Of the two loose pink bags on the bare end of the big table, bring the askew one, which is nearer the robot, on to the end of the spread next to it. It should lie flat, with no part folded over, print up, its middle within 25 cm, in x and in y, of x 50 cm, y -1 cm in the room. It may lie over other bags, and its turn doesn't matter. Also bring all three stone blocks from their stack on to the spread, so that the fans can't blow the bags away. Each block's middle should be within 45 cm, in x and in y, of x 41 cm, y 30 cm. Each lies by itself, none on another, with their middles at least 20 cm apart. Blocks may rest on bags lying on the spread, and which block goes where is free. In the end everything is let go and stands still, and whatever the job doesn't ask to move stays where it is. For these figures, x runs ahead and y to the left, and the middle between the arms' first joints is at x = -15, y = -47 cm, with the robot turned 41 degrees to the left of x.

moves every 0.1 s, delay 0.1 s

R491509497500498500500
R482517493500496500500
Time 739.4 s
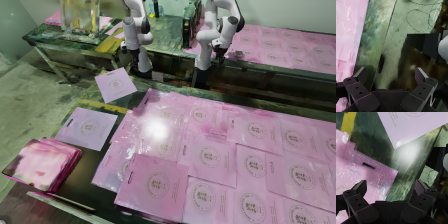C556 R442684490500600498494502600085e436600609 L607686499500600503496497600085e602600617

R472528490500494500495
R463537488501492501495
R462539489502492501500
R462541488503492502492
R461541487503492502492
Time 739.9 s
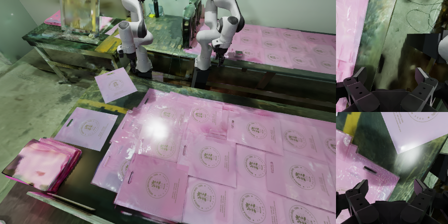C556 R434690487502600497487504599080e435599605 L607686499500600503496497600085e602600617

R460542486502491502493
R468534490502493502500
R467534491502493502492
R466535491502492502492
R462538489502491502493
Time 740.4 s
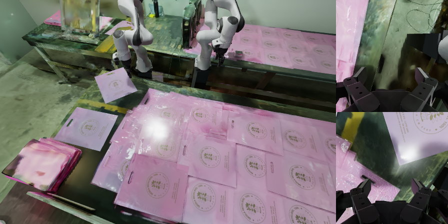C556 R424701483502600497480503598068e434595595 L607686499500600503496497600085e602600617

R468532492502493502500
R466534491502493502492
R464535490502492502492
R460537487502491503494
R466531490502493503500
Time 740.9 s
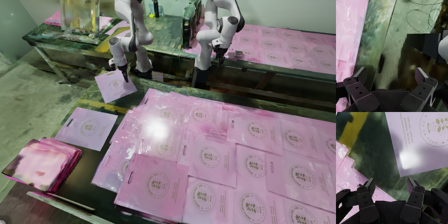C556 R414711480503600497472504596057e433593584 L607686499500600503496497600085e602600617

R465533489503492503493
R465536488503492503493
R462539486502491502494
R468533489502493502500
R472538489503493501500
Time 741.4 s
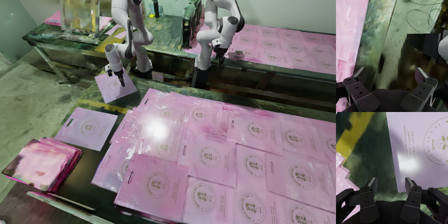C556 R404722476501600498463503593050e431592571 L607686499500600503496497600085e602600617

R476542489502493500500
R478546488502492500500
R482538491502494500500
R485538493502495500500
R488535493502496500500
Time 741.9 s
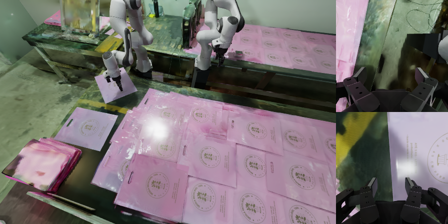C556 R396734474501600499456501590050e430594555 L607686499500600503496497600085e602600617

R490533494501496500500
R491530495501497500500
R493524495
R495522496
R496519496
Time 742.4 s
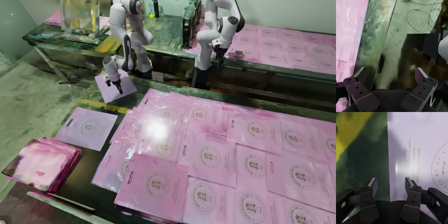C556 R394743473500600500453500588050e430597545 L607686499500600503496497600085e602600617

R497518496
R497518497
R496518497
R496519497
R495517498
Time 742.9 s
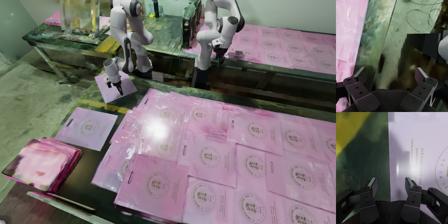C556 R394746473501600500453500588050e430598541 L607686499500600503496497600085e602600617

R495514498
R496511498
R496509497
R497508497
R497507498
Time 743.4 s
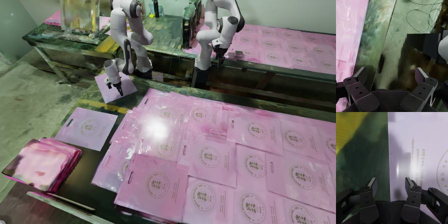C556 R394748473501600500453500588050e430599539 L607686499500600503496497600085e602600617

R497506499
R498504499
R500501499
hold
R501498500
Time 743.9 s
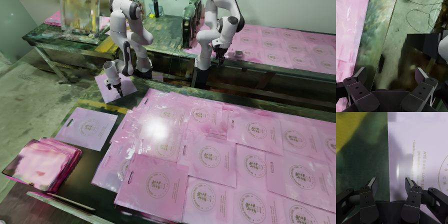C556 R393750472501600501452500588050e430600536 L607686499500600503496497600085e602600617

R501498501
R501498501
R501498501
R501498501
R501498501
R501498501
R501498501
R501498501
R501498501
R501498501
R501498501
R501498501
R501498501
R501498501
R501498501
R501498501
R501499502
R501499502
R501500503
R501500503
R501500502
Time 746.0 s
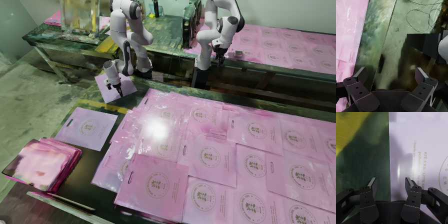C556 R393750472501600500452500588050e430600537 L607686499500600503496497600085e602600617

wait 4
R499503500
R499506500
R499506500
R499509499
R498512498
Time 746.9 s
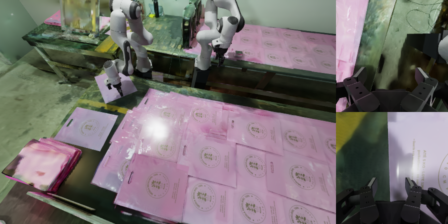C556 R393750473501600500453500588050e430600537 L607686499500600503496497600085e602600617

R498512498
R498515497500498501500
R497517497
R497517496
R496520496
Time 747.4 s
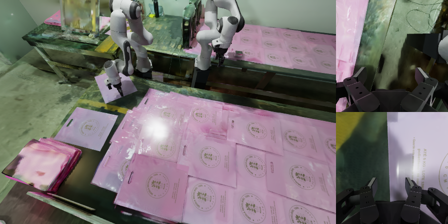C556 R394750473502600500453501588050e430600537 L607686499500600503496497600085e602600617

R496521496
R495520496
R495521496
R495522496
R495520495
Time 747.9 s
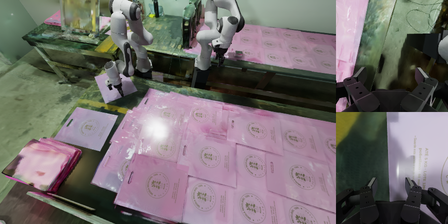C556 R394753473501600500453501588050e430601535 L607686499500600503496497600085e602600617

R495521495
R495521494
R495520494
R495521494
R494522493
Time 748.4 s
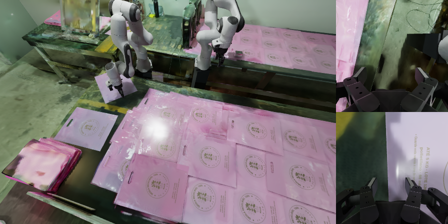C556 R394755474501600500453501588050e429603533 L607686499500600503496497600085e602600617

R494520493
R494521492
R495522492
R495520491
R495522491
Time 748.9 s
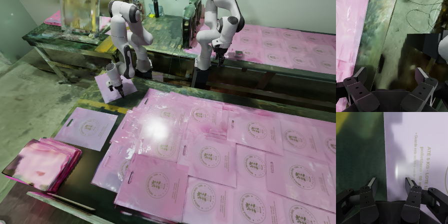C556 R394757474501600500453501588050e429603531 L607686499500600503496497600085e602600617

R500500500500500500500
hold
hold
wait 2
R500501500500500500460
R500501500500500500460
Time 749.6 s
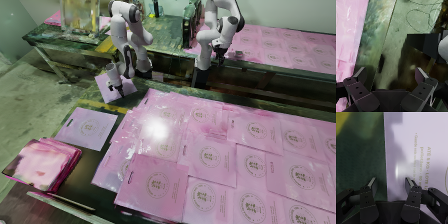C556 R394757474501600499453501588047e429603532 L607686499500600503496497600085e602600617

R500501500500500500460
R501503501501500500468
R501505502501500500484
R501504500501500500491
R501504500501500500491
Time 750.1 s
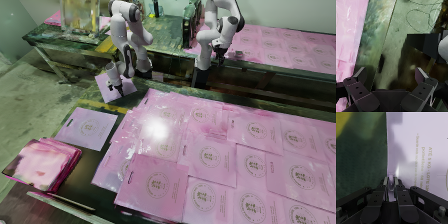C556 R394756474501600499453502588009e429603532 L607686499500600503496497600085e602600617

R501504500501500500491
R501504500
R501504500
R501504500
R500504500
R500504500
R500504500
R500504500
R500504500
R500504500
R500504500
R500504500
R500504500
R504494498501499501491
R508484497502498501491
R517471492502497501491
R524459488501496501491
R531455480499496500491
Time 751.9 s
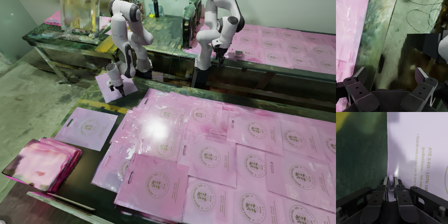C556 R397755474501600502451498587009e430602533 L607686499500600503496497600085e602600617

R534454476497495500491
R534458477497495500491
R535466477497495500491
R536473476497495500491
R539478474498494500491
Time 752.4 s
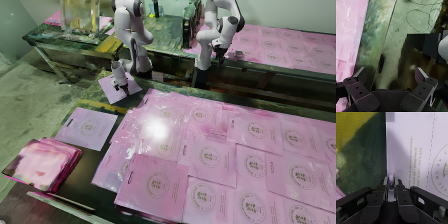C556 R411746467501600502446498584009e435598540 L607686499500600503496497600085e602600617

R527482480498496500491
R527483479498496501491
R528483477498495501491
R533483474498495501491
R525485477498496501491
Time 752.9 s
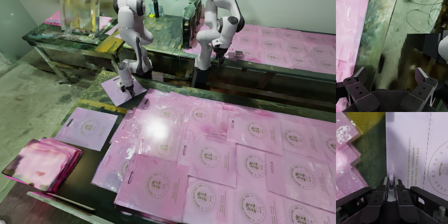C556 R424743461501600502440499580009e438598540 L607686499500600503496497600085e602600617

R527486476498496501491
R528488474499495501491
R533489471499495501491
R524491475499496501491
R526492473499496502491
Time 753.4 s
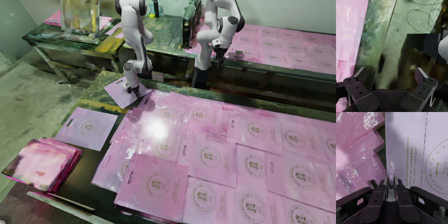C556 R439740455502600501435500576009e441599539 L607686499500600503496497600085e602600617

R528493472499496502491
R533492469499495502491
R526493473499496501491
R527493472499496501491
R529493470498495501491
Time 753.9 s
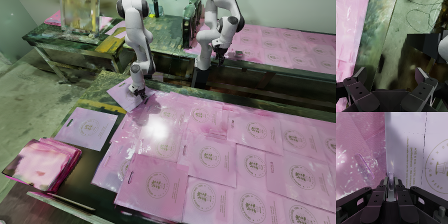C556 R451740449501600502430500572009e445601535 L607686499500600503496497600085e602600617

R534492468498495501491
R526492472498496501491
R528493472499496502491
R529493470499496502491
R534492467498495502491
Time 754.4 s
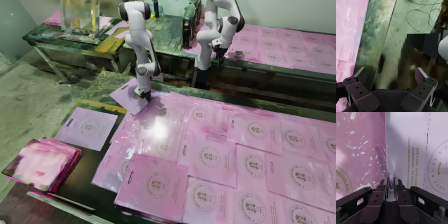C556 R461740443502600502427500568009e448603532 L607686499500600503496497600085e602600617

R526492471498496501491
R529493471498496501491
R530493470498495502491
R535492467498495502491
R527492471498496502491
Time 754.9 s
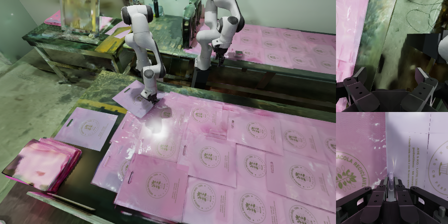C556 R474740437502600502423500563009e452607527 L607686499500600503496497600085e602600617

R529492469498496501491
R531493468498495501491
R535492465498495501491
R527492470498496502491
R530492468498496502491
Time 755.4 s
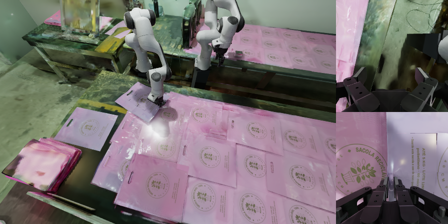C556 R486741430502600503419500558009e456612522 L607686499500600503496497600085e602600617

R532492467497495502491
R537491465497495502491
R528491470497496501491
R530492469498496501491
R532492467498495502491
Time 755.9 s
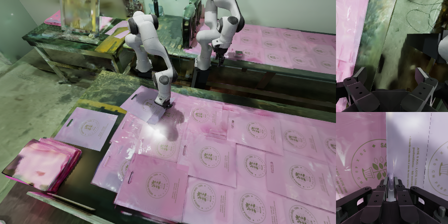C556 R499742424502600503416500554009e461618517 L607686499500600503496497600085e602600617

R537492464497494502491
R529491468497496502491
R531495468497496501491
R532497467497495501491
R537499464497494501491
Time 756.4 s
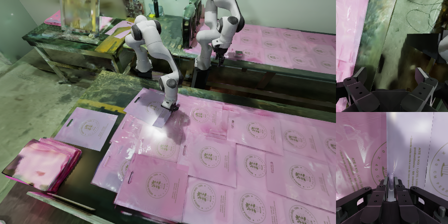C556 R511743418501600503413499549009e466626512 L607686499500600503496497600085e602600617

R529496468497495501491
R531500467497496501491
R530502467496496502491
R530503467496496502491
R524499472496497501491
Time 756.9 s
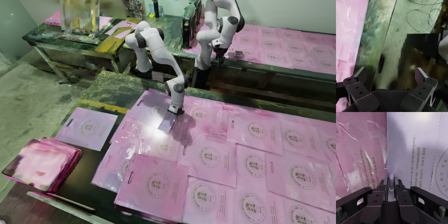C556 R522748412501600504410499544009e471637507 L607686499500600503496497600085e602600617

R521498474496498501491
R518496475496499501491
R516494476496500501491
R516493477496500501491
R514492479496500501491
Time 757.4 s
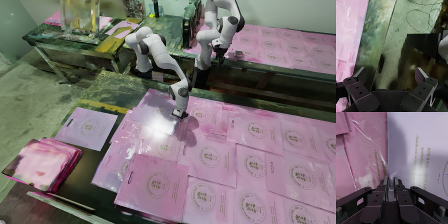C556 R528753407501600504410499543009e474647504 L607686499500600503496497600085e602600617

R512491481496499501491
R511490482496499501491
R510490482496500501491
R511491483496500501491
R510492483496500501491
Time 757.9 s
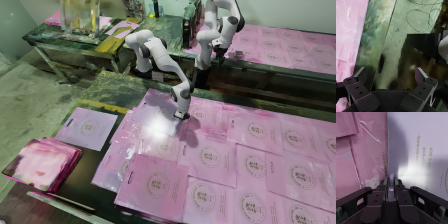C556 R531754405501600504410499543009e476653503 L607686499500600503496497600085e602600617

R509492485496499501491
R507492486496499501491
R506492487496499501491
R505492488496499501491
R505492488496499501491
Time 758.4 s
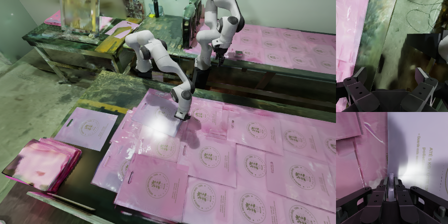C556 R533754404501600504410499543009e476657502 L607686499500600503496497600085e602600617

R505492489496499501491
R504492489496499501491
R504492490497500501491
R503492492
R501493495
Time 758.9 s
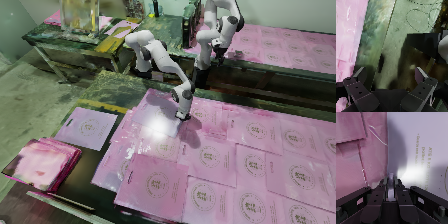C556 R534754402500600502409499542009e477659502 L607686499500600503496497600085e602600617

R499494498
R498496500
R498498502
R498499502
R498499502
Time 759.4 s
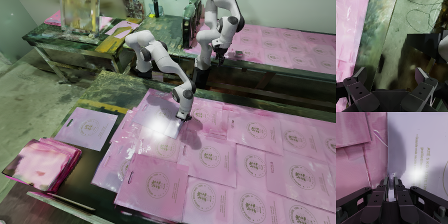C556 R534753401500600501409499543009e477660502 L607686499500600503496497600085e602600617

R498499502
R498499501
R498499501
R498499501
R499499501
R499499502
R499499502
R499499502
R499499502
R500499502
R500499502500500500531
R500499502500500500531
R500499501500500500531
R500499500499500499519
R500499500499500499507
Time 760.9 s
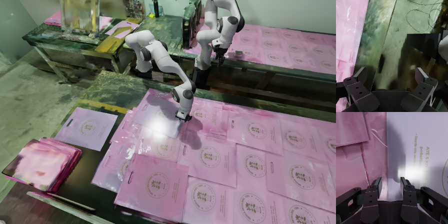C556 R534753401499600501409499542037e477659502 L607686499500600503496497600085e602600617

hold
hold
hold
R501501498
hold
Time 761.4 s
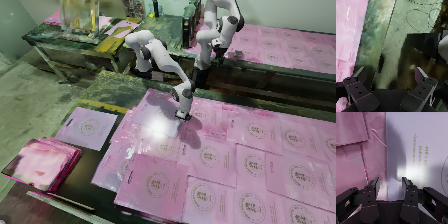C556 R534752402500600501409499542040e477657502 L607686499500600503496497600085e602600617

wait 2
R500489499
R499477500
R493461503
R487450508
R472447519
R459448529503500501500
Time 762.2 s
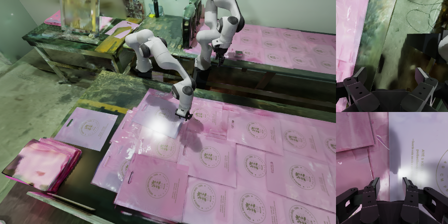C556 R532741400501600498410502543040e475648505 L607686499500600503496497600085e602600617

R451460535503499501500
R449472537503498501500
R452482536502497500500
R454487535502497500500
R459489532501496499500
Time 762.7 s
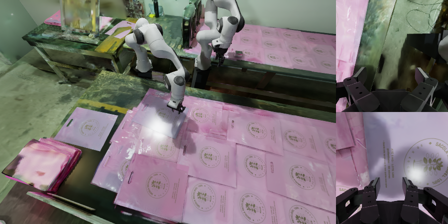C556 R517729409499600500411499545040e468629511 L607686499500600503496497600085e602600617

R464489528501496499500
R472489523500496499500
R478490519500497499500
R483491515500497499500
R487492512500496499500
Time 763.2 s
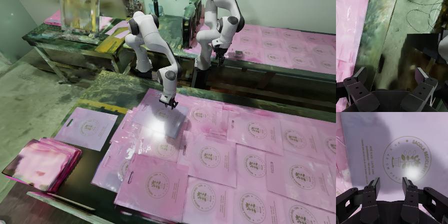C556 R505726417499600501411499545040e461617518 L607686499500600503496497600085e602600617

R489493509500496499500
R491494506500496498500
R492495505500496498500
R492495504500496498500
R493494504500497498500
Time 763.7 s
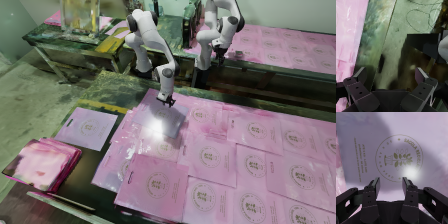C556 R500725420499600501411498545040e459614521 L607686499500600503496497600085e602600617

R495494504500497498500
R498495502500497498500
R500495501500497498500
R501496499500496498500
R502497499500496498500
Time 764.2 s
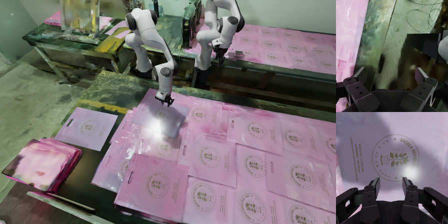C556 R498724422499600501411498545040e458612522 L607686499500600503496497600085e602600617

R502497498500496498500
R502497498500497498500
R502497499
R503498499
R503498500
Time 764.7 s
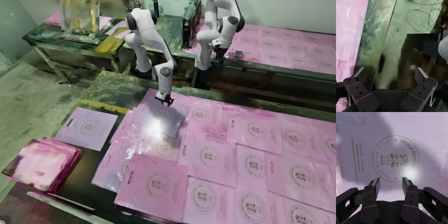C556 R498724421499600500410499543040e458612522 L607686499500600503496497600085e602600617

R504499500
R503500501
R503501500
hold
hold
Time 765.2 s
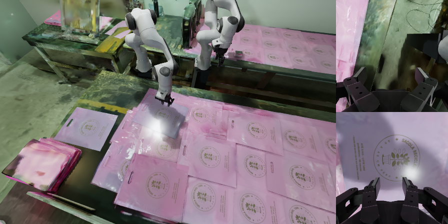C556 R499723421500600501409500542040e458612522 L607686499500600503496497600085e601600617

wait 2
L502500499500499500500e499500499
L508501498500496500500e497498496
L518503495500491500500e493496492
L531505492500484500500e489494486
L545508489500478500500e485491478
L558512488500472500500e484488469
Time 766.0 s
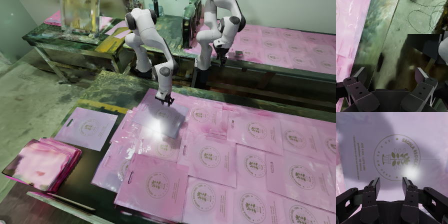C556 R499723422500600501409500542040e458612522 L611686499500600502488498599085e600600615

L570515488501467500500e485485460
L580518491501462500500e488484453
L590519496501458500500e492483446
L599522505501455500500e498483443
L607524515501452501500e506485440
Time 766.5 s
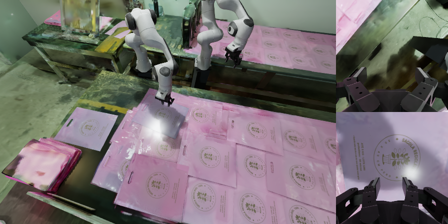C556 R499723422500600501409500542040e458612522 L638691498500600500446500584085e593596606

L612527528501450501500e514486440
L614530541501447501500e524488442
L614532554501446501500e533491446
L611535568501445501500e541493451
L606537582501444501500e548496458
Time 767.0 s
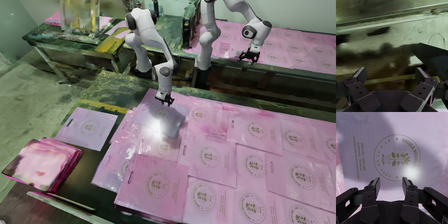C556 R499723422500600501409500542040e458612522 L683701517500600500404500527085e597592587

L598539595501444501500e554499467
L588540605501444501500e558502477
L576541613501445501500e560505487
L563542618500447501500e560507497
L550542622500449500500e558509505
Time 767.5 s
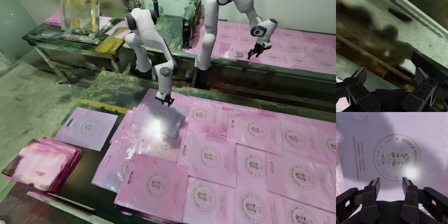C556 R499724422500600501409500542040e458612522 L712713554500600500407499464085e611592580

L537542622501451500500e554511512
L525540618501453500500e550513518
L514538611501456500500e544513522
L506536602500460500500e539514527
L500533591500464500500e534514529
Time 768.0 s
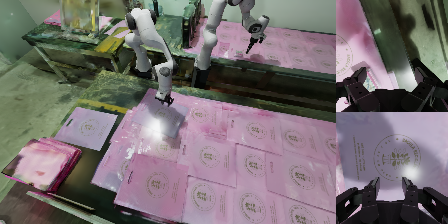C556 R499724421500600501409500542040e458612522 L721726601500600500444500417085e626595584

L497530577500469500500e528513528
L497526561500475500500e523512524
L499521544500481500500e519511520
L502515528500487500500e515508514
L505510514500492499500e511506509
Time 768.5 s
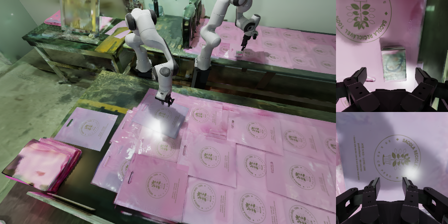C556 R499724421500600501409500542040e458612522 L717736630499600500478500403085e633598593

L507507505500496499500
L508505501
L507505501
L507505501
L506505502
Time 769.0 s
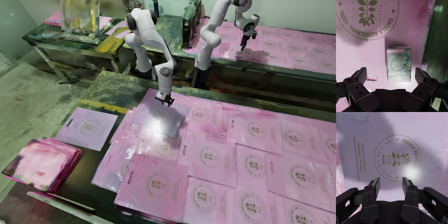C556 R499724421500600501409500542040e458612522 L717736631499600500480500402085e634599594

L505505502
L504504502
L502503501
L501501501
hold
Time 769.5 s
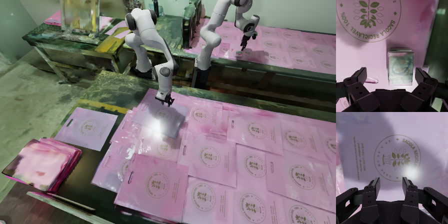C556 R499724421500600501409500542040e458612522 L718738632500600500481500402085e636600595

hold
L500498499
L499498499
L499498499
L499498499
L499498499
L499498499
L499498499
L499498499
L499498499
L499498499
L499498499
L499498499
L499498499
L499498499
L493503493
L488508488
L487508488
L487512488
L489514490
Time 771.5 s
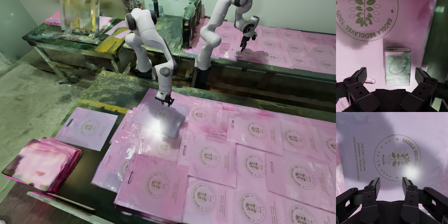C556 R499724421500600501409500542040e458612522 L717739630499600500481500402085e636600595

L491514491
L492514492
L495513494500499499500
L497513496
L499514497
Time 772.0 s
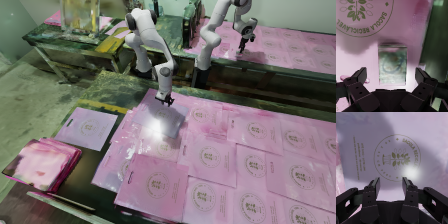C556 R499724421500600501409500542040e458612522 L714742628500600500481500402085e636600595

L500516498
L500518498
L501518498
L501516498
L502514499
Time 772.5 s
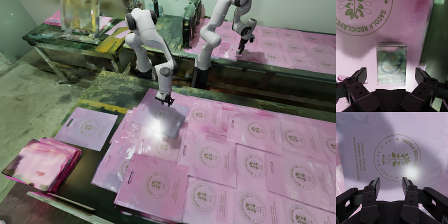C556 R499724421500600501409500542040e458612522 L713744627500600500482500402085e637600595

L502512499
L502511499
L502511499
L502510499
L502508499
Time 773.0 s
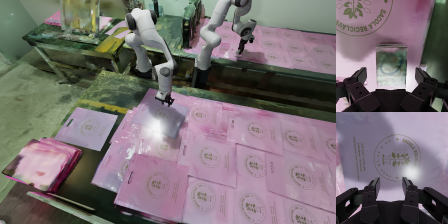C556 R499724421500600501409500542040e458612522 L713746627500600500482500402085e638601595

L502504500
hold
L502498502
L502497502
L501497502
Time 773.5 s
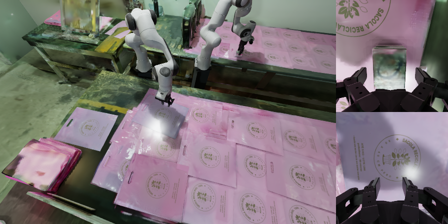C556 R499724421500600501409500542040e458612522 L714748626500600499482500402085e640602596

L500498502
L499499501
hold
hold
hold
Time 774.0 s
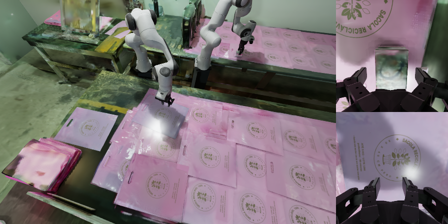C556 R499724421500600501409500542040e458612522 L714748627501600500482500402085e640602596

hold
hold
hold
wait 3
L500499500500500500460
L500499500500500500460
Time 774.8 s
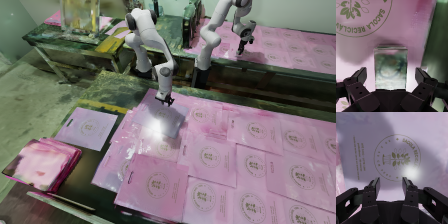C556 R499724421500600501409500542040e458612522 L714748627500600500482500402082e640602596

L500499500500500500460
L500499500500500500460
L500499500500500500460
L500499500501500500460
L500499500501500500460
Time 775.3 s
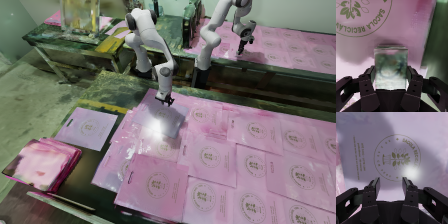C556 R499724421500600501409500542040e458612522 L714748627500600500482500402053e640602596

hold
hold
hold
hold
hold
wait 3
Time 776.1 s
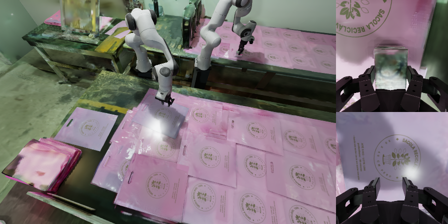C556 R499724421500600501409500542040e458612522 L714748627500600500482500402053e640602595

hold
hold
L499489501
L499480500
L496468492
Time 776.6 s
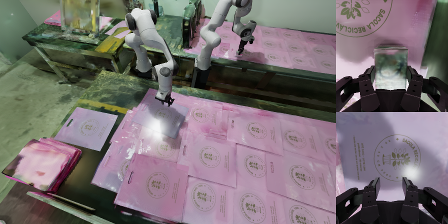C556 R499724421500600501409500542040e458612522 L714747627500600500482500402053e639601595

L492459483
L486465470
L479474458
L475485453
L472492450
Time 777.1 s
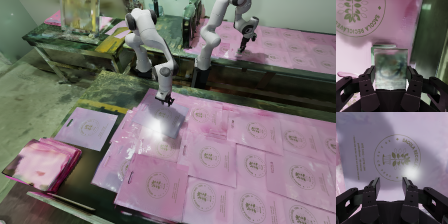C556 R499724421500600501409500542040e458612522 L713737621500600501483501402053e630597590

L473495451
L474495451
L480495464
L481494464
L481494463
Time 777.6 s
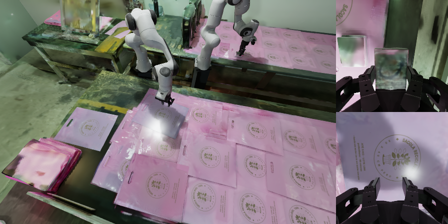C556 R499724421500600501409500542040e458612522 L705736604498600500482500402053e622594585

L480494457
L483494464
L482494462
L481494461
L480494456
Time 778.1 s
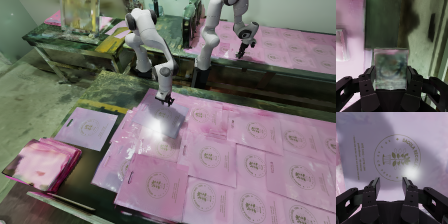C556 R499724421500600501409500542040e458612522 L699735592498600502481501402053e616593581

L483495464498499498490
L483494462498499498490
L482494461498499498490
L479494456498499498490
L482495464
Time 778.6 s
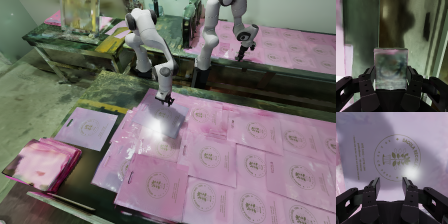C556 R499724421500600501409500542040e458612522 L693735578498600501481501402053e610592577

L481494463
L480494462
L478494458
L481495466
L480494465
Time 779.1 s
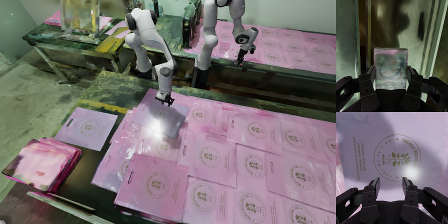C556 R499724421500600501409500542040e458612522 L688734564499600501481500402053e604592575

L479494464
L477494459
L481495467
L480495466
L479495465
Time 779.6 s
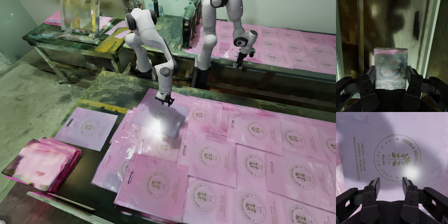C556 R499724421500600501409500542040e458612522 L682733550499600501481501402053e599592573

L476495460
L480495467
L480495466
L480495465
L478495459
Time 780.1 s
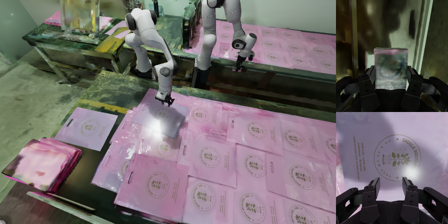C556 R499724421500600501409500542040e458612522 L675733536500600501481501402053e596592572

L482495466
L482495463
L481495461
L478495456
L482496463
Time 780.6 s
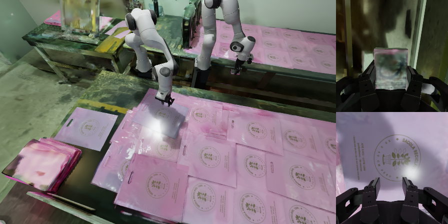C556 R499724421500600501409500542040e458612522 L669732525501600501481502402053e594593571

L480498461
L480499459
L477501454498499503490
L480502460498499503490
L478504458498499504490
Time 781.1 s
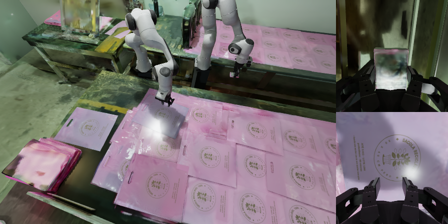C556 R499724421500600501409500542040e458612522 L663730513504600501481502402053e593593570

L477505456498499505490
L475506451499499505490
L479506459499500505490
L478506457499500505490
L478506456499500505490
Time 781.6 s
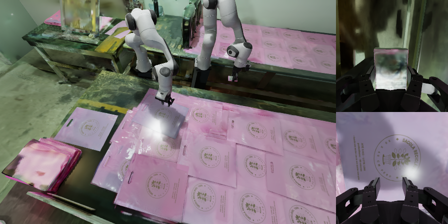C556 R499724421500600501409500542040e458612522 L655730499504600501482501402053e595593567

L476506452499500504490
L480506460499500505490
L479506458499500505490
L480507457499500505490
L477507452499500505490
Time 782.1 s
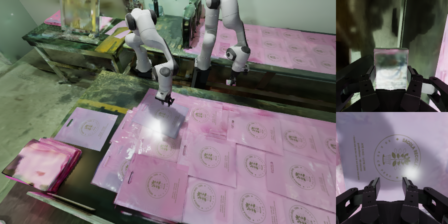C556 R499724421500600501409500542040e458612522 L648731486505600501482502402053e602593564

L480506459499500506490
L478506457498500507490
L477506456499500507490
L473505452499500506490
L475505458499500507490
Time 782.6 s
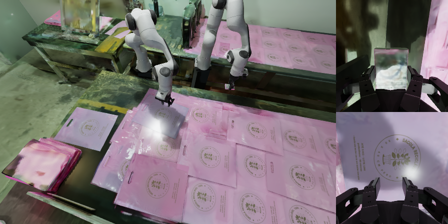C556 R499724421500600501409500542040e458612522 L642731475506600501482502402053e612595560

L472505457499500507490e547516481
L474506456500500506490
L472506453500499506490
L476506459500499506490
L475507458500500506490
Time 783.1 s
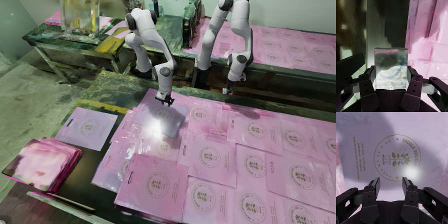C556 R499724421500600501409500542040e458612522 L633732460505600500482501402053e624599554

L475507457500500505490
L472507453500500505490
L476506460500500505490
L475507459500500505490
L475508457500500505490
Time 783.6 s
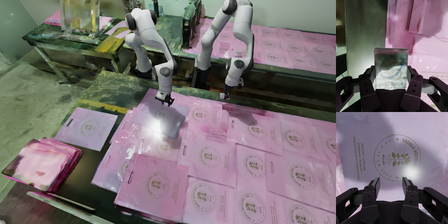C556 R499724421500600501409500542040e458612522 L626733450504600500482501402053e629604546

L473508453500500504490
L477508461501500504490
L475508459501500504490
L474508457501500504490
L472508453500500504490
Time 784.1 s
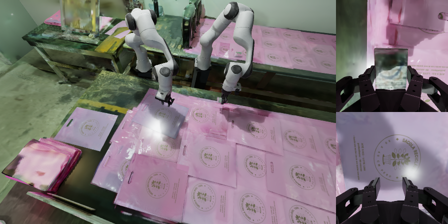C556 R499724421500600501409500542040e458612522 L618734438504600500482501402053e631610537

L477508460500500504490
L475508459500499504490
L475509458501499504490
L473508453501499504490
L477507460501500504490e494528469
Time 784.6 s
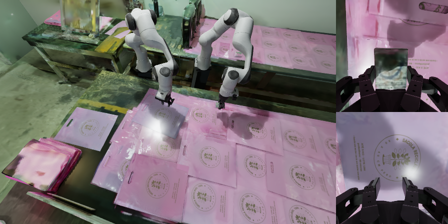C556 R499724421500600501409500542040e458612522 L610735426503600500482500402053e630617528

L475508458501500504490e491530468
L474509457501500504490
L470508454501499504490
L474507462501499505490
L473508461501499505490
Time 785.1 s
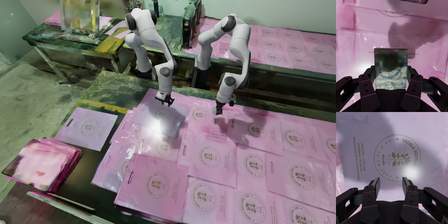C556 R499724421500600501409500542040e458612522 L602736413504600499481500402053e626625519

L474509459501499505490
L473509454501499504490
L478508462501499504490
L477515462501499504490
L478521462501499504490
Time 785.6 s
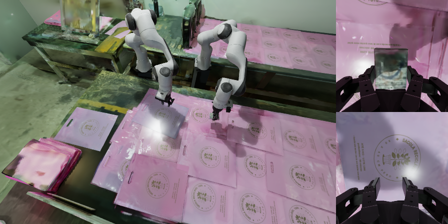C556 R499724421500600501409500542040e458612522 L594737401503600500482500402053e620635510

L481522466501499504490
L485528471500500504490
L489531478500500504490
L493530484501500504490
L497527488501500504490
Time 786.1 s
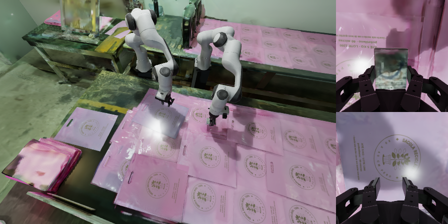C556 R499724421500600501409500542040e458612522 L588745392503600500483501402053e614647504

L498522490500501503490
L498518492500501503490
L497512493500501503490
L497510493500501503490
L497509493499501503490
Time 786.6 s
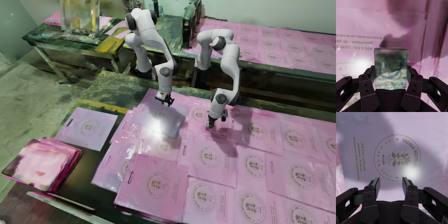C556 R499724421500600501409500542040e458612522 L588750392503600501483501401053e613652502

L497510493499501503490
L497511493499501504490
L497511493499501504490
L497511493499501504490e496512497
L497510492499501504490
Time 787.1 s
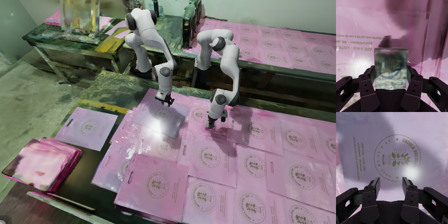C556 R499724421500600501409500542040e458612522 L588752392503600501483502401053e613653502

L496509492499501504490
L493507493500501505490
L492507494500501506490
L492507494500501506490
L493507495500501506490
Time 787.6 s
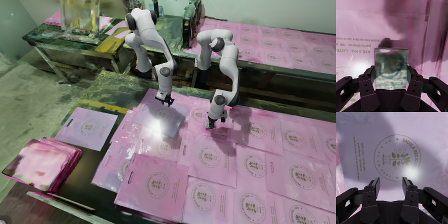C556 R499724421500600501409500542040e458612522 L589753391506600500483501402053e612654502

L493507495500501507490
L493506495500501507490
L493506494500501507490
L495505495500501506490
L496504496500500504490
L497502497
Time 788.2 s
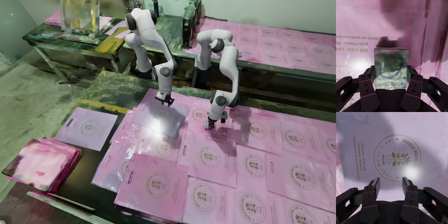C556 R499724421500600501409500542040e458612522 L588755390501600501482501402053e612655501

L497500499
L497498500
L498498501
L499498501
L500498502
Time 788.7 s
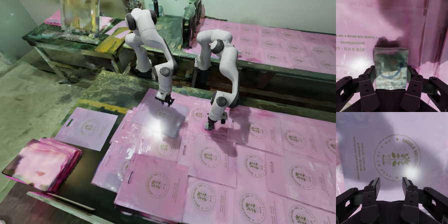C556 R499724421500600501409500542040e458612522 L588755390500600500482500402053e612657501

L500499502
L501499502
L501499502
L501499502
L501499502
L501499502
L501499502
L501499502
L501499502
L501499502
L501499502
L501499502
L501499502500500500531
L501499501500500500531
L501500501500500500531
L501500502500500499524
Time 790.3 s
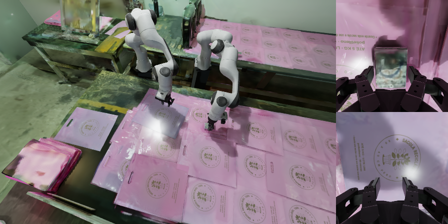C556 R499724421500600501409500542040e458612522 L587754390499600500482500402073e612657501

L501501502500500499512
L500501502
L501501502
hold
hold
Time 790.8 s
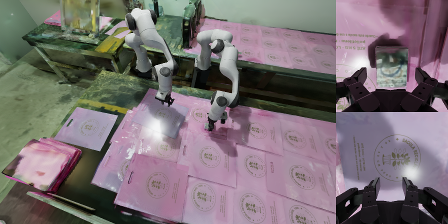C556 R499724421500600501409500542040e458612522 L587755390499600501482501402085e612656501

hold
hold
hold
L501489498
L501478498
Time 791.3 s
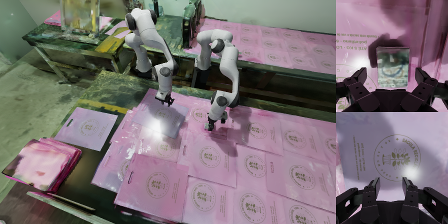C556 R499724421500600501409500542040e458612522 L587754390500600501482501402085e612655501

L503465503
L505456509
L508456521
L510459529
L507474527
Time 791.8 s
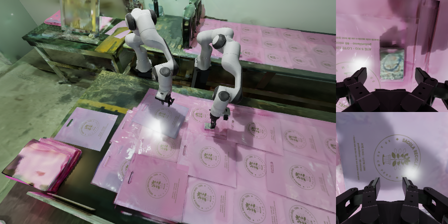C556 R499724421500600501409500542040e458612522 L590740391502600498482499402085e614647504

L503487521502500502500
L497496512502500503500
L492501505501500504500
L489502501500500504500
L490501499500500504500
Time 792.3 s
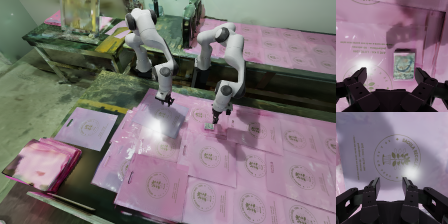C556 R499724421500600501409500542040e458612522 L593737397503600501482501402085e617639508

L492500498500500504500
L496499497
L499500497
L500500497
L500501497
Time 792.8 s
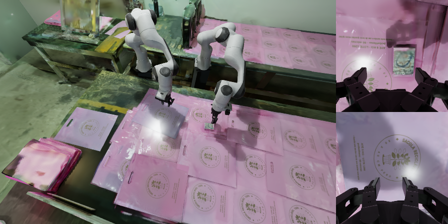C556 R499724421500600501409500542040e458612522 L591737397500600501483501401085e617639508

L500501498
L499502498
L499502498
L499502498
L499502498
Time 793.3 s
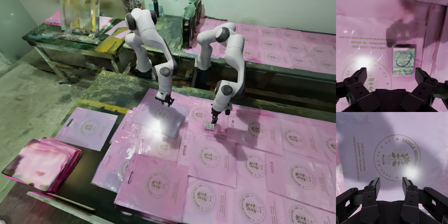C556 R499724421500600501409500542040e458612522 L591737397500600501482501402085e618639508

L500502498
L500501498
L500501498
hold
hold
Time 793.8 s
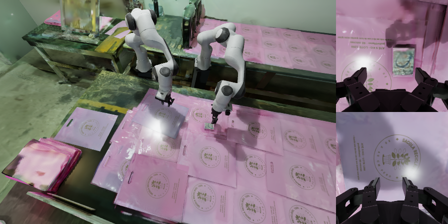C556 R499724421500600501409500542040e458612522 L591737397500600501482501402085e618639508

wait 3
L503500501e500499501
L513500502e504497502
L528501503500501499500e509495505
L548502507500502499500e516492508
L568503512501503499500e524488512
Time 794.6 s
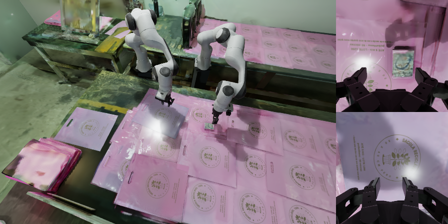C556 R499724421500600501409500542040e458612522 L596737396499600501481500402085e620639508

L586504519501504498500e530483517
L601504529501504498500e534477523
L612503540501504498500e537471529
L622500554502504497500e538466536
L629498568503504497500e538461542
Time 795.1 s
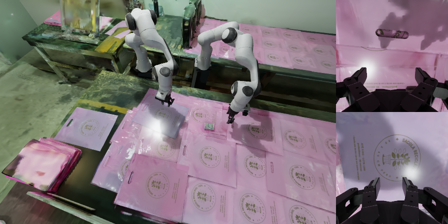C556 R499724421500600501409500542040e458612522 L628741400498600501476501403085e631638512

L591495558502503497500e524465535
L593495568502502498500e522464538
L598497581503503498500e521463543
L615498603503503498500e523460551
L587496586503501498500e516466542
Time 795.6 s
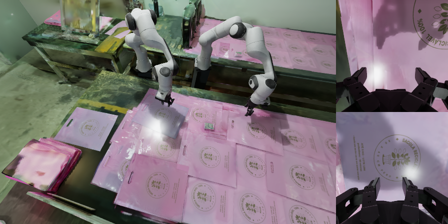C556 R499724421500600501409500542040e458612522 L671743420499600503471502404085e644632524

L590496601502500499500e515464548
L588495615e512463552
L562494592e504468541
L568494613502500499500e504466548
L568494632e501465553
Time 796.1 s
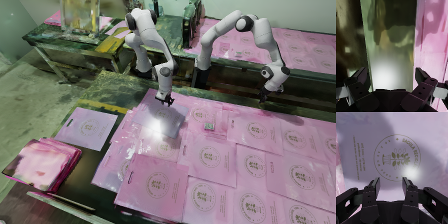C556 R499724421500600501409500542040e458612522 L709744453498600504470503405085e654625540

L547493606e496470542
L548493627501499500500e494468549
L542492642501498500500e490467552
L525492611e488471540
L522491630500497500500e484470545
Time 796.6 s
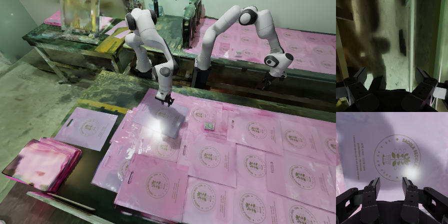C556 R499724421500600501409500542040e458612522 L734745495497600505469504405085e658618555

L513490641500497500500e480469547
L503490609e480473535
L496490624500496499500e476472539
L486490631499496499500e471472540
L483490600499497499500e474476529
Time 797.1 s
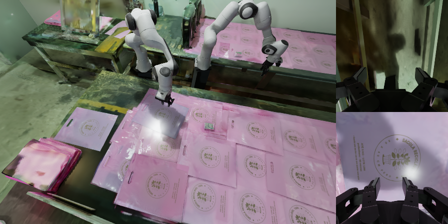C556 R499724421500600501409500542040e458612522 L744745544497600503471502404085e656612572

L475490611499496499500e470475531
L466489614499495499500e467475531
L456489622499495499500e463475532
L460490592500496499500e467479523
L454489587500495498500e465479520
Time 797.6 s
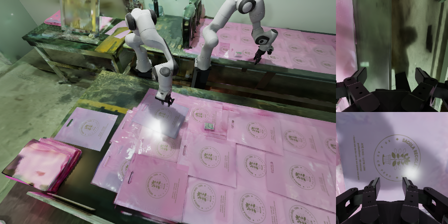C556 R499724421500600501409500542040e458612522 L739744588496600501475500403085e650607584

L450489578500495498500e464480516
L445490578499496498500e463480515
L442490577499495498500e462481514
L443490567499495497500e464482511
L448490552500496497500e466484507
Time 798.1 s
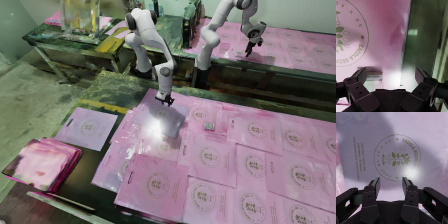C556 R499724421500600501409500542040e458612522 L727744615498600500479500402085e644603592

L456491535500497498500e471486502
L466491519500497499500e476488499
L476492507e481490496
L482492501
L485493499
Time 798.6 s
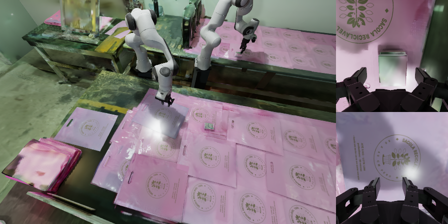C556 R499724421500600501409500542040e458612522 L718743627499600500481500402085e639601595

L485493499
L485493499
L485493499
L486493499
L488495500
L493497500
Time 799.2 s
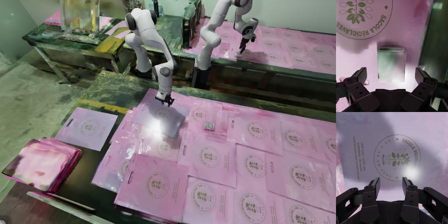C556 R499724421500600501409500542040e458612522 L714742627499600500482500402085e637600594

L497499500
hold
L503502500
L503503500
L503503500
L503503500
L503503500
L503503500
L503503500
L503502501
L503503501
L503502501
L503502501
L502502501
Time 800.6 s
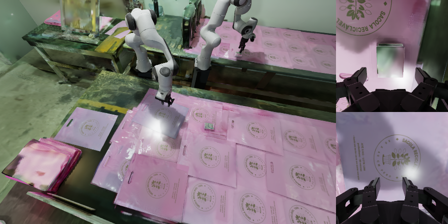C556 R499724421500600501409500542040e458612522 L713741627500600500482500402085e635599593

L501501501
hold
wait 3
L499507500500501500500
L499513500
L499513500
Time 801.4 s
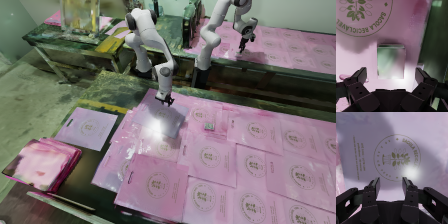C556 R499724421500600501409500542040e458612522 L714742627500600500482500402085e636600594

L499516500
L499515500
L499514501
L499512501
L500509501
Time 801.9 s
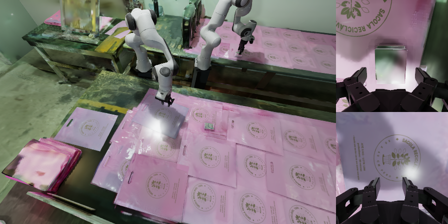C556 R499724421500600501409500542040e458612522 L714747627499600500482500402085e639601595

L500508501
L500508501
L500509501
L500507501
L501505501
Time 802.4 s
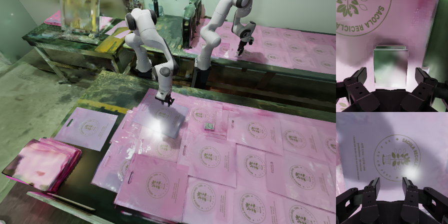C556 R499724421500600501409500542040e458612522 L713750627499600500482500402085e641603596

L501503501
hold
hold
hold
L500500500500501499460
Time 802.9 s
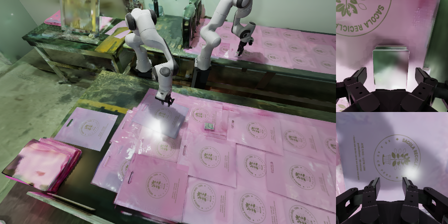C556 R499724421500600501409500542040e458612522 L713751627499600500482500402085e642603596

L500500500500501499460
L500500500500501500460
L499501500500501500460
L498501500500500500460
L498501500500500500460
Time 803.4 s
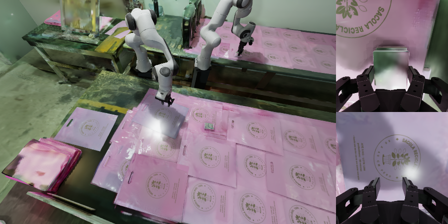C556 R499724421500600501409500542040e458612522 L714751627500600500481500402057e642603596

L498501500500500500460
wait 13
L499491498
L499481498
L496469491
L493457484
L489456470
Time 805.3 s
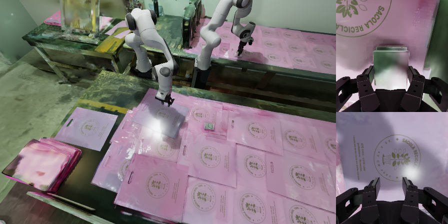C556 R499724421500600501409500542040e458612522 L713750627500600500481500402057e641603596

L485459459
L483466454
L480473450
L480477450
L480479450
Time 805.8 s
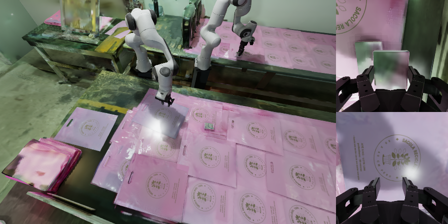C556 R499724421500600501409500542040e458612522 L708744612499600499479499402057e632597590

L486479463
L487479463502499498490
L487479462
L486480456
L489481464502499498490
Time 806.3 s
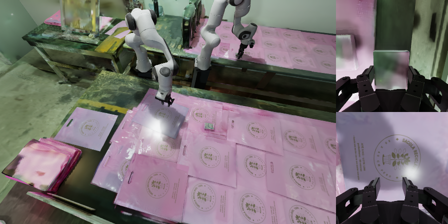C556 R499724421500600501409500542040e458612522 L702742598498600499478498402057e626595585

L488480462501499498490
L488480461501499497490
L486480455501498497490
L488481464501498497490
L488481462501498497490
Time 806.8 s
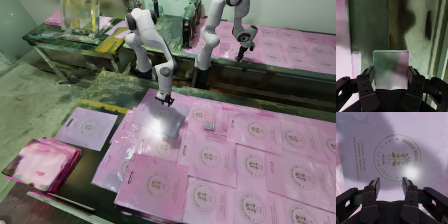C556 R499724421500600501409500542040e458612522 L698742586497600499476499403057e621594581

L487481461501498497490
L486481455501498497490
L489481463501498497490
L487481462501498497490
L486481461500497497490
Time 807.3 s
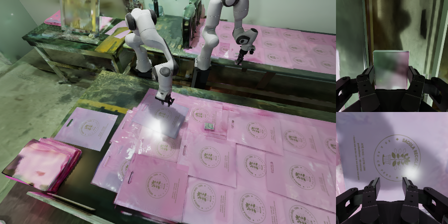C556 R499724421500600501409500542040e458612522 L692740571497600500475499403057e616593577

L484481456500497497490
L487482465501498497490
L486482464501498497490
L484482462501498497490
L482482457501498498490
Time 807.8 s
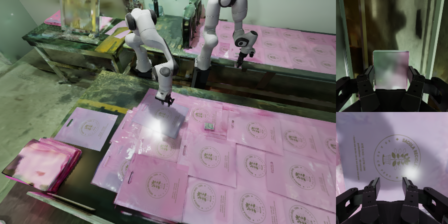C556 R499724421500600501409500542040e458612522 L688740559498600500475499403057e612592574

L485483465
L483483464
L481483464
L478483459
L482483468
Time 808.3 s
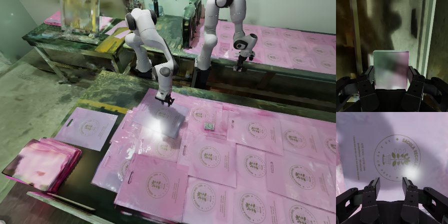C556 R499724421500600501409500542040e458612522 L682739546498600500475499403057e608592572

L480483466
L479483465500498498490
L476483461
L480484469
L479484468
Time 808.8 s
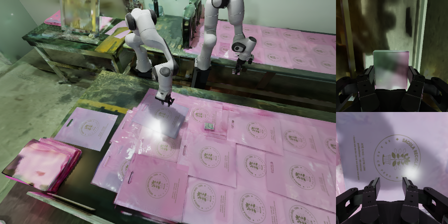C556 R499724421500600501409500542040e458612522 L675738533498600499474499403057e605592570

L477484466501499498490
L474484461
L480483468
L479483466
L478483465
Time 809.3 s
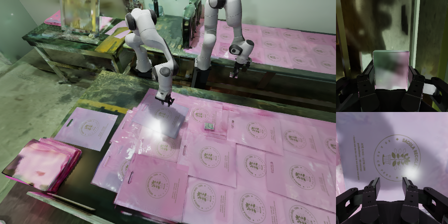C556 R499724421500600501409500542040e458612522 L666738522499600500473499404057e602592568

L474483460
L478483467
L476484465
L474485465
L470486461500498499490
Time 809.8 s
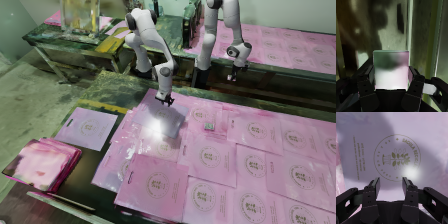C556 R499724421500600501409500542040e458612522 L658737511499600500473500404057e600593567

L475487468
L473488467
L471489466
L466490462500498501490
L472491467
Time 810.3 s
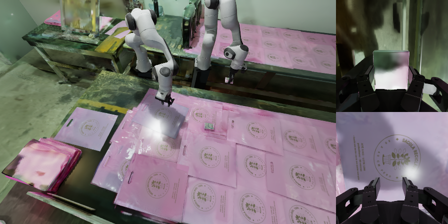C556 R499724421500600501409500542040e458612522 L649736501501600500472500404057e598593566

L469493467
L467495466501499501490
L462496463
L469496469
L468496468
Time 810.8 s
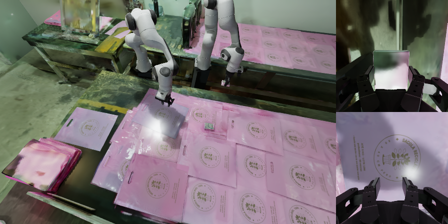C556 R499724421500600501409500542040e458612522 L638736491501600499472500404057e597593565

L467496469
L462497466
L469496472
L467497472501500502490
L467497472
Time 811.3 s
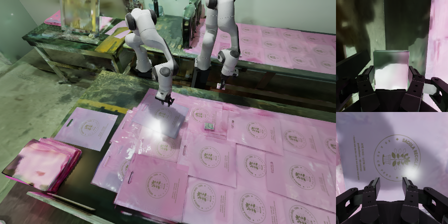C556 R499724421500600501409500542040e458612522 L626736482501600499472500404057e601594562

L462498470
L468498474
L466498474
L464499474
L459499472
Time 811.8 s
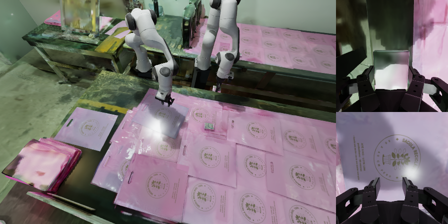C556 R499724421500600501409500542040e458612522 L614737474500600499470499404057e608595559

L467499477
L467499476502499500490
L469500475
L465500472
L472500477
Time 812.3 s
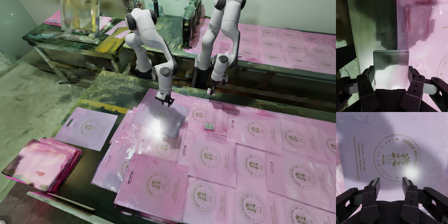C556 R499724421500600501409500542040e458612522 L600737467499600498470498405057e615597554

L471501476
L471501475502499498490
L467502471502499498490
L474501476502499498490
L472502474502498498490
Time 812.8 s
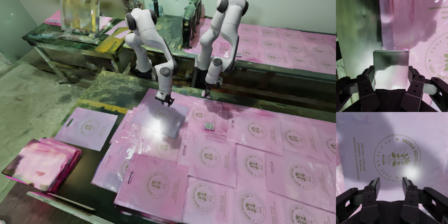C556 R499724421500600501409500542040e458612522 L586737459497600499469498405057e619601545

L472502473502498497490
L468502470502498496490
L465509468501498496490
L465515468501498496490
L474516473501498496490e484520467
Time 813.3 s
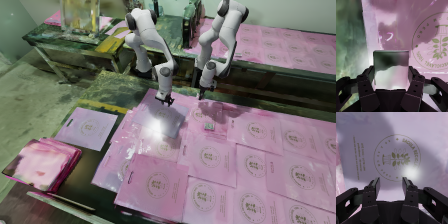C556 R499724421500600501409500542040e458612522 L574739453497600499469498405057e619606537

L484522479501498497490e483519471
L493523483501498496490
L496520485500497496490
L498517486499497497490
L499514486498498497490
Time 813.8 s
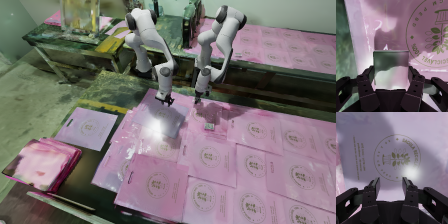C556 R499724421500600501409500542040e458612522 L568748450497600502469501405057e615612528

L501511487498498496490e482505491
L501508487498498496490e479502494
L501505488498498496490
L498500489498499497490
L498498489498499498490
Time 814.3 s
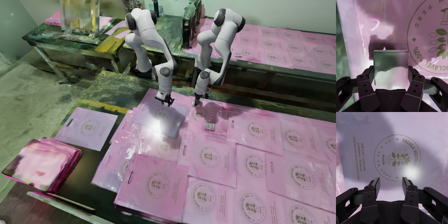C556 R499724421500600501409500542040e458612522 L568754449498600502470501405057e613615524

L499498489
L500499490e482498499
L500499490e480498500
L499498491
L499495491499499497490
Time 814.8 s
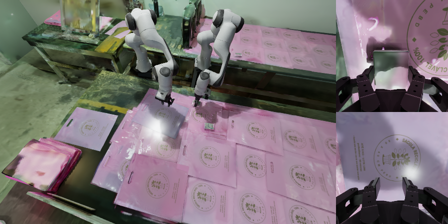C556 R499724421500600501409500542040e458612522 L567755448497600501470500405057e610615523

L500495492499499497490
L501495493
L502495494
L502495494
L502495494
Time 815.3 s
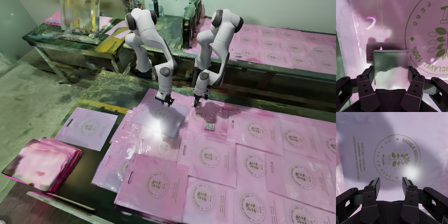C556 R499724421500600501409500542040e458612522 L567755448498600501470500404057e609615523

L501495495
L502495496
L502495496
L502495496
L502495496
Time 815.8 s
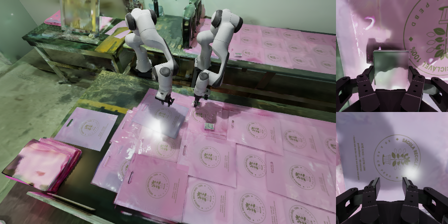C556 R499724421500600501409500542040e458612522 L567755447498600500470500404057e608615523

L502495497
L502495498
L502495499
L502495500
L502496500500500499527
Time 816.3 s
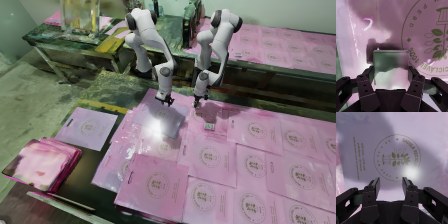C556 R499724421500600501409500542040e458612522 L567755446499600500471500404057e607615523

L501496501500500499527
L501496501500500499527
L501496501500500499521
L500497501500500499508
hold
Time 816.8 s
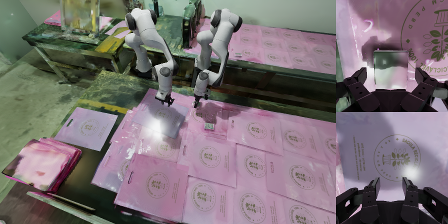C556 R499724421500600501409500542040e458612522 L568754446500600500470500404084e607615524

L500501502
L500502502
L500502501
L500502501
L499502501
L499502501
L499491501
L500479501
L503465505
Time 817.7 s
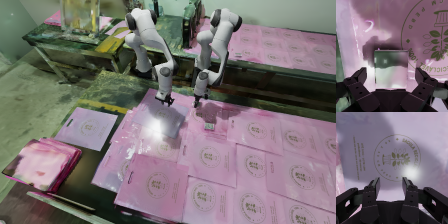C556 R499724421500600501409500542040e458612522 L568754446500600500471500404085e607614525

L506453509
L513451517
L521454525
L520469522
L515482517
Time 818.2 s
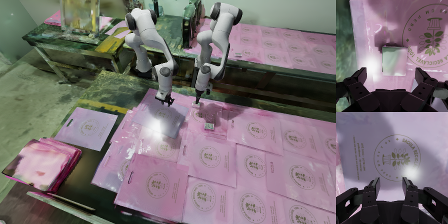C556 R499724421500600501409500542040e458612522 L570739449500600500473500404085e606606534

L508493511
L502498506501503501500
L500499503501503502500
hold
L501498499
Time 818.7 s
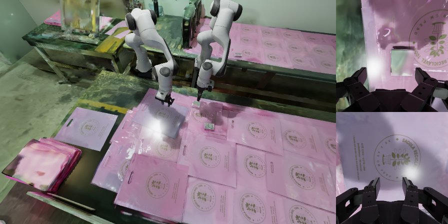C556 R499724421500600501409500542040e458612522 L572737452500600500471500404085e606603538

L501499499
hold
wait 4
L503500500e500500500
L510501498e502500500
L522501496e505500501
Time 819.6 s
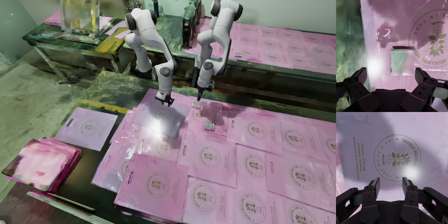C556 R499724421500600501409500542040e458612522 L572737452500600501470500405085e607603539

L538502495e509500502
L555504494e514500503
L570505495500499499500e517499504
L582505497e520499506
L592505501e522499508
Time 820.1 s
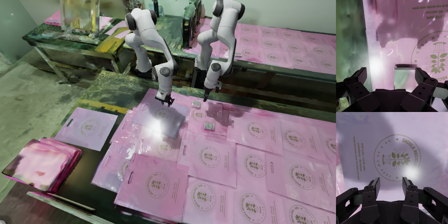C556 R499724421500600501409500542040e458612522 L588738450500600501470501405085e612603539

L600505507500499500500e524498510
L608505514e525498513
L615505523499498500500e525498516
L619505533e526497519
L622504544e525497522
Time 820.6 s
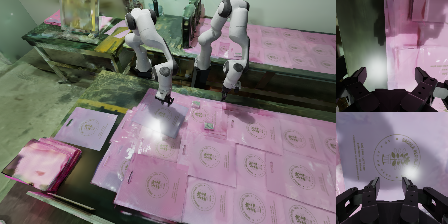C556 R499724421500600501409500542040e458612522 L629740454499600504472503404085e622603543

L621504555498498499500e525496525
L620503567e524496527
L616503578e523496530
L610503589498499499500e521496532
L603503600498498499500e518496534
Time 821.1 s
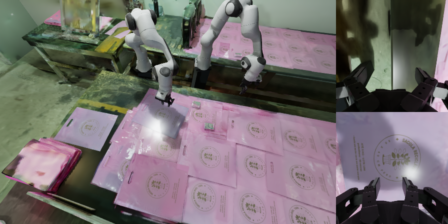C556 R499724421500600501409500542040e458612522 L677742478498600503473503404085e633603552

L594503609498498499500e516496535
L583502617498498498500e513496536
L571502623498499498500e510496537
L559501626498499498500e507496537
L547501628498498498500e504496537
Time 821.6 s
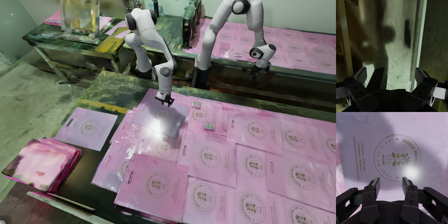C556 R499724421500600501409500542040e458612522 L715744527496600501476500403085e641602567

L535500628499498497500e501496536
L523500626499498497500e498496534
L512500622500499497500e496496532
L502499616500499497500e493496530
L495499609500499497500e492497528
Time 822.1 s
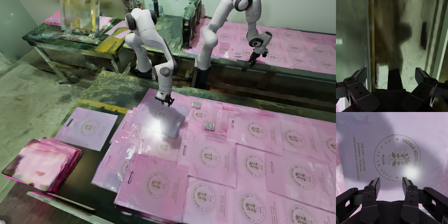C556 R499724421500600501409500542040e458612522 L724745572496600500478499402085e643602580

L488499600500499497500e491497526
L484499591500499497500e490497523
L481498581501499497500e490497520
L480498570501499497500e490497517
L480498558501499497500e490497513
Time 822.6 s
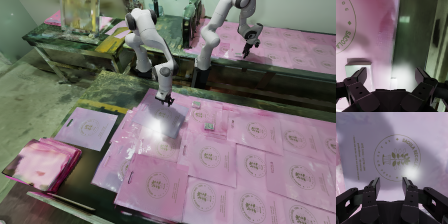C556 R499724421500600501409500542040e458612522 L720746611497600499480498402085e641601591

L482498546e491497510
L486498535e493498507
L491498522e494498504
L496498512e496498501
L499498505
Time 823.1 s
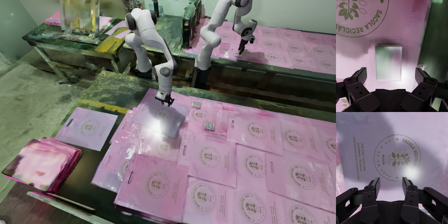C556 R499724421500600501409500542040e458612522 L714746626498600499481498402085e638601595

L500498502
L500498502
L500498502
L500498502
L499498501
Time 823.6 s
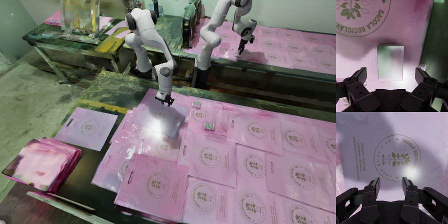C556 R499724421500600501409500542040e458612522 L714746627499600499481499402085e638601595

hold
hold
hold
hold
hold
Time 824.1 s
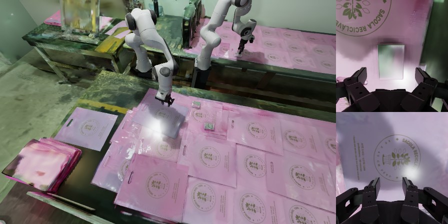C556 R499724421500600501409500542040e458612522 L713745627500600500480500402085e637600595

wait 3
L501508501
L501514500
L501515500
L502519500500499501500
L503522501
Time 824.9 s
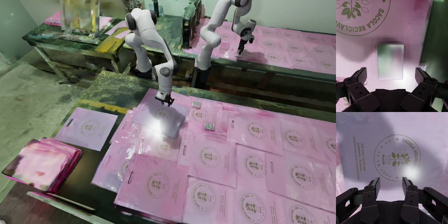C556 R499724421500600501409500542040e458612522 L713746627501600500480500402085e638601595

L504523501
L505523502
L505520502
L506519502
L506518502
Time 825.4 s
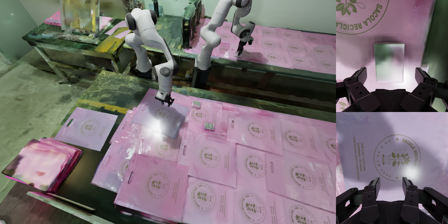C556 R499724421500600501409500542040e458612522 L712750627500600500480500402085e640602596

L507519502
L507517502
L507515502
L507513502
L508511502
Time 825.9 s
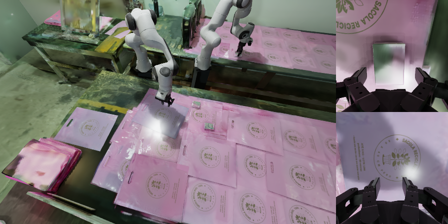C556 R499724421500600501409500542040e458612522 L712753627500600500480500402085e643604597

L507509502
L506507501
L504504501
L502501500
hold
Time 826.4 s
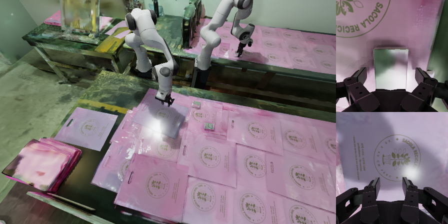C556 R499724421500600501409500542040e458612522 L714756627499600500481500402085e645605598

L499497500
L498497500
L498497499
L498497499
L498497499
L498497499
L498497499
L498497499
L498497499
L498497499
L498497499
L498498499
L497499499
L497499499
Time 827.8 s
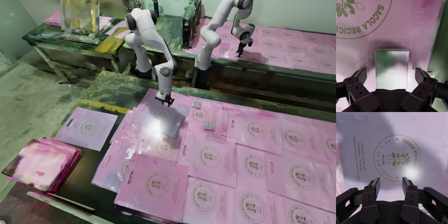C556 R499724421500600501409500542040e458612522 L714755627500600500481500402085e645605598

L498500499
hold
hold
hold
hold
L500500500500500500460
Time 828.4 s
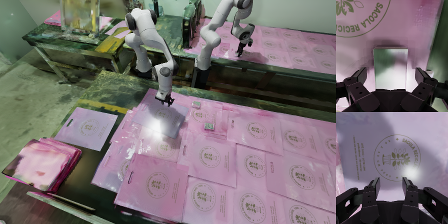C556 R499724421500600501409500542040e458612522 L714755627500600500481500402085e645605597

L500500500500500500460
L500500500500500500460
L500500500500500500460
L500500500500500500460
L500500501500500500460
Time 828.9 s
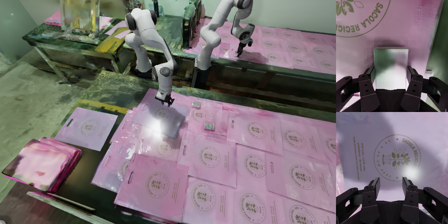C556 R499724421500600501409500542040e458612522 L714755627500600500481500402053e645605597

L500500501500500500460
L500500501
L501500501
L501500501
L501500501
L501500501
L501500501
L501500501
L501500501
L500491500
L500481500
L498468492
L496458484
L491462470
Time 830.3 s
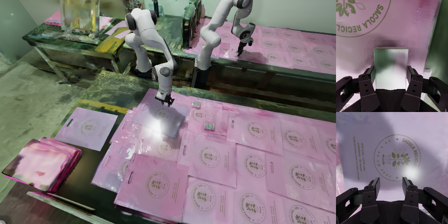C556 R499724421500600501409500542040e458612522 L714750626499600500482500402053e641603595

L486470457
L483480451
L481487448
L481490449
L482490451
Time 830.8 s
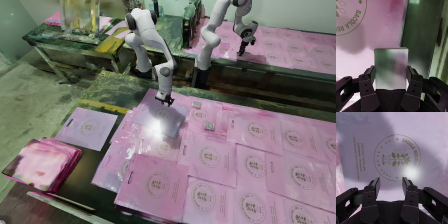C556 R499724421500600501409500542040e458612522 L710743612499600500482500402053e633598590

L486491463
L487491464
L487490462
L486490457
L489491464
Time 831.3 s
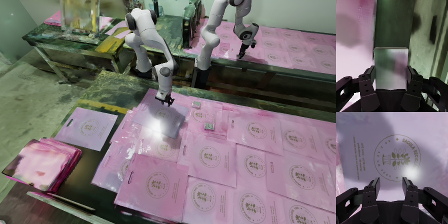C556 R499724421500600501409500542040e458612522 L705741596498600500482499402053e627595584

L489490462
L488490460
L487489455
L489490463
L489490461
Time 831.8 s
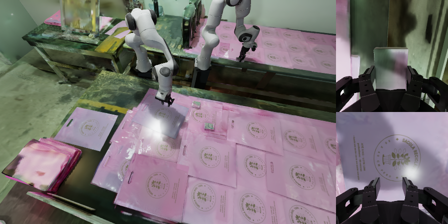C556 R499724421500600501409500542040e458612522 L701740583498600501481500402053e622594581

L488490460
L486489454
L488490461
L487490460
L485490459
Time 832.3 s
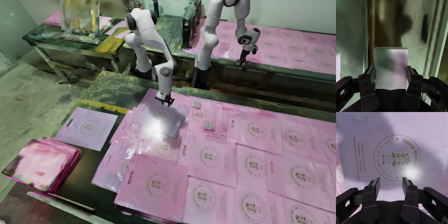C556 R499724421500600501409500542040e458612522 L697738568499600502480501402053e617593577

L484490454
L486491462
L485490460
L484490459
L482490455
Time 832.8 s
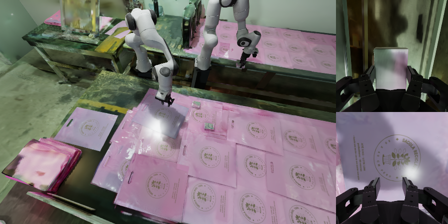C556 R499724421500600501409500542040e458612522 L692737554499600502480501402053e613592574

L485491463
L483491461
L482492460
L480492455
L483492463
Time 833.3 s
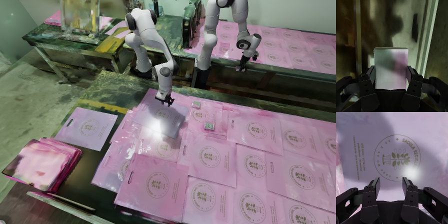C556 R499724421500600501409500542040e458612522 L687736542500600502480502402053e610592572

L483492461
L483491460
L482491454
L485491461
L484491458
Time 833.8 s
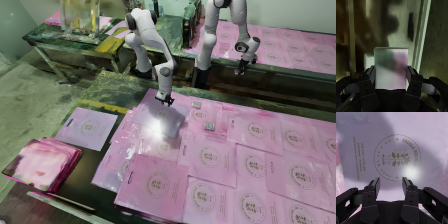C556 R499724421500600501409500542040e458612522 L680735527500600502480502402053e608592569

L483492457
L480493452498498501490
L483494459498498501490
L482495457497499501490
L481497455497499502490
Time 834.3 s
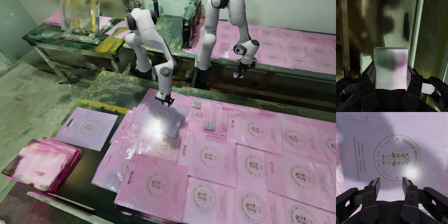C556 R499724421500600501409500542040e458612522 L674734516502600502481503402053e606593568

L479498451498499502490
L482499457498500503490
L481501455498500503490
L480503453498500504490
L477504449498500504490
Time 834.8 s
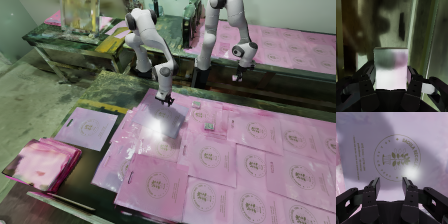C556 R499724421500600501409500542040e458612522 L667732504503600502482502402053e606593566

L481505456498500504490
L479505454498501504490
L477505454498501504490
L474505450498500504490
L478505456498500505490
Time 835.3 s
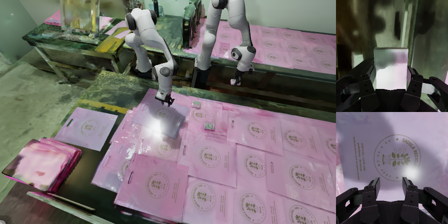C556 R499724421500600501409500542040e458612522 L659733490504600501482502402053e611594563

L476505455498500505490
L475506454499500505490
L472506450499500504490
L475506457499500505490
L473506455499500505490
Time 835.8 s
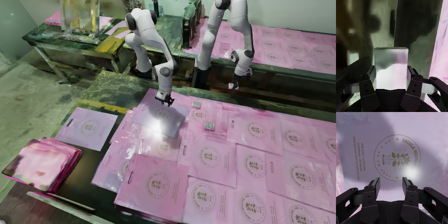C556 R499724421500600501409500542040e458612522 L652733479504600501482502402053e616595560

L473507454499500505490
L471507451499500505490
L476507458499500505490
L476508457499500505490
L477509456500500504490
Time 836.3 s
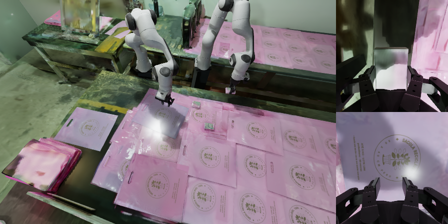C556 R499724421500600501409500542040e458612522 L642734465503600500482501402053e623598554

L474509452500500504490
L477508459500500504490
L475509457500500504490
L475510457500500504490
L474510453501500503490
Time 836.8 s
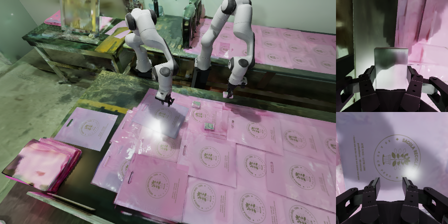C556 R499724421500600501409500542040e458612522 L634735453503600500482500402053e627603548

L478510461501500503490
L478516460501500503490
L478522460500500503490
L481523464501500503490
L483530469501500504490
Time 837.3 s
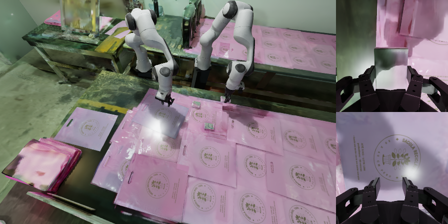C556 R499724421500600501409500542040e458612522 L627736443503600499482500402053e629607540

L487533476501500503490
L491533481
L494531484
L495527486
L495523486
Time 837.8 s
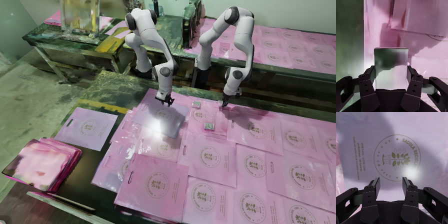C556 R499724421500600501409500542040e458612522 L624746439502600501482502402053e632614533

L495517487
L495515488
L495514488
L495514489
L495514489
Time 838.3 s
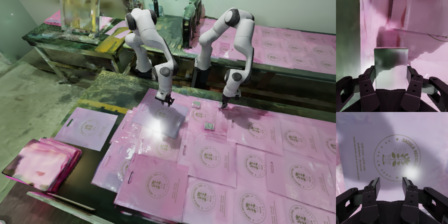C556 R499724421500600501409500542040e458612522 L624749438502600501482502402053e633616531

L495514489
L495514489
L495513488
L495512488
L495512488
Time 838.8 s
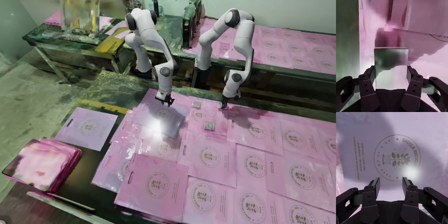C556 R499724421500600501409500542040e458612522 L624750438502600501482502402053e633616530

L495512489
L495511489
L495510489
L495510489
L495509489
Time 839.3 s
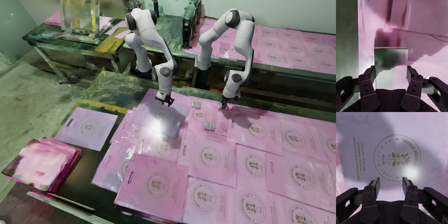C556 R499724421500600501409500542040e458612522 L624751438502600501482502402053e634617529

L495509489
L495509491
L496507493
L498504496
hold
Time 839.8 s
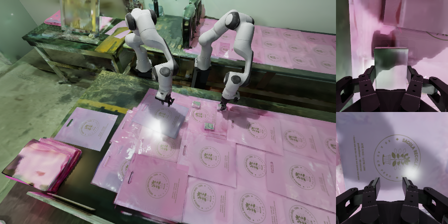C556 R499724421500600501409500542040e458612522 L622753436500600500482500402053e634619527

L501498500
L502497501
L501497502
L501497503
L501497503
L501497503
L501497503
L501497503
L501497503
L501497503
L501497503
L500498503
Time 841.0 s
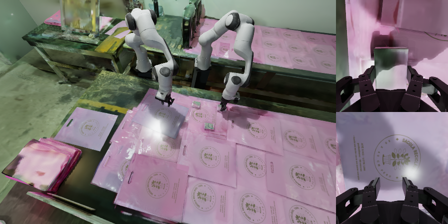C556 R499724421500600501409500542040e458612522 L622754435500600500482500402053e634620527

L500499503
L500499504
L500500503
L500500502
hold
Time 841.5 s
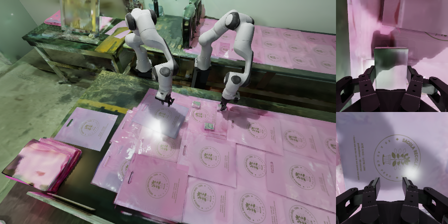C556 R499724421500600501409500542040e458612522 L623753436500600500482500402053e634619527

hold
hold
hold
L499500500500500501531
L499500500500500501531
L499500500500500501531
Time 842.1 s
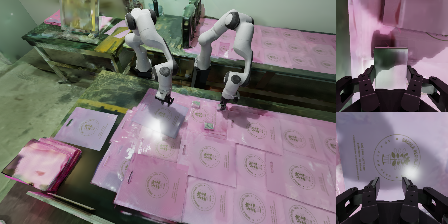C556 R499724421500600501409500542040e458612522 L623753436501600500482500402057e634619527

L499500500500500501524
L498501500500500501512
L497502501
L497502501
L498502500
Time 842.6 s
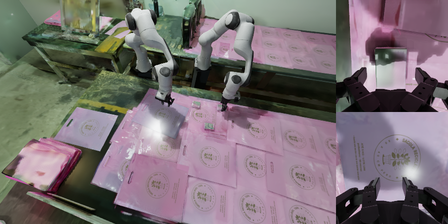C556 R499724421500600501409500542040e458612522 L623753436501600500482500402085e634619528

L498502500
hold
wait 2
L500487499
L500473499
L501455499
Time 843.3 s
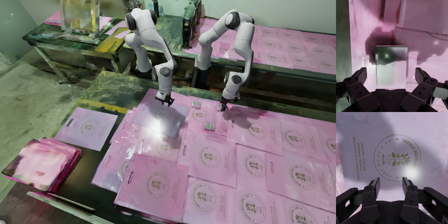C556 R499724421500600501409500542040e458612522 L622752435498600500482499402085e633617529

L503440501
L504434504502500497500
L504434506502500496500
L504454507502500497500
L504474507502500497500
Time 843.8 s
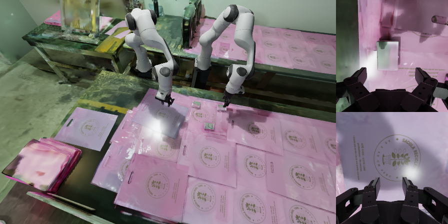C556 R499724421500600501409500542040e458612522 L622731434498600499482498402085e630610536

L503491507
L502500507
L501501506
L502500504
L502498502
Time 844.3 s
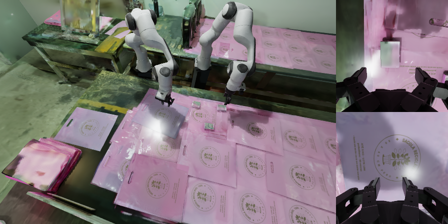C556 R499724421500600501409500542040e458612522 L622729435499600500482500402085e628608538

L502498501
L501498500
L501497499
L501497499
L501497498
L501498498
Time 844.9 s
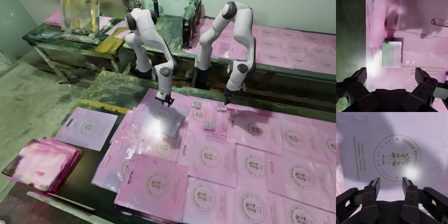C556 R499724421500600501409500542040e458612522 L622729436500600501482501402085e628608538

hold
hold
hold
hold
hold
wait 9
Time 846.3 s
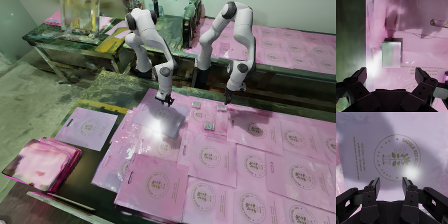C556 R499724421500600501409500542040e458612522 L623728436500600501482501402085e627608539

hold
hold
hold
hold
hold
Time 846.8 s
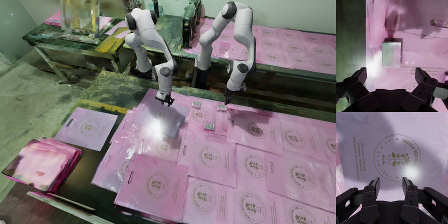C556 R499724421500600501409500542040e458612522 L623728436500600501482501402085e627608538

done
